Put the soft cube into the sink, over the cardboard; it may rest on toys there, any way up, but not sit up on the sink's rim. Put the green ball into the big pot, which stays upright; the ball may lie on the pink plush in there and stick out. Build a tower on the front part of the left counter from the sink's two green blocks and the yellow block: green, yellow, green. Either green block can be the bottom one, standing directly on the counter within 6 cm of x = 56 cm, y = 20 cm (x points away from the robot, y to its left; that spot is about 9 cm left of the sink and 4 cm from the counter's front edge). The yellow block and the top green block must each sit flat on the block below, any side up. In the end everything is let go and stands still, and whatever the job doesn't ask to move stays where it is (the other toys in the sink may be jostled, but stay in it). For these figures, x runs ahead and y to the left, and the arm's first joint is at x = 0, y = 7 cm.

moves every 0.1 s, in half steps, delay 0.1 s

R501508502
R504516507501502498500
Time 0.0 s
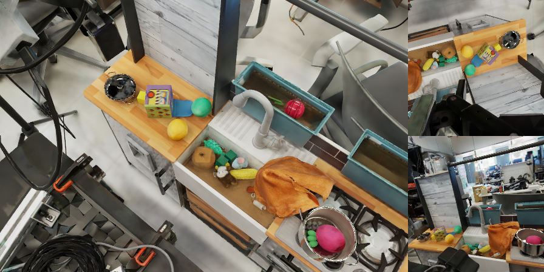C562 R461590345494597524436478574088e391517234

R510538517499504496500
R515558527500506494500
R521588541498510491500
R528612549499512489500
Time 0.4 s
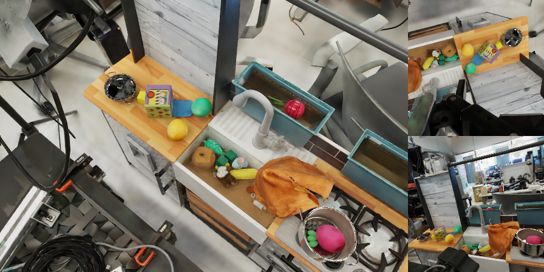C562 R462595347496597525437478574088e392517236

R534630557498514487500
R539642559496516484500
R543644562496518484500
R542646564496518484500
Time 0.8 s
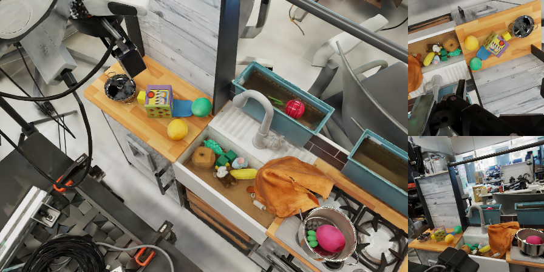C562 R466613355504597525440482578088e398516246

R544644565496516484500
R546644565498516485500
R545644567498516485500
R546644571500516485500
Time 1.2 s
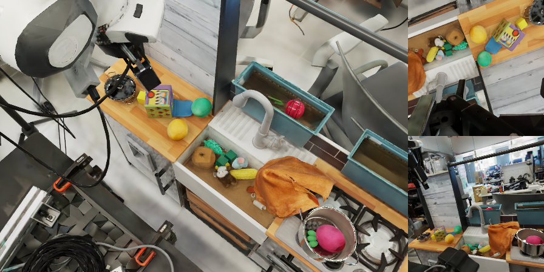C562 R471635364514596523446488583088e409518262

R547642576500518485500
R550642581500518485500
R554644582500518485500
R555646584500516485500
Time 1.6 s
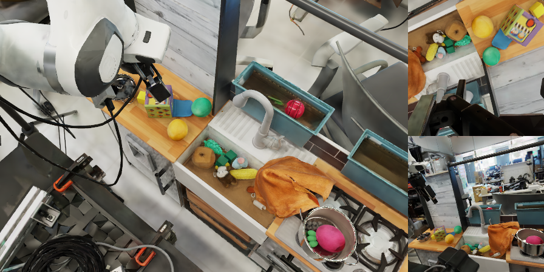C562 R476656372523595521452493587088e420525279

R554648586500516485500
R554648586499516483500
R553640584499514481500
R554632582499514481500
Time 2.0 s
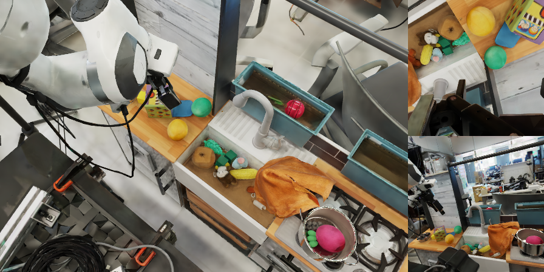C562 R481678381530594518459496591088e425538298

R549616574501510482500
R547602569501510484500
R544582558502508486500
R538566550501506488500
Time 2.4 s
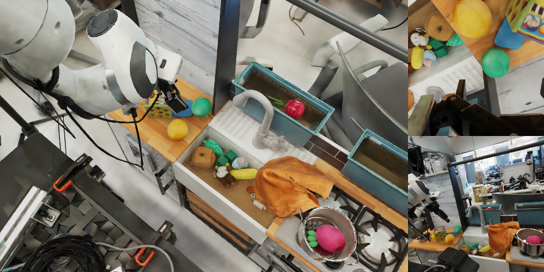C562 R486695389536592515465499594088e424554313

R532546540503504490500
R527530530502504492500
R521516523502502494500
R516506517
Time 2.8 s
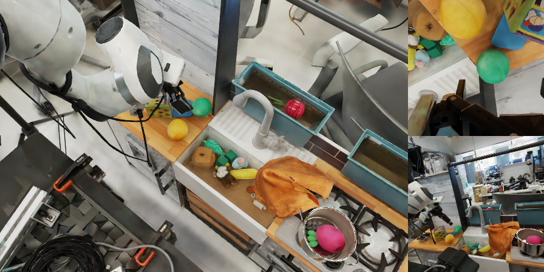C562 R488703394540591514466500594088e423563319

R513500512
R510498509
R509498507
R507500506
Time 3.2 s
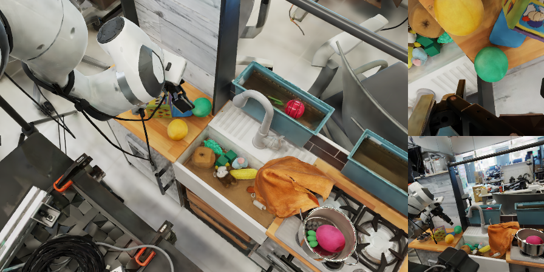C562 R490703395540590514466500594088e423564319

R503502503
hold
hold
hold
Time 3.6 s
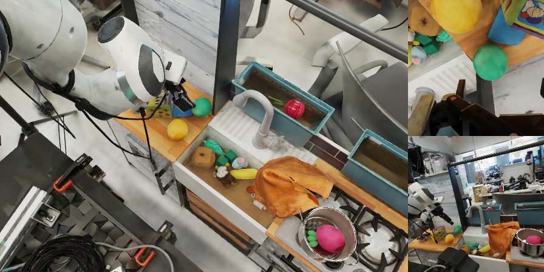C562 R490703396541590514467500594088e423565320

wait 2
R504508499
R507516498
R519542499
R530564502
R537580508
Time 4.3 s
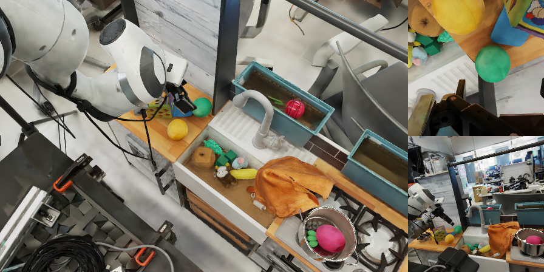C562 R491706395542590514467501594088e423568321

R542588514
R536578519
R531568521
R521550523
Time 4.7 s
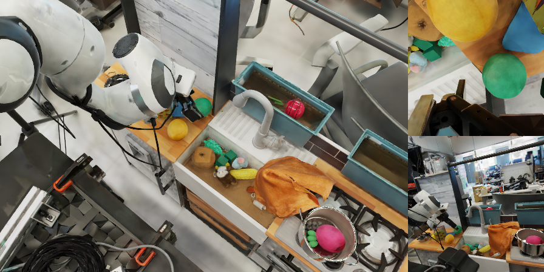C562 R497718395543590512469502595088e427578323

R515536521503496503500
R507522519503496503500
R502512513503496503500
R499506510503496505500
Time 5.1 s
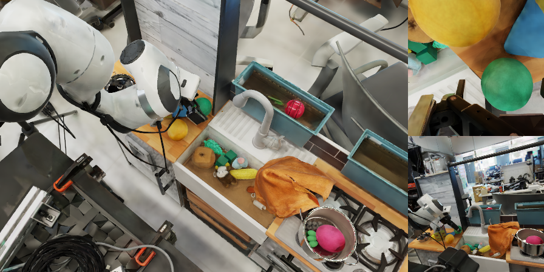C562 R499722396543589513468502595088e428584324

R500504506
R498502506
R499504504
R499504504
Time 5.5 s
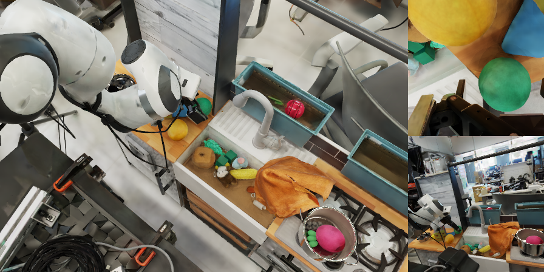C562 R499722397543589513468501595088e429584324

R499502502
hold
hold
hold
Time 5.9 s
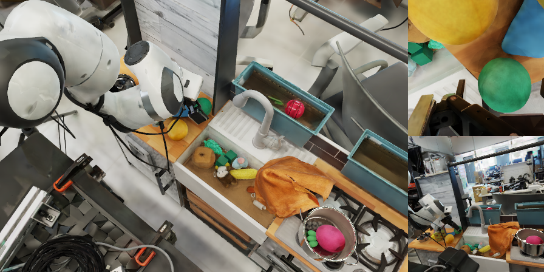C562 R499723397541590514467500594088e431584323

hold
hold
hold
hold
R499498498501500498460
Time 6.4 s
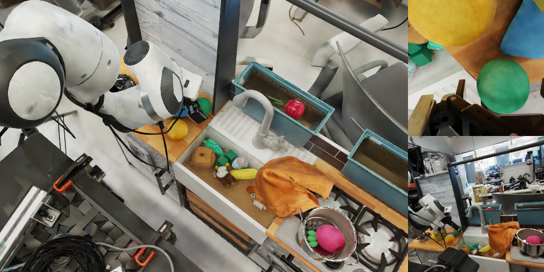C562 R499723397541590515467500594088e431585323

R499498498501500498460
R499498498499500498460
R501500496499502498460
R501500496499502498460
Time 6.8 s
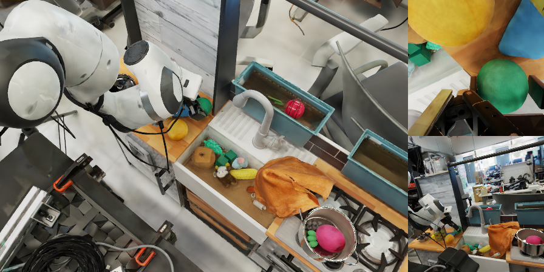C562 R499723398541590515466500594059e430585323

R502500494498502499460
R502500494498502499460
R502500494500502500460
R502500494500502500460
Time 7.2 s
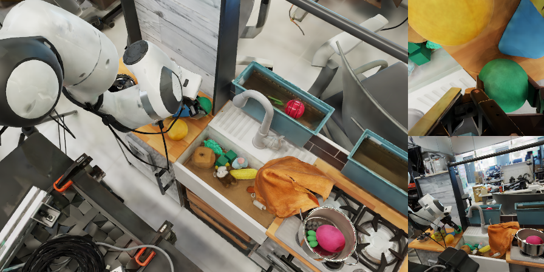C562 R499722398541590515466500594050e430585323

R499500496
hold
hold
hold
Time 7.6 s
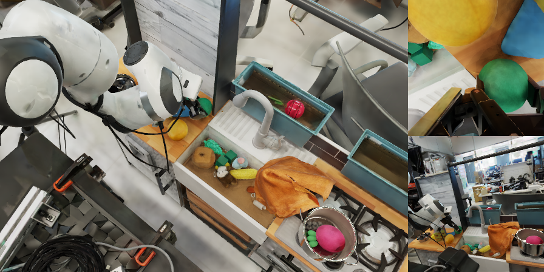C562 R499723397541590514467500594050e430584323

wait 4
R496490499
R492480498
R485456487
R477432479
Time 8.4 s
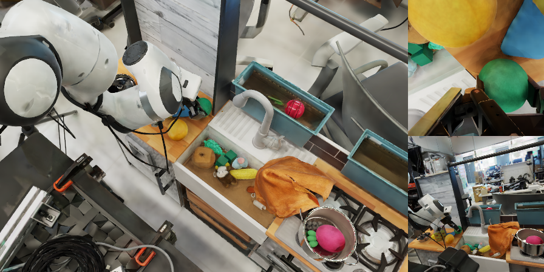C562 R499722397542590514467500594050e429583323

R482404447499500504490
R488386420498500506490
R503376388495500509490
R513372368495496511490
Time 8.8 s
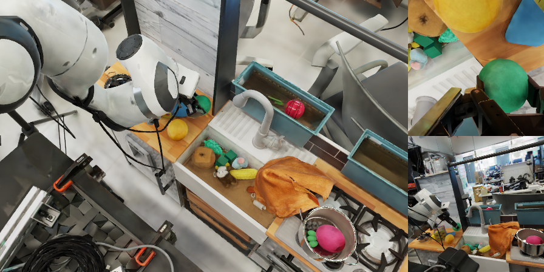C562 R498712392542590514469500595050e428573321

R524380357495494511490
R533388354497492512490
R546404353496492513490
R553416359498492514490
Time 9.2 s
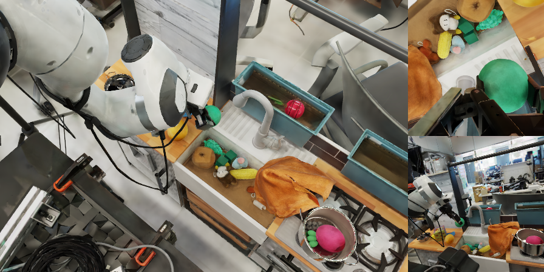C562 R506697372539592511471501596050e432555310

R563430366499492512490
R574436371499490510490
R581444376499490510490
R585448377499490510490
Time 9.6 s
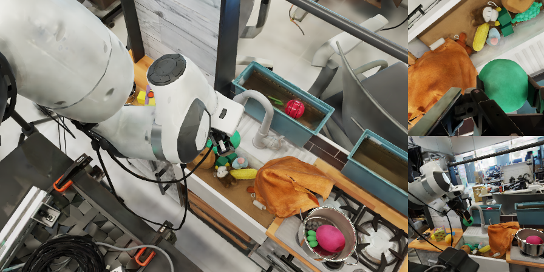C562 R519688348533594510470500595050e443545293

R589448376497492510490
R593448377498494508490
R592446381496494507490
R594448383496494507490
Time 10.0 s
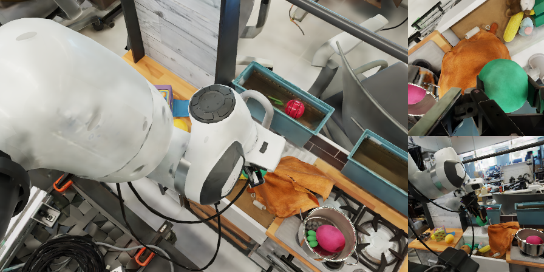C562 R532683330529595509470500595050e451541278

R603456388497494510490
R614466393497494510490
R624488408498494508490
R632510425498494508490
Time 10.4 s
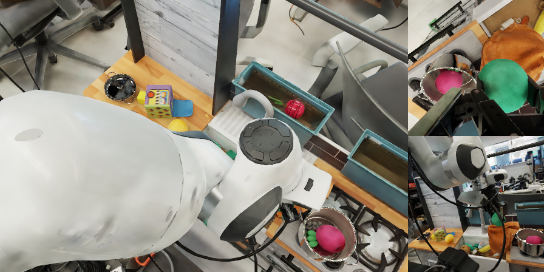C562 R548678307525597507470501595050e457541264

R625536457500494508490
R619554478500494506490
R603556496503494505490
R593552504503494505490
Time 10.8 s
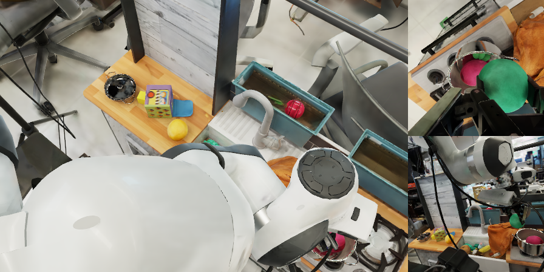C562 R561683299521598505469502595050e464548259

R575538507503496503490
R562524507
R546510507
R536500506
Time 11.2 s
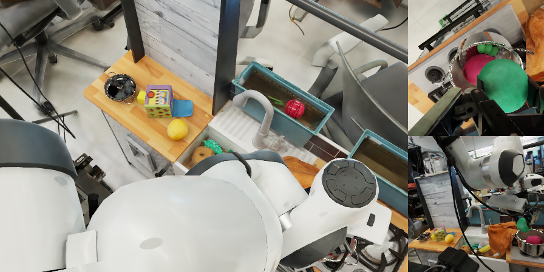C562 R567689299520598505469501595050e469555260

R528494504
R524492503
R522492502
R522494502
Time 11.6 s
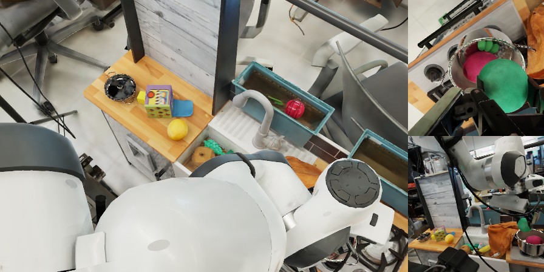C562 R568689300520598506469501595050e470557260

R518496501
R515498500
R508502500
hold
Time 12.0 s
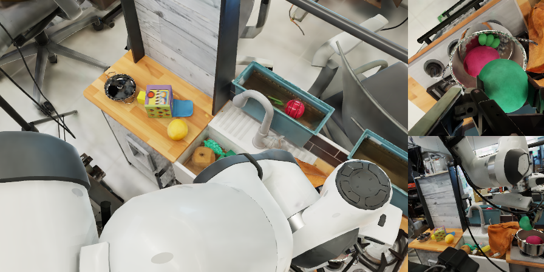C562 R571688300520598507467500595050e471558259

hold
hold
hold
R498498499
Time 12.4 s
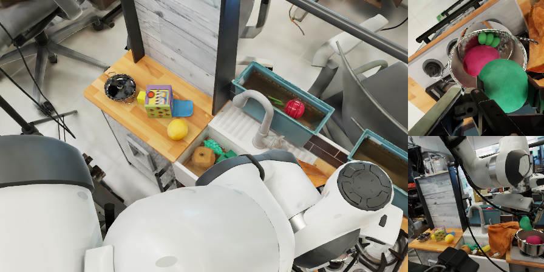C562 R571689300520598507467500594050e472560259

R498498499
R498498499
R498498499
R498498499
R498498499
R503502503
R509506507
R526518518
R542530529
R553542534
R557552535
R547558524
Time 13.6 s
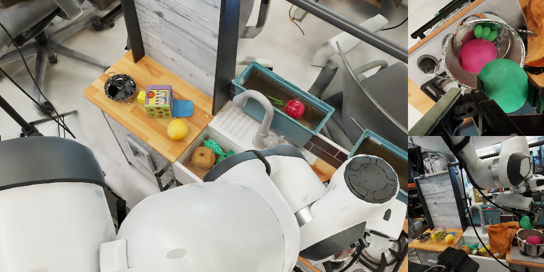C562 R575691304519598507467499594050e473563260

R539560515
R528560504
R521558500
R518546497
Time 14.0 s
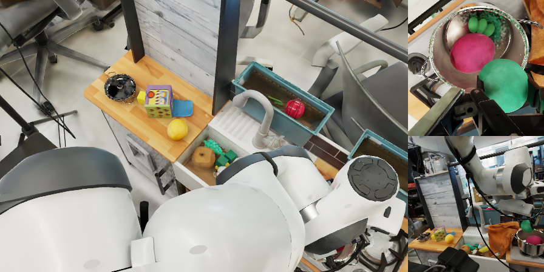C562 R578700306519598508468499595050e477572262

R517536499
R517522499
R515514498
R515508498
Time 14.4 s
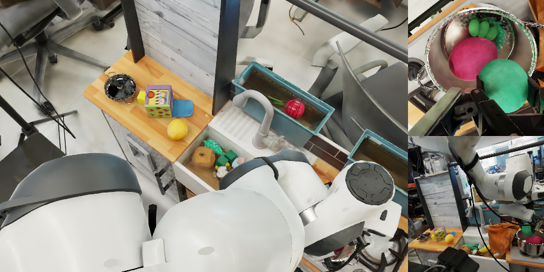C562 R579703306518598508468499595050e478576263

R513506499
R511506499497498497526
R511508499497498497526
R509508498499498498526
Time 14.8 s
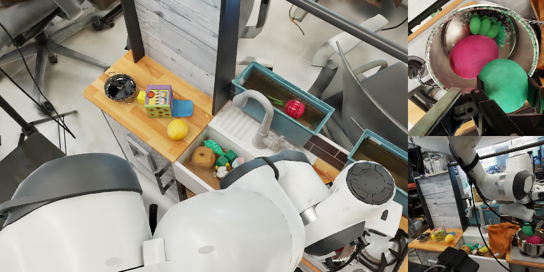C562 R580703306519598507467499595054e478576263

R506506500498500499518
R504504499500500500508
hold
hold
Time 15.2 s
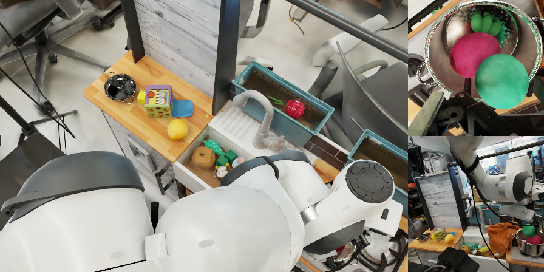C562 R581704306520598507467500594075e478577264

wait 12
R496490499
R494480498
R485456500
R479430500
R454420516499496502466
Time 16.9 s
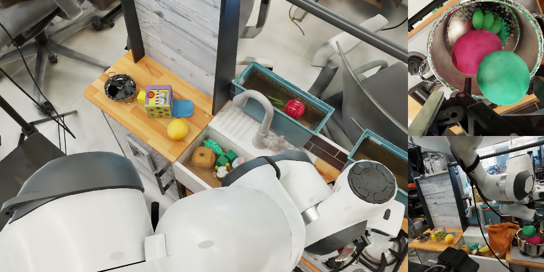C562 R581703306520598507467500594076e477576264

R429418530499492502466
R396430558499488504470
R373440574498484506481
R358446589499480504491
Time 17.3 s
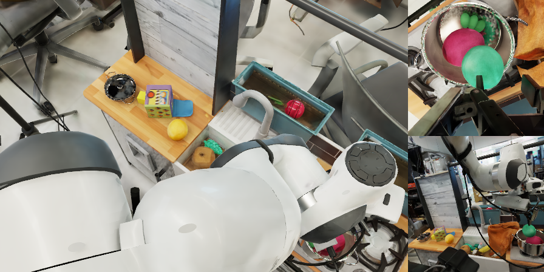C562 R575693312519598508463500593046e474567265

R355448594499480502500
R355448594500482500500
R356448590500482500500
R358456590500482500500
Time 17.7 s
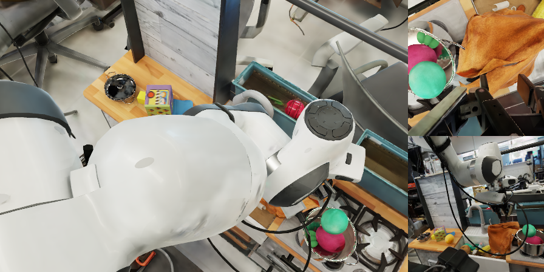C562 R556687328515598510452499588042e467557270

R358464589500480500500
R363490588500478500500
R367514587500478500500
R382550579501476498500
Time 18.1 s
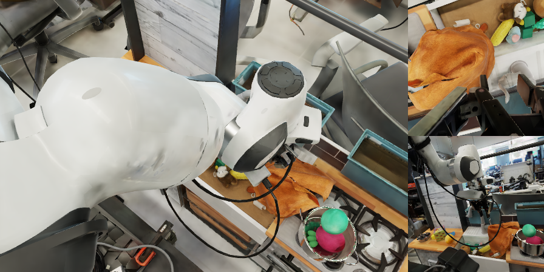C562 R536685344511599511442497581042e461550275

R396580572501474498500
R421612559502476499500
R442638550502476499500
R465648536503480497500
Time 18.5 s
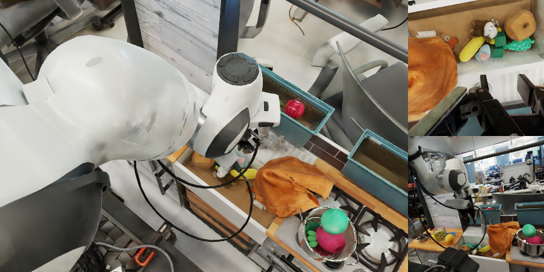C562 R518698355506599512430496572042e461556283

R485650531503480497500
R498634530504482495500
R506620531504482495500
R508596529504486495500
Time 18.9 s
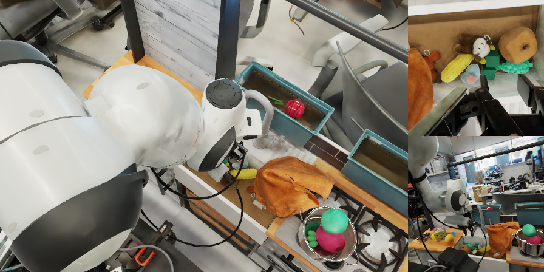C562 R513716356503599512425495566042e465567288

R511578528504488493500
R512556524504490493500
R512540522504492493500
R512524518502494492500
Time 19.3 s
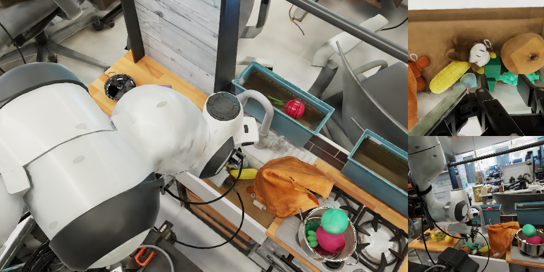C562 R512728358502599512422494562042e467577290

R512512516502496492500
R511506513502496492500
R509504513502496492500
R507504510502496494500
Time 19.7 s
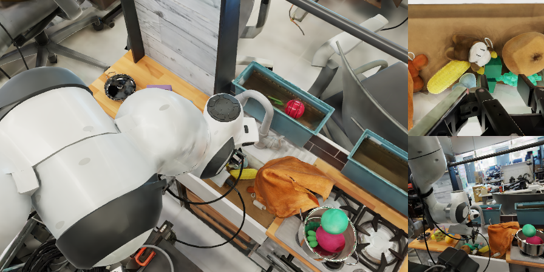C562 R513729359503599513421494561042e468579291

R506504508
R503504505
R503502503
hold
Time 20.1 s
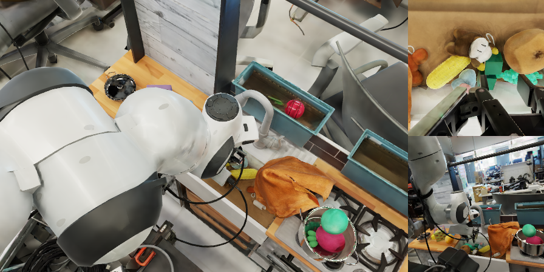C562 R514730360504599513420495559042e467580291

hold
hold
hold
hold
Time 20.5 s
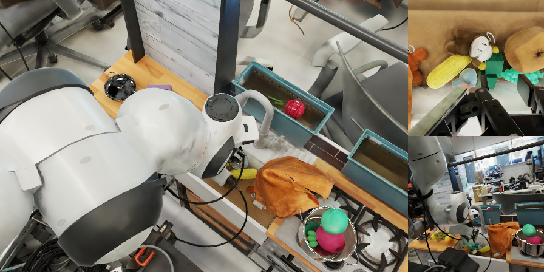C562 R514730360505599514420496560042e467581291

hold
R498506501
R499514502
R500536506500502500500
R502556509
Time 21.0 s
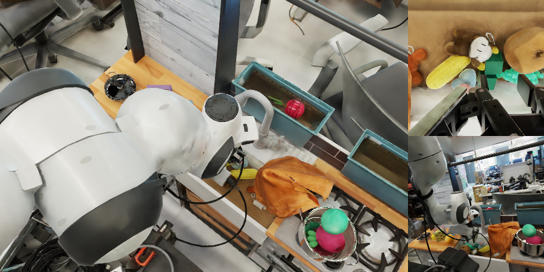C562 R514731360505599513420496560042e467582292

R505570512
R506578514501504498500
R508572515
R510562515
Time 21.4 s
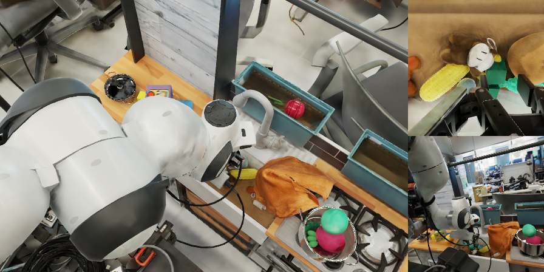C562 R513739361505599513421496561042e467589294

R510550515
R507544512
R504542509
R502540507
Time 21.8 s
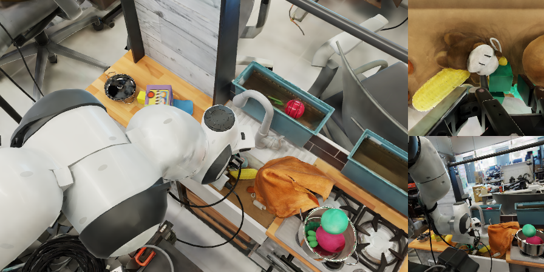C562 R514746363506599513421497561042e467596295

R502534507
R501530504
R501522504
R499516502
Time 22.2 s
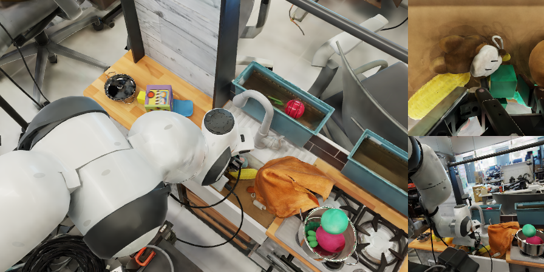C562 R515750363506599513421497562042e467600296

R500510500
R498506499
R498506499
R498504499
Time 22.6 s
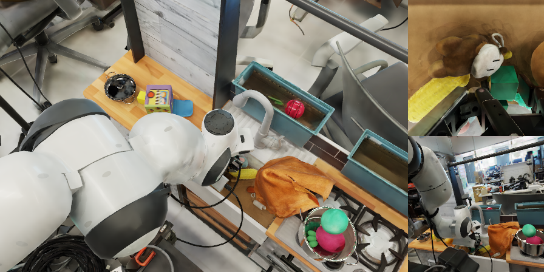C562 R515751364506599513421497562042e466602296

R498504499
R499504498
hold
hold
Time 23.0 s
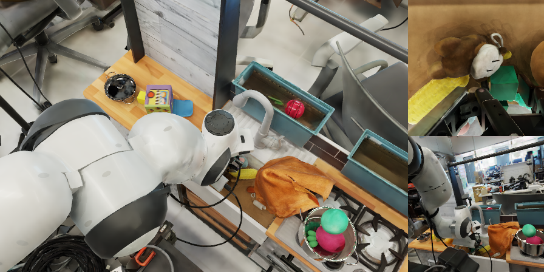C562 R515751364506599514422496562042e466602296

hold
hold
hold
hold
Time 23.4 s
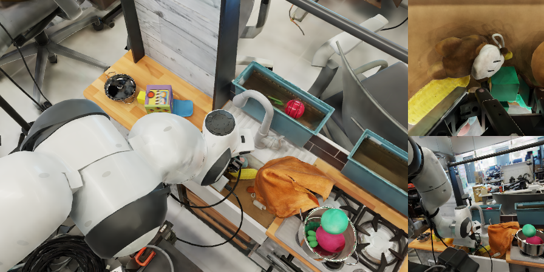C562 R515751364506599513422496562042e466602296

R498500499500500500460
R498500499500500500460
R498500499500500500462
R500500500500500500470
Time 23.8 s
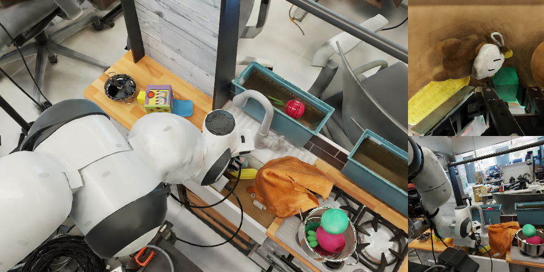C562 R515752364506599513421496562029e466602296

R500500500500500500471
R500500500500500500471
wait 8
R499490498
R499482498
R498456493
R494430490
R490400485
R484378477
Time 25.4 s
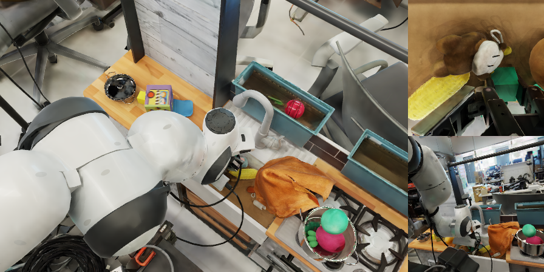C562 R515749364506599513421497561029e466599296

R466362465
R450356457502504501490
R420350452504506499490
R396346450505506497490
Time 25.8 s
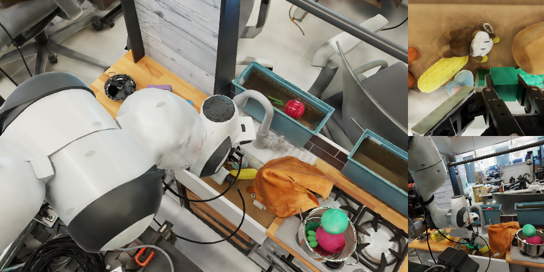C562 R513734363506599514420497560029e465584295

R369356456504506495490
R352364466504506493490
R338384485504508493490
R331402502504508493490
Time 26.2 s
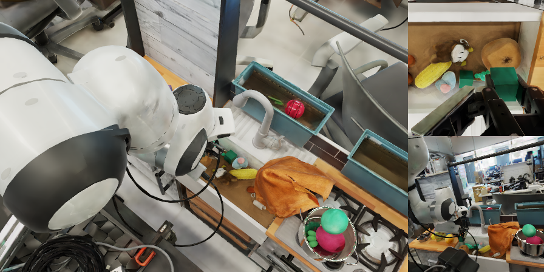C562 R498718361509598516421497561029e457565297

R333426517504508493490
R338442527506508493490
R362470540508508494490
R386492549508508494490
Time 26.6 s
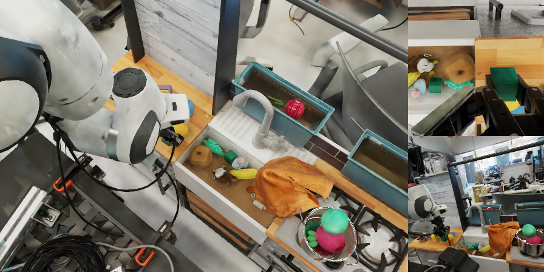C562 R473711366512598516422499562029e439555306

R425518551508508494490
R457536556508508494490
R485548552508506494490
R503552549507506496490
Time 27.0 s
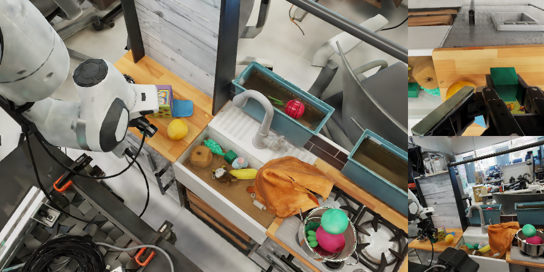C562 R459714374515597517423501564029e425558315

R512542539507504496490
R512530532507504498490
R510516524507504498490
R505504518506504500490
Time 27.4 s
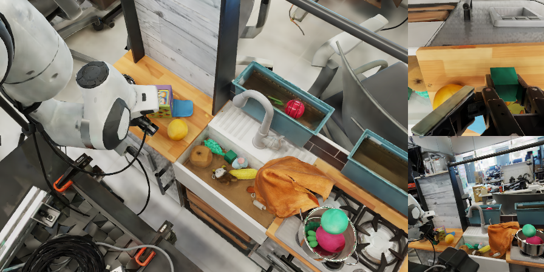C562 R460720378517597517423502564029e424563319

R502498513506504500490
R499496510506504500490
R500496508506504500490
R498496506506504500490
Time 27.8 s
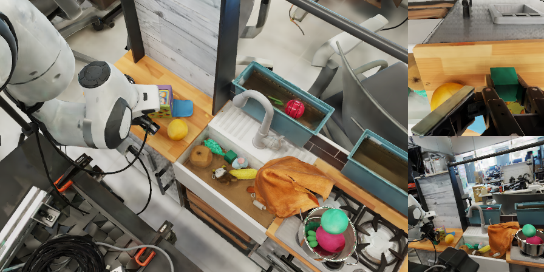C562 R460720379517597518423502564029e424565319

R499498504
hold
hold
hold
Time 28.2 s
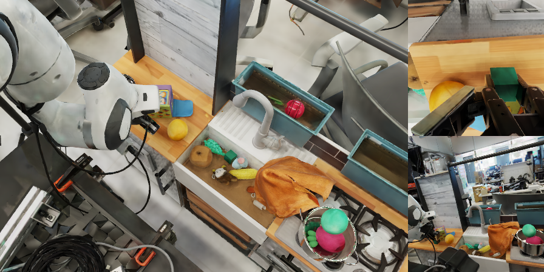C562 R461720380518596520424500565029e424565320

hold
R499498498
R499498498
R499498498
R499498498
R499498498
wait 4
R500504500
R500510500
R500522500
R500534500
R500540500
R501542504
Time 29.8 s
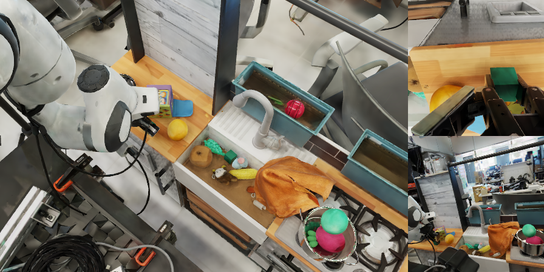C562 R460722378517596520424500565029e424567320

R504538509
R506532514
R508524517
R508518517
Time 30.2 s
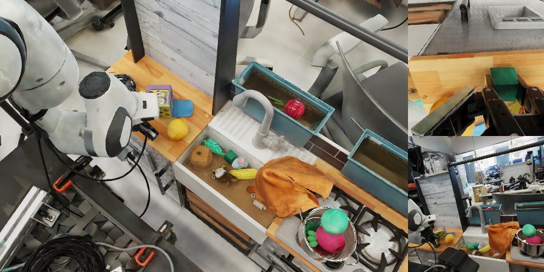C562 R459725378517597520424500565029e424569321

R506514514
R506512514
R505512512
R505512512
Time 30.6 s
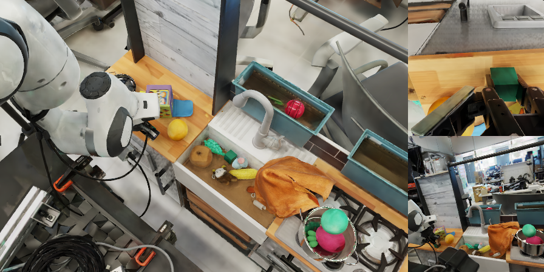C562 R460726378517596520424500565029e424570322

R504510507
R501506504
R500506500500500500525
R499506498500500500525
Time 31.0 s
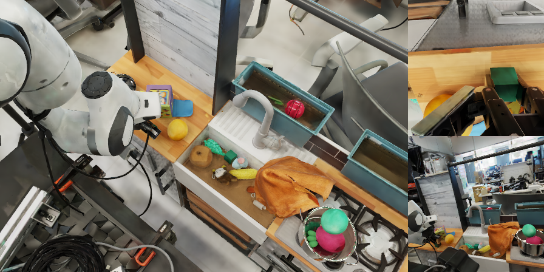C562 R461727380518596521424500565029e424571322

R499506496498500499525
R499502498500500500516
R499496502500500500506
R501492502
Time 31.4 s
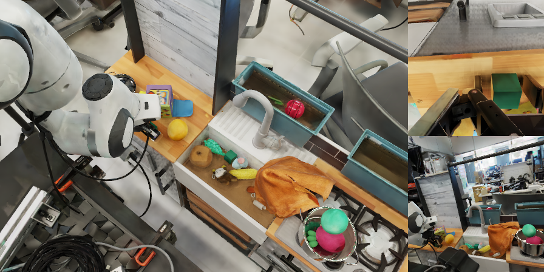C562 R460728379518596520424500566054e424573322

R502492501
R500492500
R501494498
R499494498
R499494498
R499494498
R499494498
R499494498
R499496496
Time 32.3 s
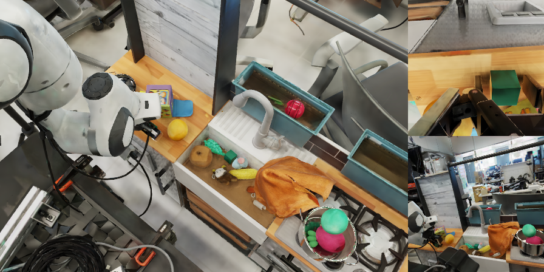C562 R461728380518596521424500565054e424573322

R498498493
R498498493
R498500493
R499498496
hold
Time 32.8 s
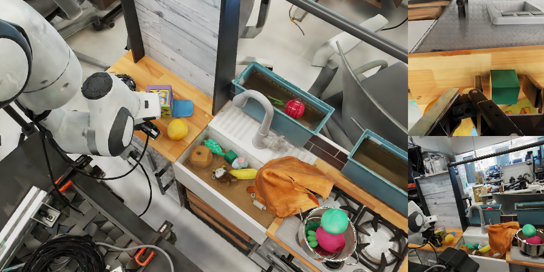C562 R460728380518596521424500566054e424572322

hold
hold
hold
hold
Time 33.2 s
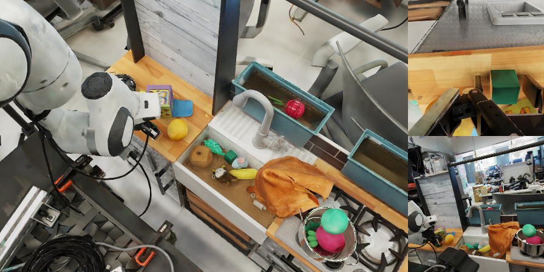C562 R460727380518596520425500566054e424572322

hold
R499492498
R497484497
R490458493
R484436491
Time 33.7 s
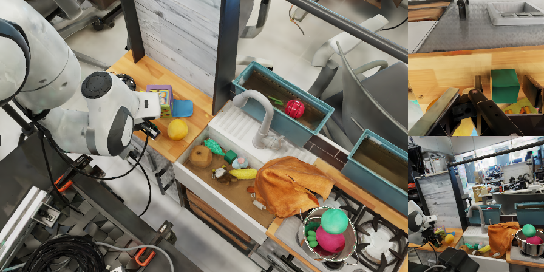C562 R460726379518596520425500566054e424570322

R470418502499514502500
R459408511499532504500
R446406530498550508500
R435410544497560510500
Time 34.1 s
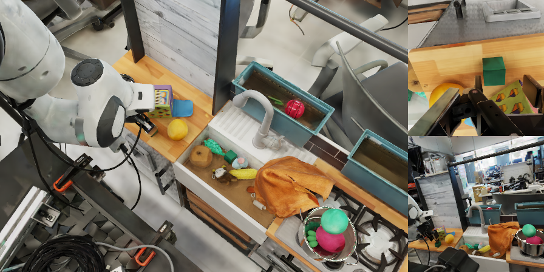C562 R456714381518597518433499574054e418561319

R438422555499566510500
R448432560499568510500
R468452570500570508500
R484468577500572508500
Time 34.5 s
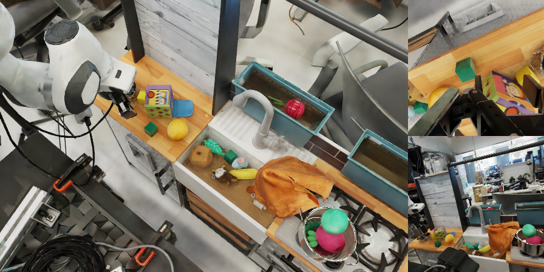C562 R447704387517598511458497591054e407553317

R503490586500572506500
R517508592500570506500
R529528589501560504500
R536544585501552502500
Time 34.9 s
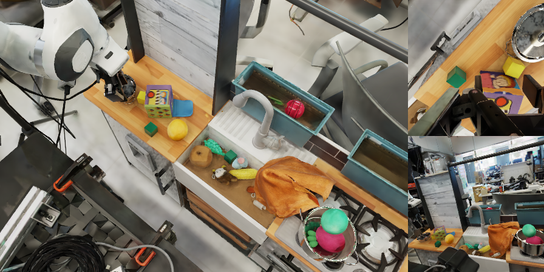C562 R444698396514599504493497600054e402554317

R535550568500538500500
R530548556501528498500
R523540542501516498500
R517530534501510498500
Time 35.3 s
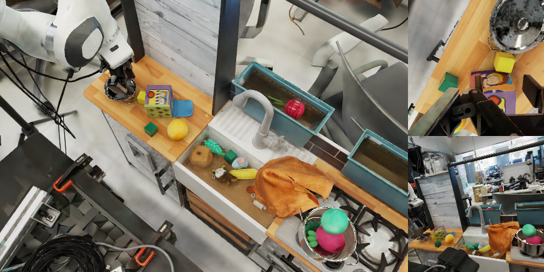C562 R447701403513599501512498599054e402560321

R515524527
R514520523
R513518520
R513520518
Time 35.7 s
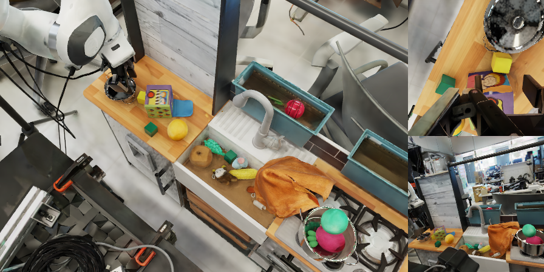C562 R447702405513599500514498599054e402563322

R512518516
R509514513
R504508509
R501502504
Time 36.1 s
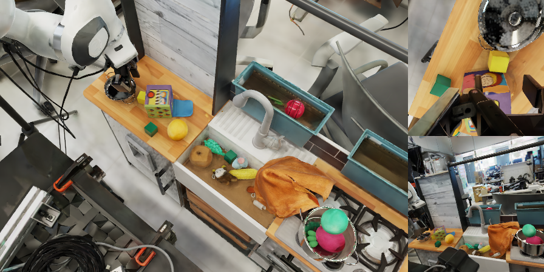C562 R449704406513599500515498599054e403565324

hold
R498496499
R497496497
R497496495
R497496495
R497496495
R497496495
R497496495
R499496496
R501504498499500502493
R502512501499500502493
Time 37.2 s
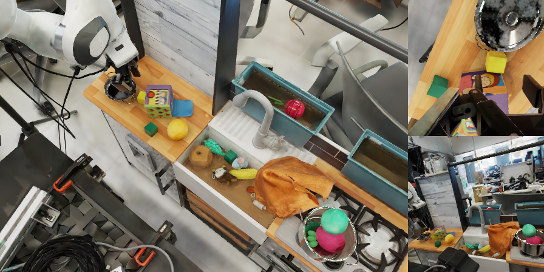C562 R449705407514599501515497599052e403567324

R507534506497502503495
R511556512496504505500
R512576516496502505500
R513590520
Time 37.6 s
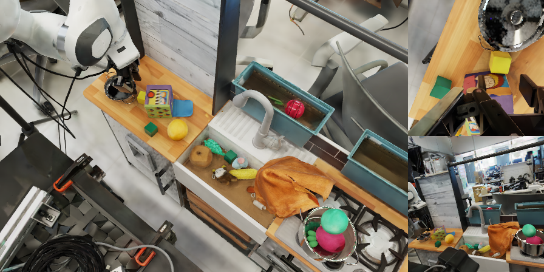C562 R450707406512599498517500599046e404568325

R511586520
R509576521
R506562523
R504554522
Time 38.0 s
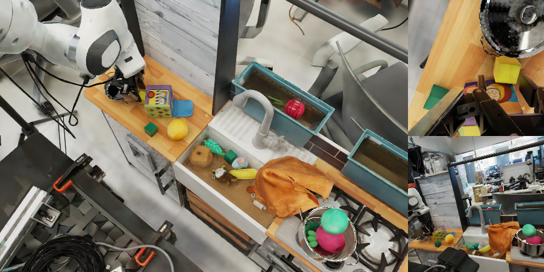C562 R451717406511599496518502598046e406576327

R504550522
R505550520
R505546520
R504546516
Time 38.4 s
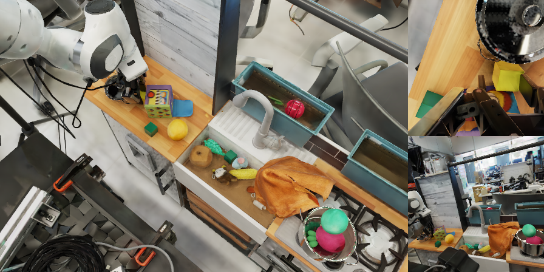C562 R452721407511599497517501598047e407581328

R502546509
R501544504
R500544500
R499542498
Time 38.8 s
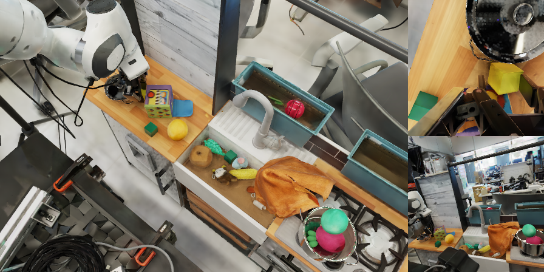C562 R453722409511599498517500598047e408583328

R499542498
R498540493
R498530499
R502508513
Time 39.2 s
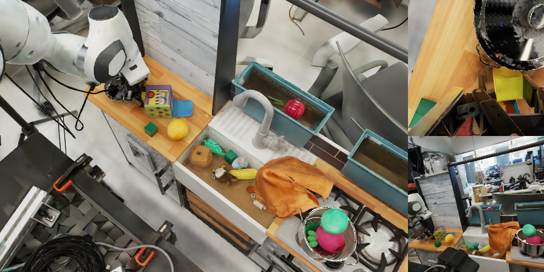C562 R452727407510599496517502598047e408585329

R503492520
R502490513
R502492507
R501494502
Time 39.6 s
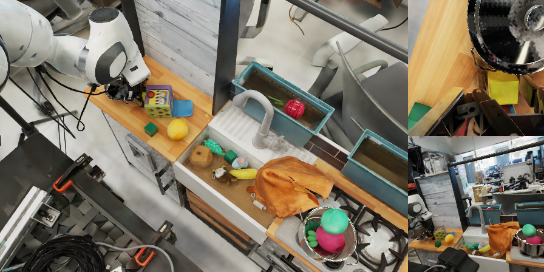C562 R452728409511599498517500599047e409586329

R499496498
R499498498
R499498498
R499498496
R499498496
R499498496
R499498496
R499498496
R499498496
R499498496500500500460
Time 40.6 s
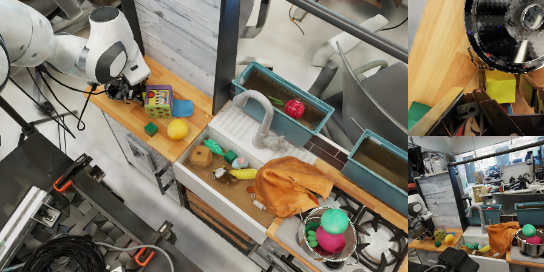C562 R453727409511599498517500599047e409586329

R499498496500500500460
R499498498500502500460
R499496498500502500468
R499496498500500500471
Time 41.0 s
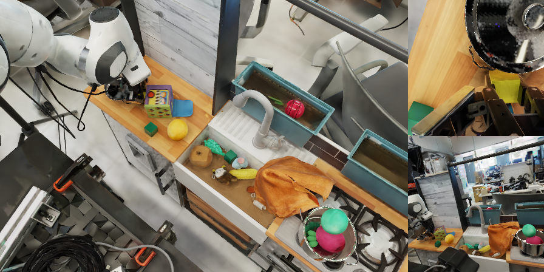C562 R453728409511599498517500599029e409586329

R499496498500500500471
R499496498500500500471
R498496499
R498496499
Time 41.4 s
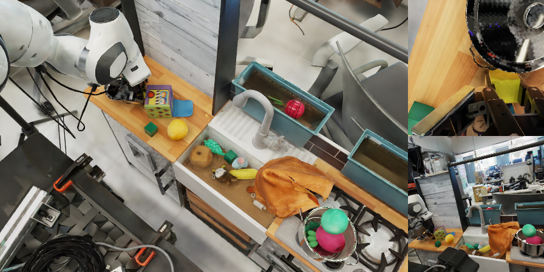C562 R453727408511599498517500599029e409586329

hold
hold
hold
hold
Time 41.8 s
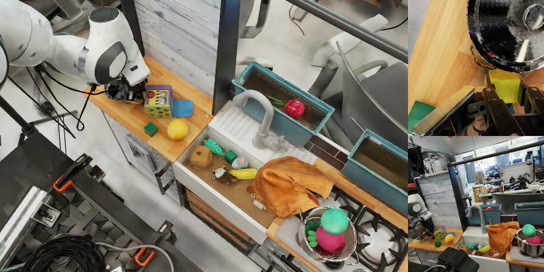C562 R452727408511599498517500599029e409585329

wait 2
R499492502
R498482501
R494454498
R493428494
R495404467498488499490
R498388441498474501490
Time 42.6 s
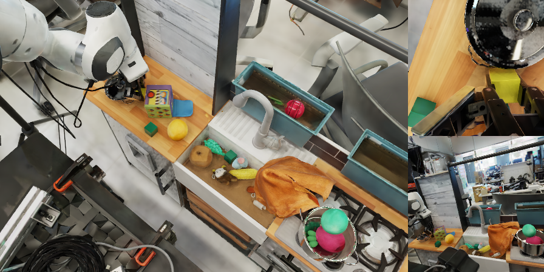C562 R451722409510599500516499599029e408580328

R502380407496460501490
R504376383496450501490
R503386374495444503490
R503398374497440503490
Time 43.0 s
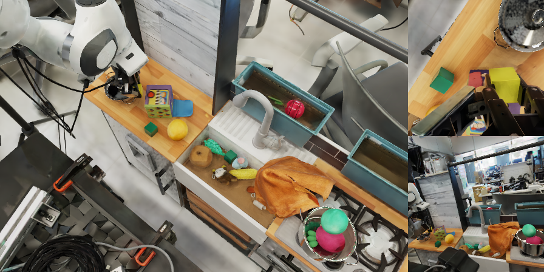C562 R452706400510600501497499600029e408563322

R507426388498434506490
R514450400498432506490
R524492424498430506490
R532524445501428504490
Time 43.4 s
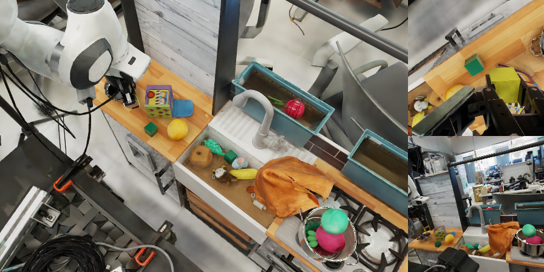C562 R452696384506600502464500593029e413548312

R539560472501434504490
R543582494501440502490
R543588510501452502490
R539590524500462500490
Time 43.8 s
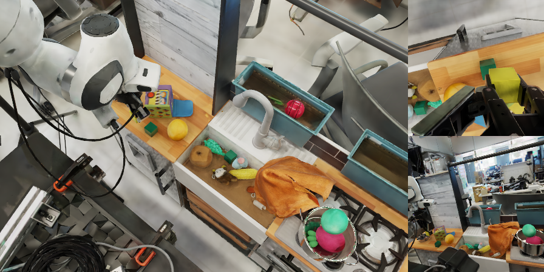C562 R455702377502600504435499576029e422548310

R534574533500474500490
R529558535502484499490
R526540532502492499490
R523526527
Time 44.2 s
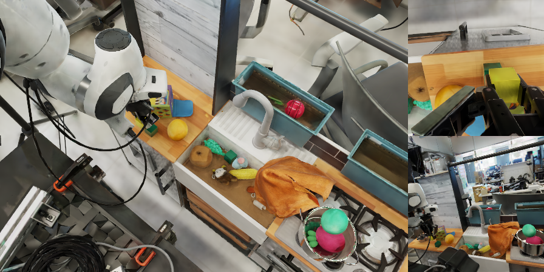C562 R457710377501600504425498566029e427555313

R524518524
R523516521
R524516517
R522516517
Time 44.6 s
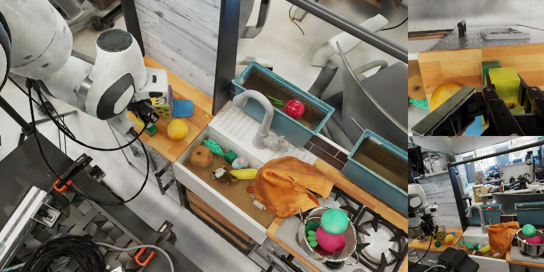C562 R458711379501600504424498565029e428556313

R521516514
R514514510
R506508508
R499502504
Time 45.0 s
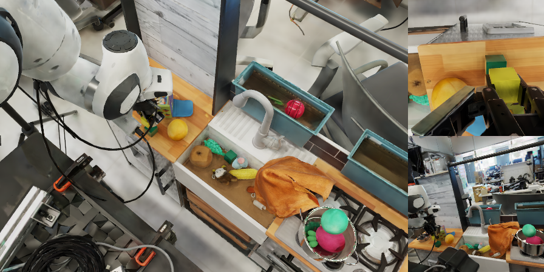C562 R461713380501600505424498565029e430559314

R496498501
R496494499
R497494495
R497496495
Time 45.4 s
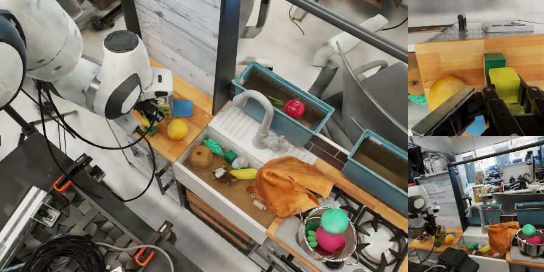C562 R461714381501600505424498565029e430560314

R497496495
R497496495
R499496496
R499494496
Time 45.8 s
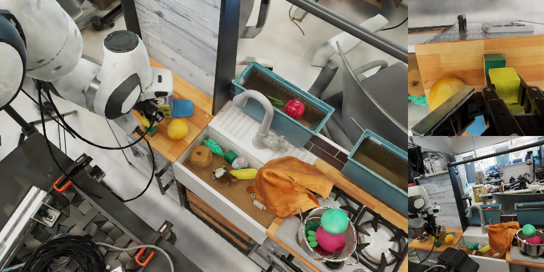C562 R460714381501600505425498566029e430560314

R499494496
R499494498
R499500498500498500490
R499506498500496500490
R501520498501492498490
R501532498502488499490
R501540498502490499490
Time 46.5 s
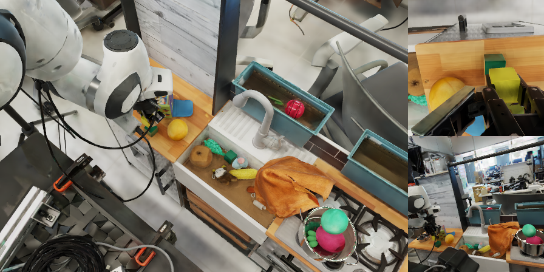C562 R460714381501600504424498565029e430560314

R502544501504492499490
R505542505504494499490
R506538510507494498490
R507530512507494498490
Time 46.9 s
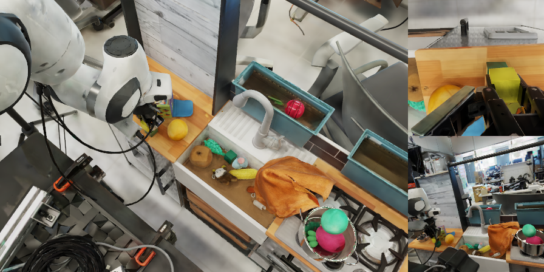C562 R459717379501600503423499563029e430561315

R508524515507494498490
R508518515506496500490
R508516515504496499490
R508516515504496499490
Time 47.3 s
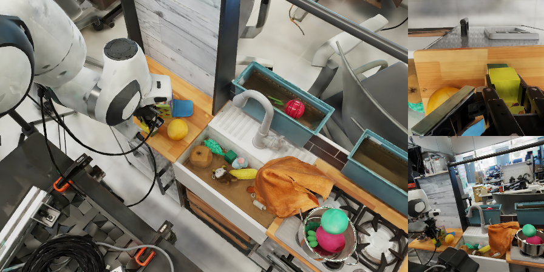C562 R459719379501600503422499563029e431563316

R507518512504496499490
R506516510
R504514507
R503508505502500501521
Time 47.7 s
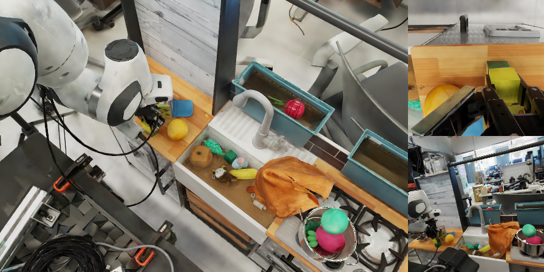C562 R460720380502600505421499562029e431564316

R501502502502500501521
R500502500502500501521
R498500499500500500513
hold
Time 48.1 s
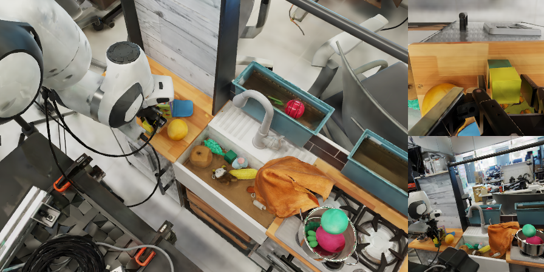C562 R461721381502600506421498561050e432565316

R498496499
R498496499
R498496499
R498496499
R498496499
R499496498
R499496498
R499496498
R499496498
R501496496
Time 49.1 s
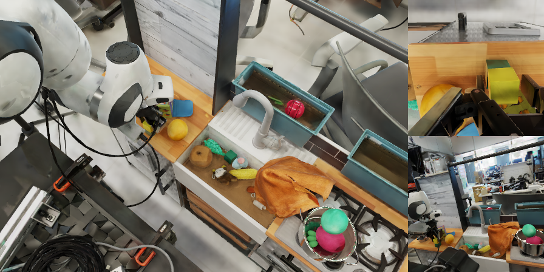C562 R460721381502600506421498561050e431565317

R501496496
R503496497
R503496497
R501496496
R502498494
R500500494
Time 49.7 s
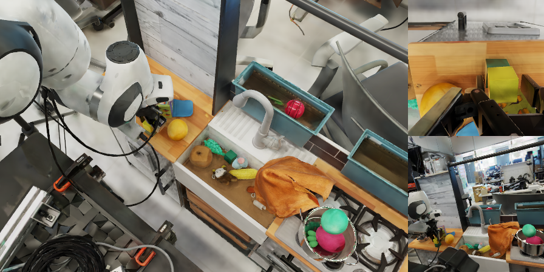C562 R460721381502600506421498561050e431565317

R499500496
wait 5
R499490498
R499482498
R499456496
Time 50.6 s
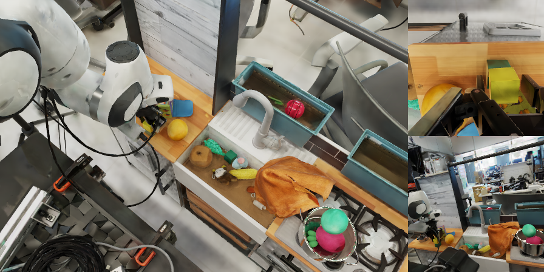C562 R460721381502600505421498561050e431564316

R499434496
R515414490502502499492
R532404484503502497492
R560418473504504495495
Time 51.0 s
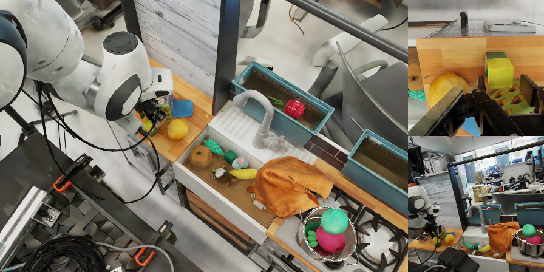C562 R462710381503600506421498562041e430558313

R582438467504506495500
R609472460506506493500
R629498458507506491500
R643518458509506490500
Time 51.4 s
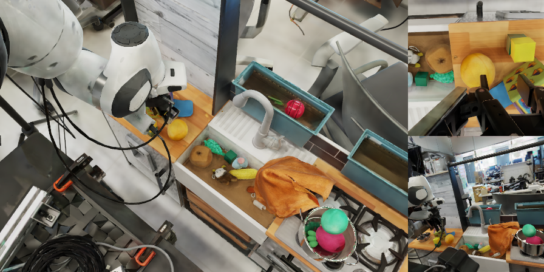C562 R474702376506600507423500564042e432552308

R653528467510506488500
R653552475512506487500
R652574485513506485500
R635598495513506485500
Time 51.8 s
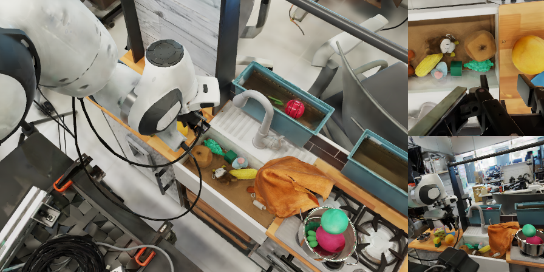C562 R495703367511599509426502568042e440554305

R618616500513506485500
R593622510512504487500
R575620515512504487500
R559606519510502488500
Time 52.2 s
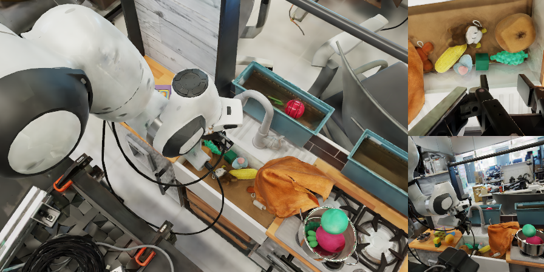C562 R510716363517598512430504571042e449566306

R548592522509502490500
R537570523509502492500
R531554521508502494500
R526538520508502494500
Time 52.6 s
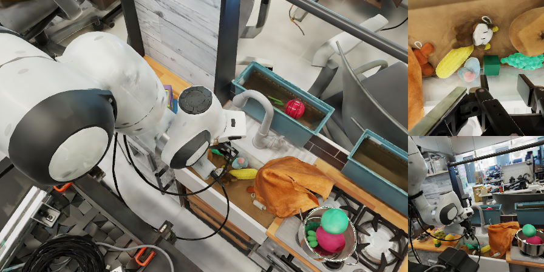C562 R514726363520597513430505571042e452576308

R522528517507502496500
R518522516507502496500
R516520515507502498500
R515520513507502498500
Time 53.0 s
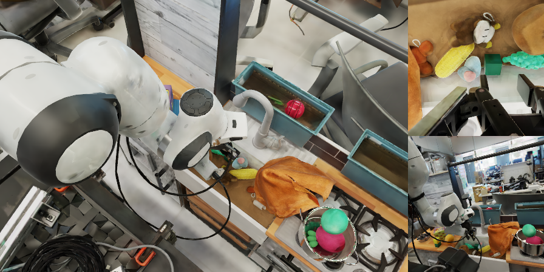C562 R516728364521597514430505571042e452579308

R513522512507502498500
R509522511507502498500
R504518509
R500510508
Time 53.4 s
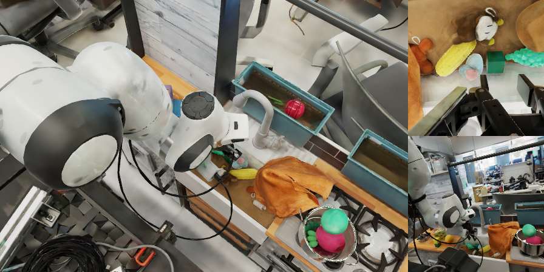C562 R518730364523596515430505572042e453581308

R500502508
R499496504
R499494502
R499494498
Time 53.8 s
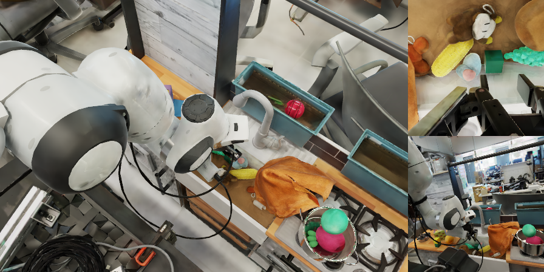C562 R518731366523596517431504572042e454583308

R497496497
R497496497
R497496495
R497496495
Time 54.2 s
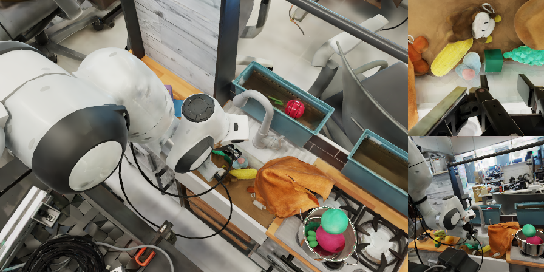C562 R518731366523596517431504572042e454583308

R497496495
R497496495
R497496497
R497496497
R496506501
R497514503
R497538512
R498562522
R503578526
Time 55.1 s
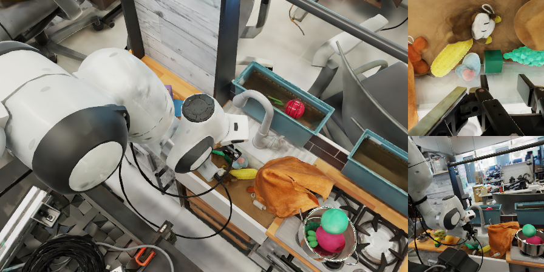C562 R517733366522596517431503572042e454585308

R510588530
R518580524
R524568517
R528556512
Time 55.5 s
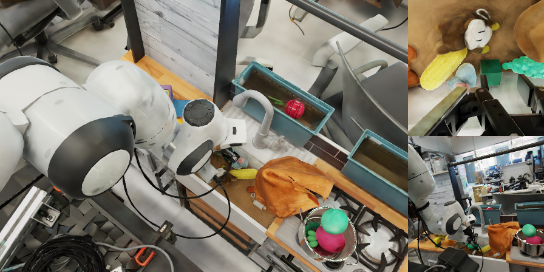C562 R517741367522596516431503572042e454592309

R529548508
R529548508
R524550511
R520548512
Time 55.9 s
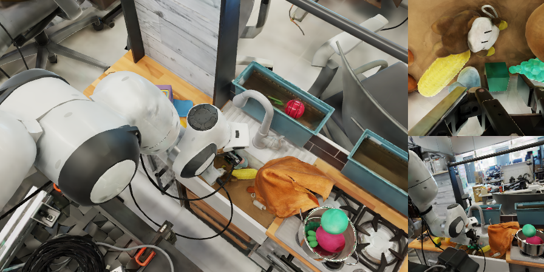C562 R520746367522596516431503573042e455598309

R515546513
R511538512
R510530509
R510524509
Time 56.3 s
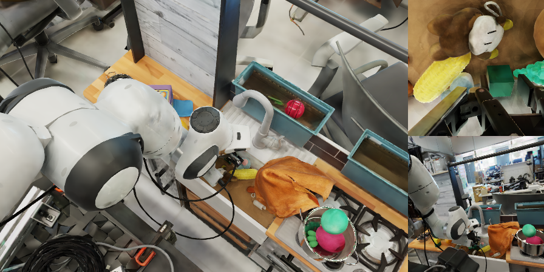C562 R521749368522596516431503573042e455602308

R509520507
R507520506
R505520505
R503518505
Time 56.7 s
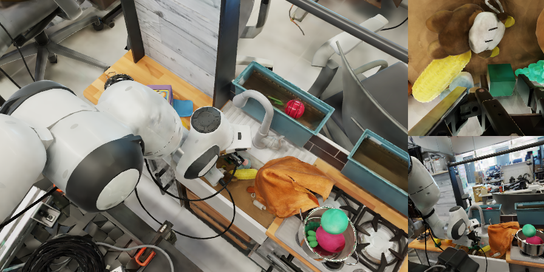C562 R522749369522596517431503573042e455603308

R501516502
R498514501
R494512500
R490508499
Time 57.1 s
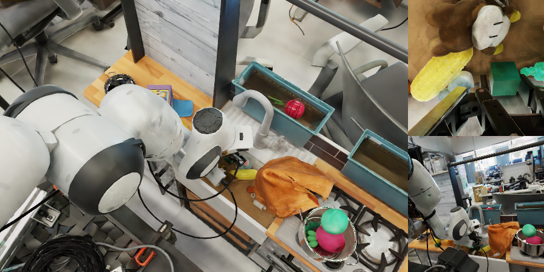C562 R523751369523596517431504573042e455605308

R488506499
R488506499
R488504499
R488504499
R488504499
R488504499
R486504498
R486504498498500501460
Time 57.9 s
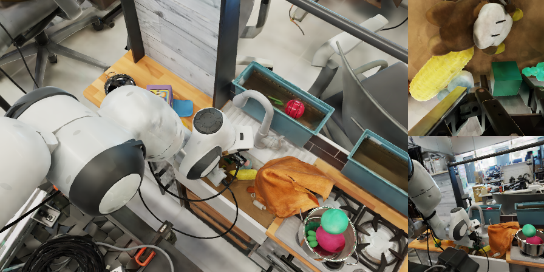C562 R524751369523596517431504572042e455606308

R486504498498500501460
R488504499498500501462
R494498500500500500470
R496498501500500500471
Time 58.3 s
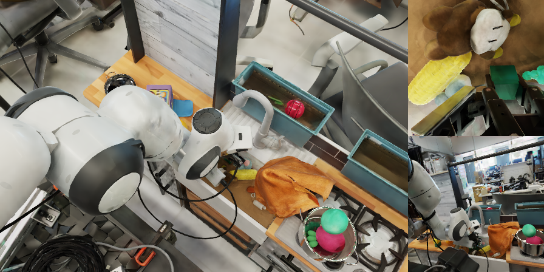C562 R522752369523596516431504572029e455607308

R496498499500500500471
R496498499
R496498499
R496498499
R496498499
R496498499
R497498497
R497498497
R497498497
R499498498
R499498498
R499498498
R499498498
R499498498
R499498498
R499498498
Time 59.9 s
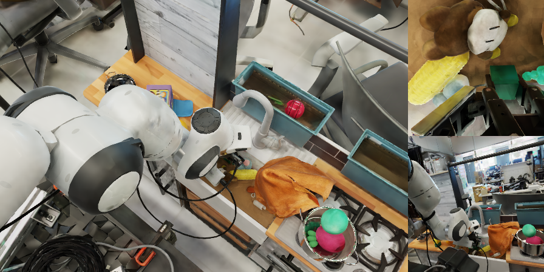C562 R522752369523596517430504572029e455606308

R499498498
hold
hold
hold
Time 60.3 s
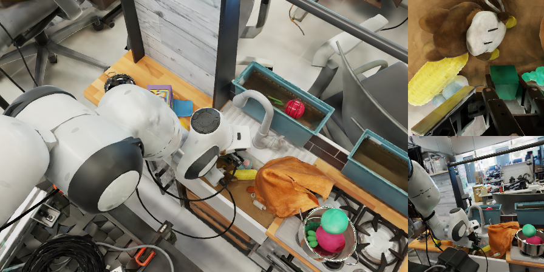C562 R522752369523596517430504572029e455606308

hold
R502498499
R501488496
R499480496
R494452492
R490424491
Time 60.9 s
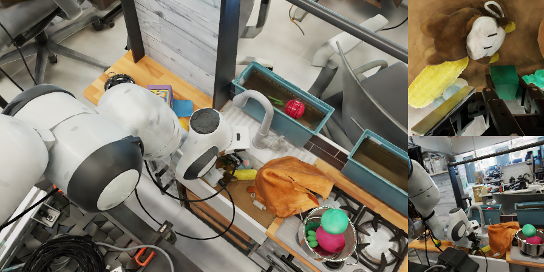C562 R520751368522596515430504572029e455603309

R490392493
R485372494
R478352498502498499490
R469338499504496499490
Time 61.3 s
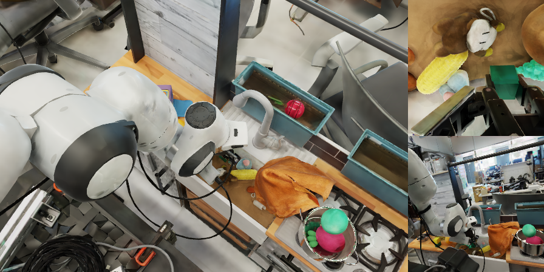C562 R518741367522596516430504572029e454593309

R446332507504494499490
R425330514506492502490
R395348524506490502490
R373364530506488502490
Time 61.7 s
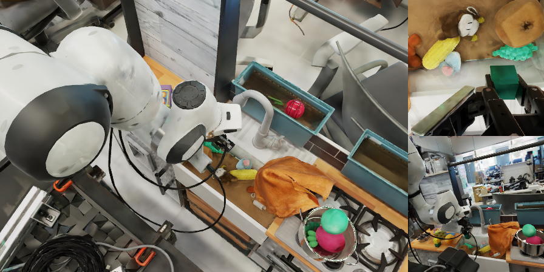C562 R510721369521596517428503570029e449573309

R357390534506490500490
R350408538508492500490
R357424540509492498490
R370432540509494498490
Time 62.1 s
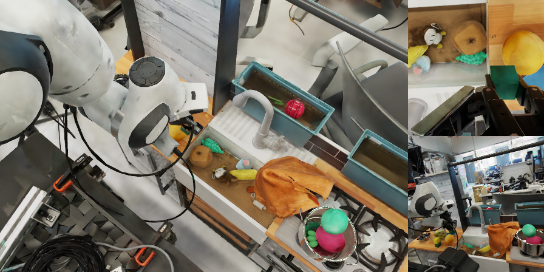C562 R486708374517597520424500565029e437557309

R393452538507494496490
R412468537507496496490
R438488534507496496490
R459504534507498496490
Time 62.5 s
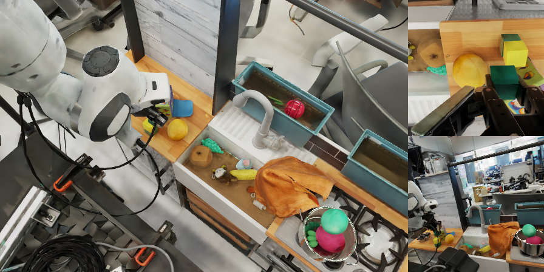C562 R463704377515597521421498562029e426552311

R485506531507500496490
R501506532508500494490
R515502534508500494490
R522498533508500494490
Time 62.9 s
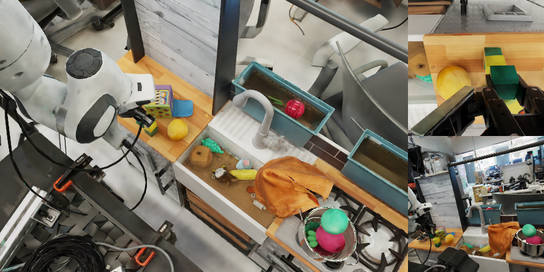C562 R458706377515597522421498561029e423552312

R524496534507502496490
R524494534507502496490
R524492534507502496490
R523492536507500496490
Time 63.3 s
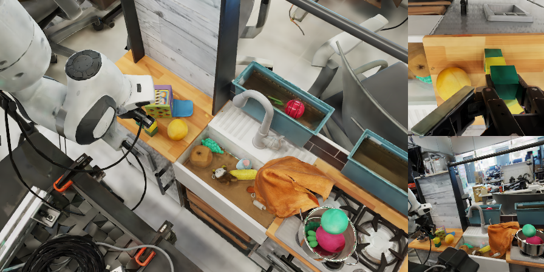C562 R458706377515596522421498561029e422552313

R522494533507500496490
R516498525
R510504515
R504506507
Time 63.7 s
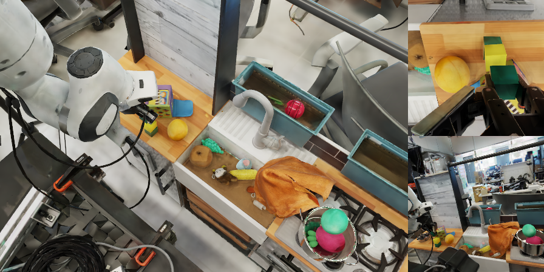C562 R461705381517595525421498561029e423553313

R501504502
hold
hold
R499496498
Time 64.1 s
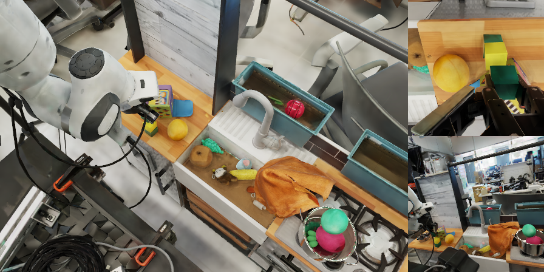C562 R461706381517595525421498561029e423554314

R499496498
R499496498
R499496498
R499496498
R497496497
R496496499
R496496499
R496496499
R496504499
R498510499
R498524499
R498538501498500501490
R498544501
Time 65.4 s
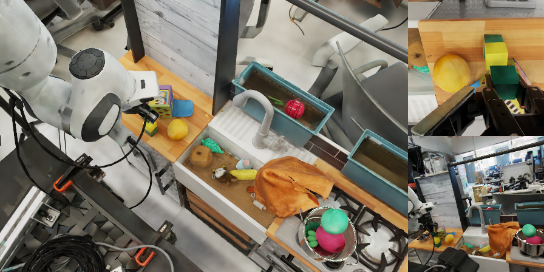C562 R461706381517595525421498561029e423555314

R500548506
R502542509
R503538511
R503528511
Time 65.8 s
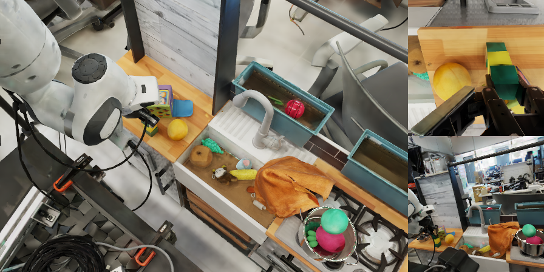C562 R461710380517596523421499561029e424557316

R501522513
R501518513
R501514511
R501514511
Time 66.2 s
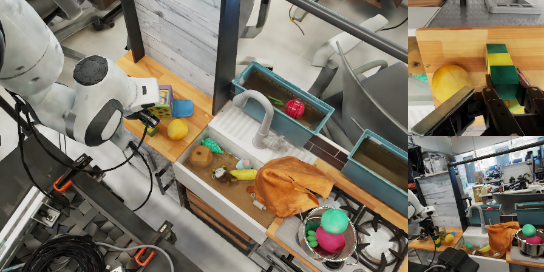C562 R461712380517596524421499561029e424559316

R502514509
R500514506
R499514504
R498512499499500502523
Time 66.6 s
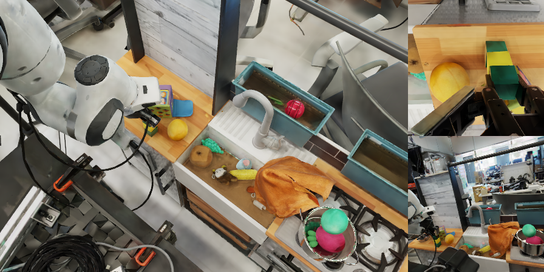C562 R461712382517596524421498561029e424559317

R496512499499500502523
R497512497499500502523
R499506498498500499514
R502496501
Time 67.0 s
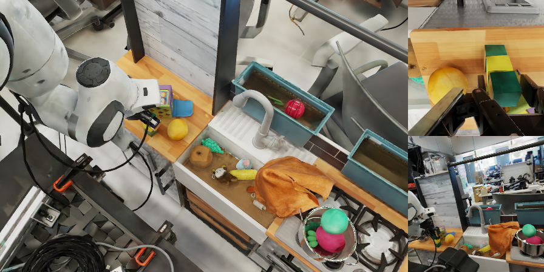C562 R461714381516596524421497562050e425561317

R503490503
R503488503
R502490499
R501492496
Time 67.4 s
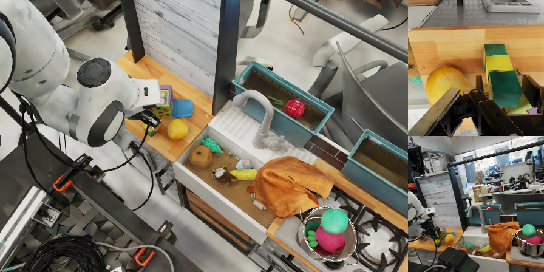C562 R461715382516596524421497562052e425561317

R501492496
R499492496
R499492496
R500494494
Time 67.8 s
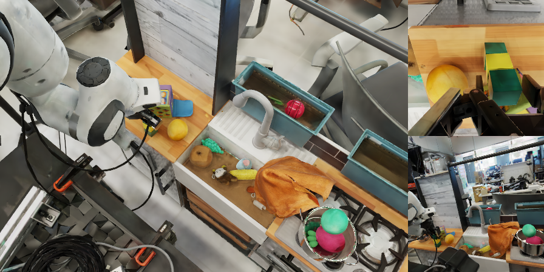C562 R461714382517596524421498561052e425561317

R498496493
R498498491
R496500491
R496500493
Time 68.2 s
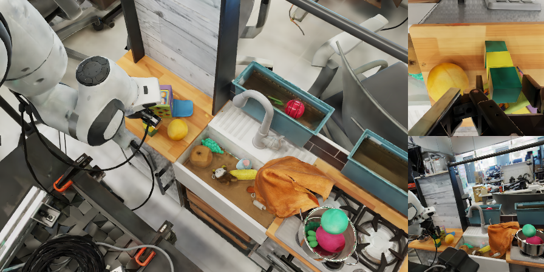C562 R461714382517596524421498561052e424561317

R497500495
hold
hold
hold
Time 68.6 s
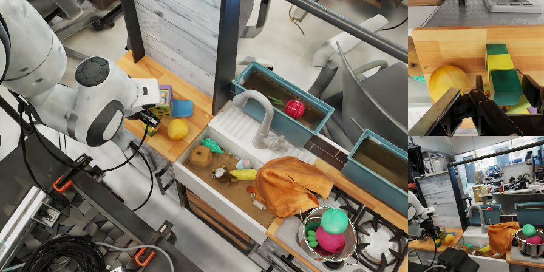C562 R461714381517596524421498562052e424560317

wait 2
R498492499
R497482497
R493458494
R492436491
R497428503493484502537
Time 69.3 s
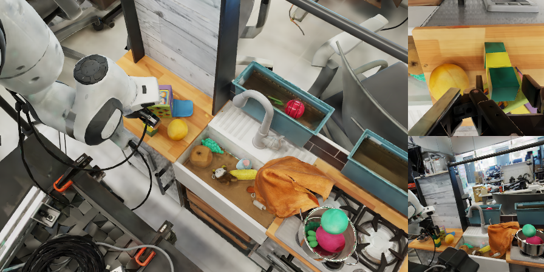C562 R461711381516596524421498562052e424558316

R502428515486468504537
R512436537479450507533
R525448557475440507523
R535458574475434507513
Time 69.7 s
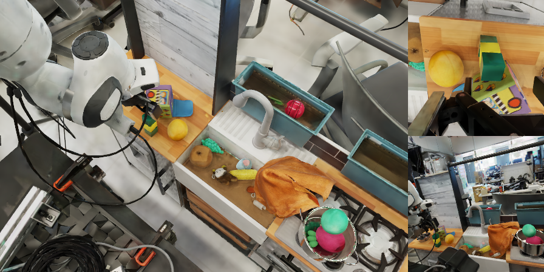C562 R459700384509598516412501547085e424550311

R540466586475430507500
R538478586477434506500
R536488585479440507500
R532504571486454504500
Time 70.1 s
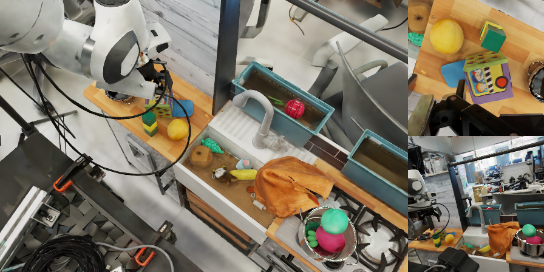C562 R463691393502600504401501517089e429550309

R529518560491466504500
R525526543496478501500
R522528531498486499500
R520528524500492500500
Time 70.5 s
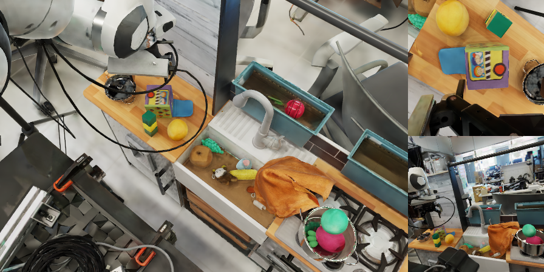C562 R464690397500600499400500505089e430553310

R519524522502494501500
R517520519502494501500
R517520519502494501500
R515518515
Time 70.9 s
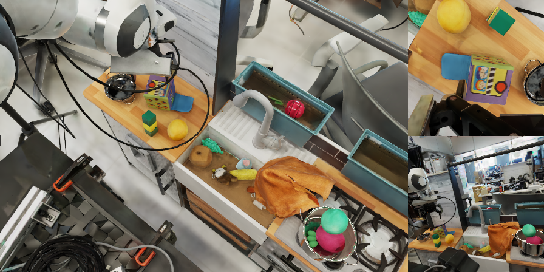C562 R465692399500600499400500503089e431556311

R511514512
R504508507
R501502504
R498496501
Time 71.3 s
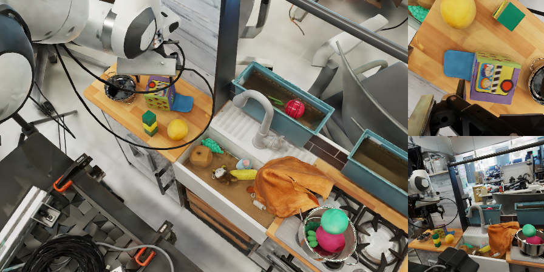C562 R467694400500600500400500502089e433558312

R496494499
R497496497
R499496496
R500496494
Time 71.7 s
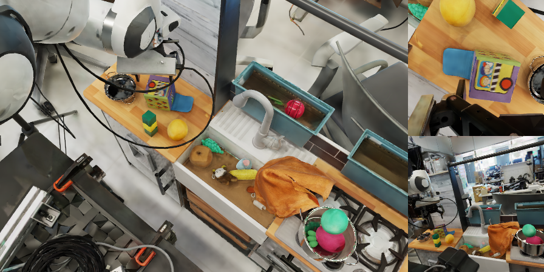C562 R466694401500600500400500502089e433558312

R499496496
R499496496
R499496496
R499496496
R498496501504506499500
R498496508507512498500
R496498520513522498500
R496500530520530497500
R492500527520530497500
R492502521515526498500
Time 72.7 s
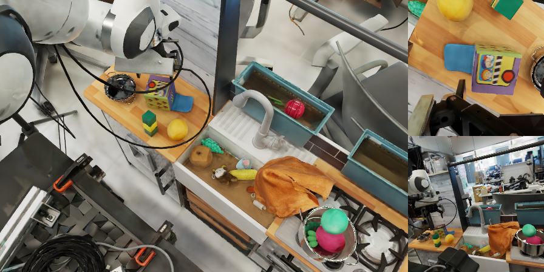C562 R467693404501600504400500509088e433558312

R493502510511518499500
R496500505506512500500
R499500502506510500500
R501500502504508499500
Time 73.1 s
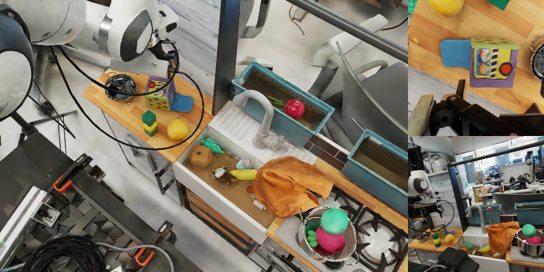C562 R466693406501600508401500516088e432558312

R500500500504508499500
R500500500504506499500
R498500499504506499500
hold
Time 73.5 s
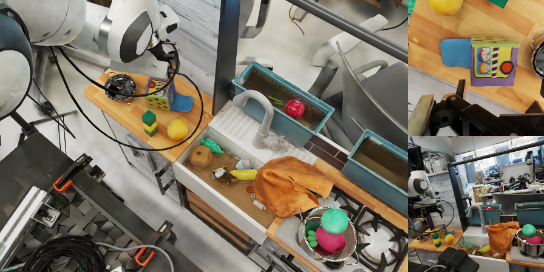C562 R466694406501600509402500518088e432558313

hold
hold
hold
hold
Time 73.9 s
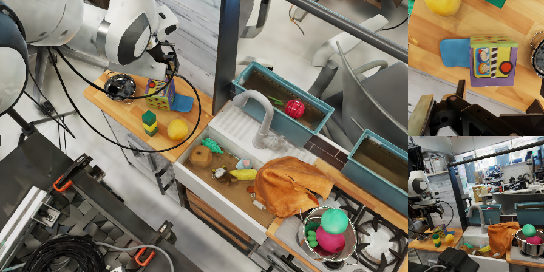C562 R465693406502599510402500519088e432558313

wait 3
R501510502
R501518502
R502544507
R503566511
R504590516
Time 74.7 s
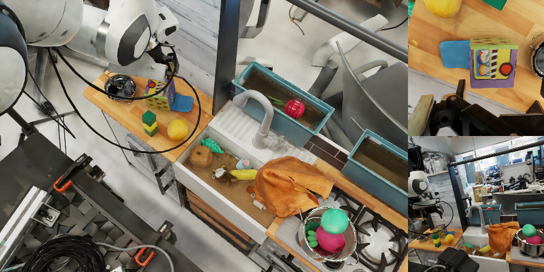C562 R465695405502599510402500519088e432559313

R507602521
R511602528
R512598532
R513584533
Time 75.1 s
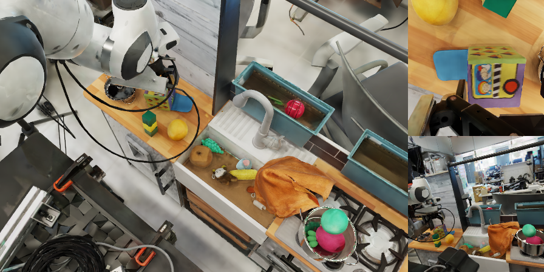C562 R465706404501600509402499520088e433565316

R512574532
R512558530
R511546528
R510532524
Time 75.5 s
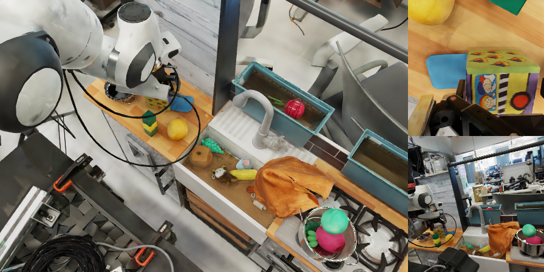C562 R465715406501600510402499520088e434573319

R509524521
R509518519
R510518517
R508518517
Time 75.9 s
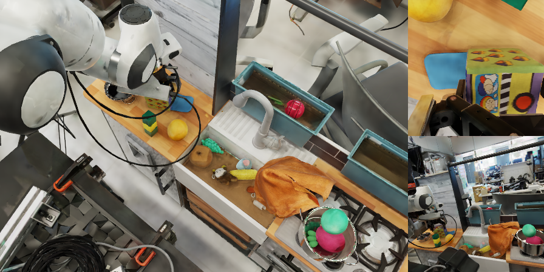C562 R465716407501599510402499520088e434575319

R506518514
R506514510
R503506505
hold
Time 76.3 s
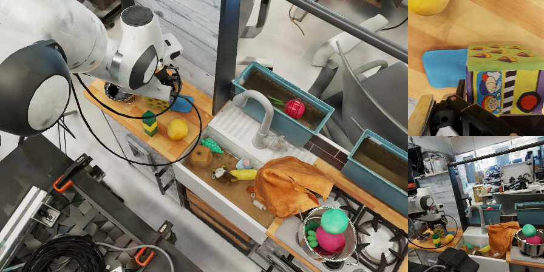C562 R466719409502599511402500520088e434578320

R502496499
R501494496
R499496496
R498496493
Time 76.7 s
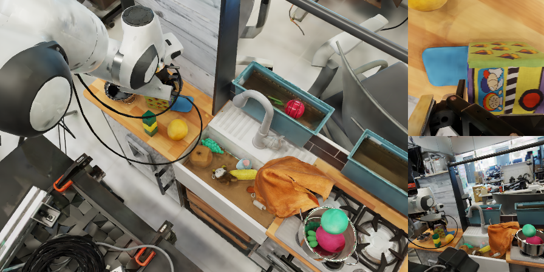C562 R466719409502599511402500520088e434578320

R498498493
R498498493
R498498493
R499496496
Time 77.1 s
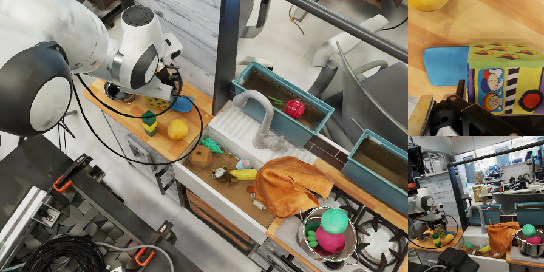C562 R466719409502599511402500519088e434578320

R499496496
R499496498
R499496498
R499492498500500500460
R499490498500500500460
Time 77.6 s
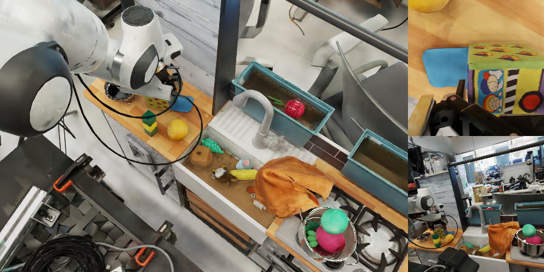C562 R466719409502599510402500519087e434578320

R499490498500500500460
R499492496498500499460
R498498493498500499460
R497498495500502500460
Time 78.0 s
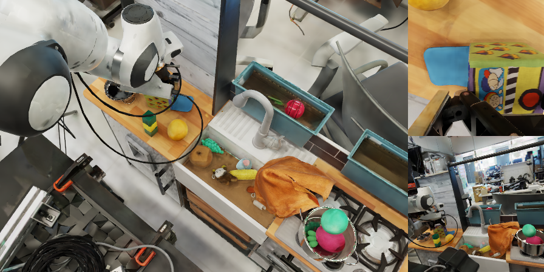C562 R467718409502599510402500519068e434578320

R497498495500502500460
R497498497
R497498497
R499496498
hold
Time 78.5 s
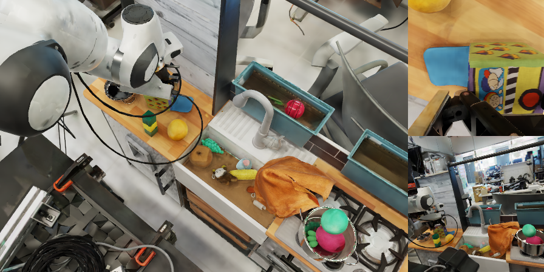C562 R466718409502599510402500519068e434578320

hold
hold
hold
hold
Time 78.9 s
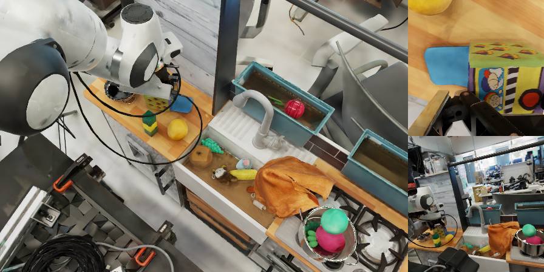C562 R466717408502600510402500520068e434577320

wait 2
R499492502
R500482500
R499456498
R498430493
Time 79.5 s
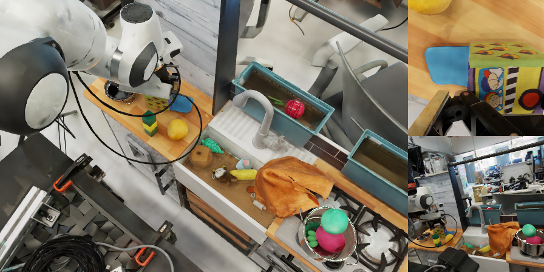C562 R466716408502599510402500520068e434575319

R498394485500504500490
R497366474499506502490
R499346458497512503490
R499334444495516503490
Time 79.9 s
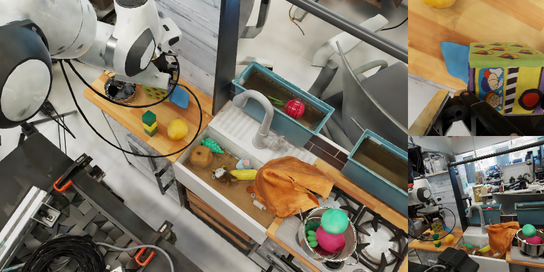C562 R467703409504599512402501522068e432566316

R516346423495520505490
R528362408496520505490
R554402391496522505490
R574434378496522505490
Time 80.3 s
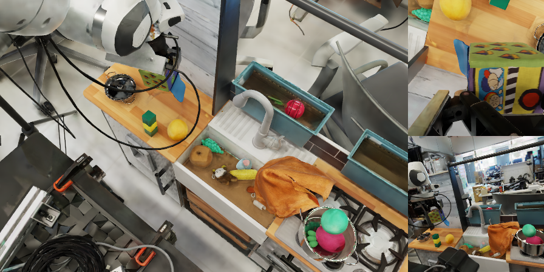C562 R473678399505599511405501533068e430548306

R591476372496520505490
R598502374498518506490
R600528383499516504490
R601544394501514502490
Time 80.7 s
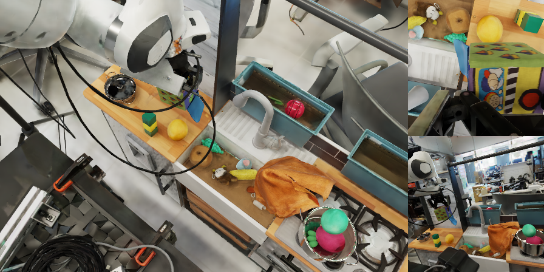C562 R486675382505600508410501543068e433541298

R597560407504512501490
R594574419504512501490
R590594432504512501490
R589608442504512501490
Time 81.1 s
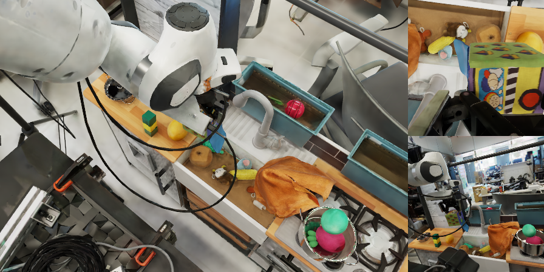C562 R501683364506600507415501552068e439542294

R583622455504512501490
R583630465504510501490
R574628480504510501490
R567624492504508501490
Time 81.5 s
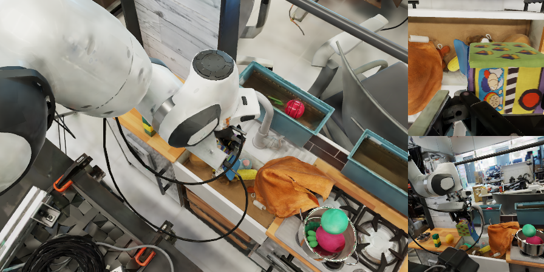C562 R512700351506600506421501561068e449552295

R555618505
R544612513
R533602522506496500490
R524596526506496500490
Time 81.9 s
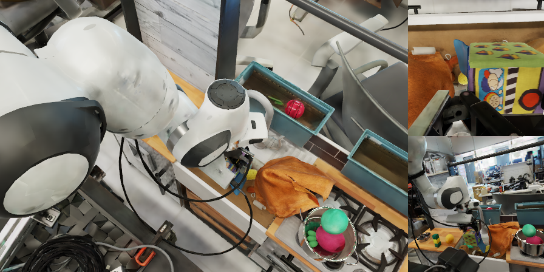C562 R517713348506600505423502563068e455562297

R514584531506496500490
R507574535506496500490
R501566540506496502490
R496562543506496502490
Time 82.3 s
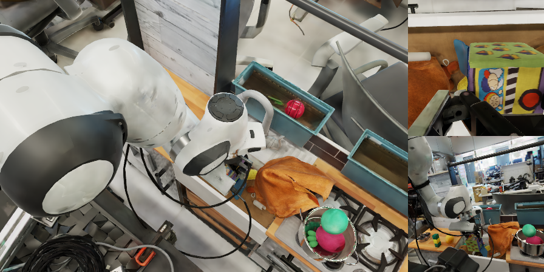C562 R517723348507600505423502563068e457570300

R496552543506496502490
R497546539506498500490
R503536534506498500490
R504528528
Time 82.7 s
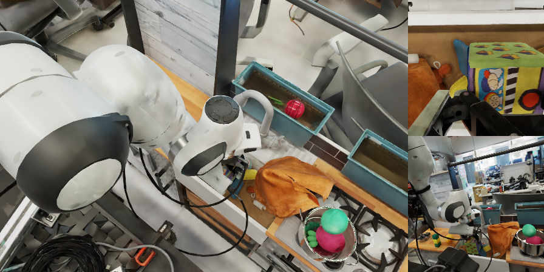C562 R515728351507600506422502562068e458574302

R507522525
R508520523
R508520523
R506520523
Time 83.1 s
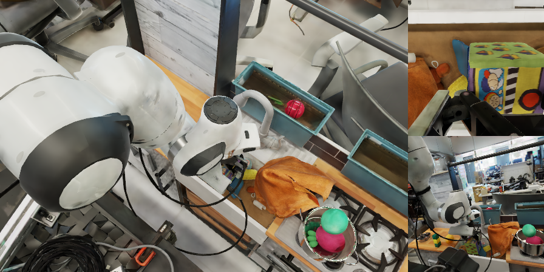C562 R515729351507600506422502562068e458575302

R505518518504500501520
R504514514504498501520
R504508507502498501520
R503502503502498501513
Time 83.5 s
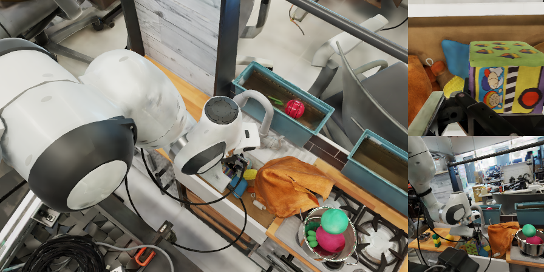C562 R516731354507600507422501562081e458578303

hold
R501496498
R499496498
R497496497
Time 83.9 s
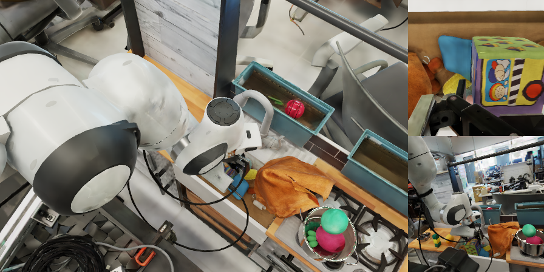C562 R517731354507599508421500562088e459579302

R496496499
R496496499
R497496497
R497496497
R497496497
R497496497
R497498497
R497498497
R497498497
R497498497
R497496497
R499496498
R499496498
hold
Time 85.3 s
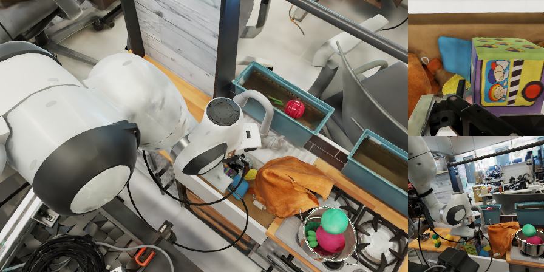C562 R516731354506599508421500562088e459579302

hold
hold
hold
hold
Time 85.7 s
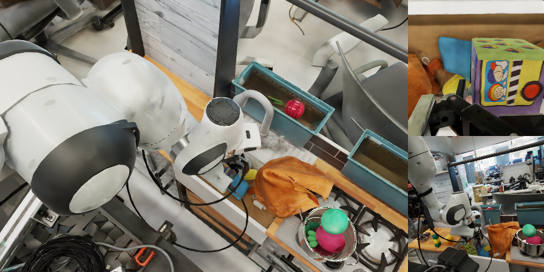C562 R516731354506599508421500562088e459578302

R502492501
R502482501
R502456501
R500432500
R495404495
R487384486
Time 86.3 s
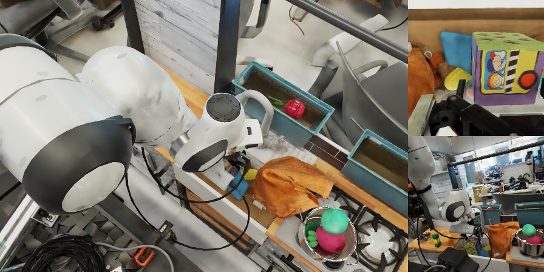C562 R517724355508599510421500562088e457572301

R476380474
R468384466495500505500
R467404463495500505500
R469422462495500505500
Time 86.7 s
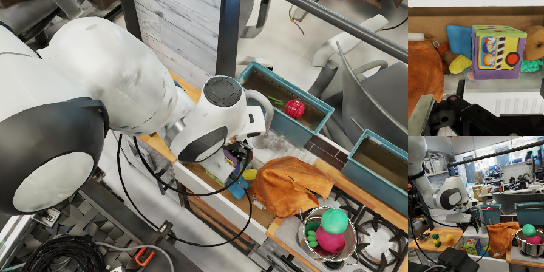C562 R516709354508599510421500562088e454561297

R476446468495500503500
R482464474
R489480480
R496490486
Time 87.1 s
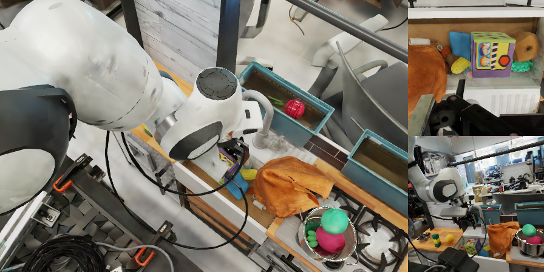C562 R512701350507599510421500562088e450552294

R500496492
R502498494
R503498497
R503496497
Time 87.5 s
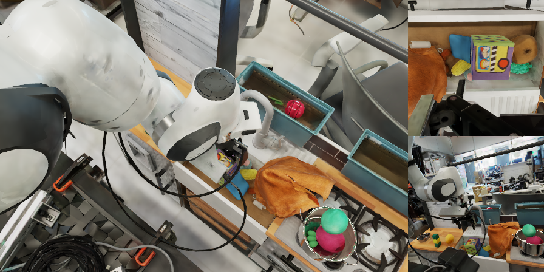C562 R512700349507599509422500562088e450551294

R505496497
R504496499
R504498501
R503500503
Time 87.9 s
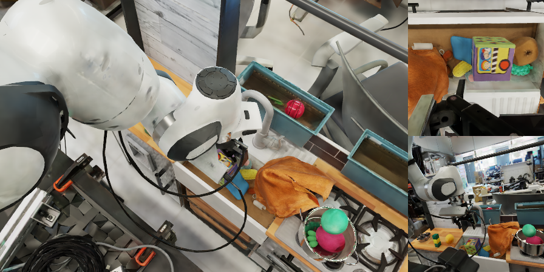C562 R512700349506599508421500562088e449551294

R503502503
R503502503
R503502503
R503504503
R503504503
R502504501
R502504501
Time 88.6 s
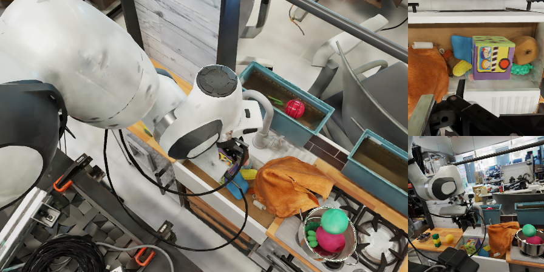C562 R512699349506599508421500562088e449550294

R502506501
R502506501
R502506501
R502504501
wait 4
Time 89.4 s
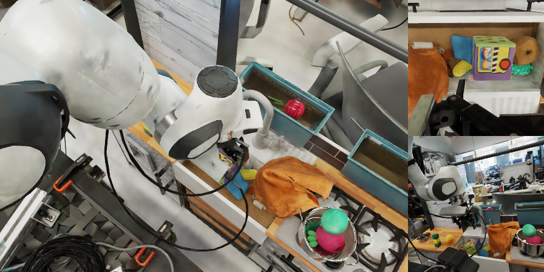C562 R512700349506600508421500562088e449551294

hold
hold
hold
hold
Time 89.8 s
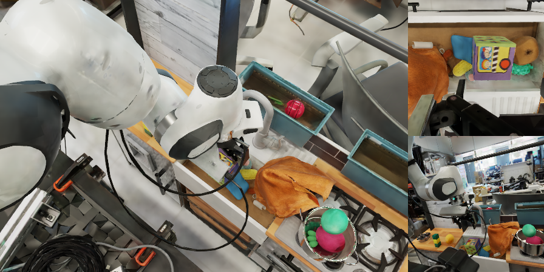C562 R512700349506599508421500562088e449551294

done
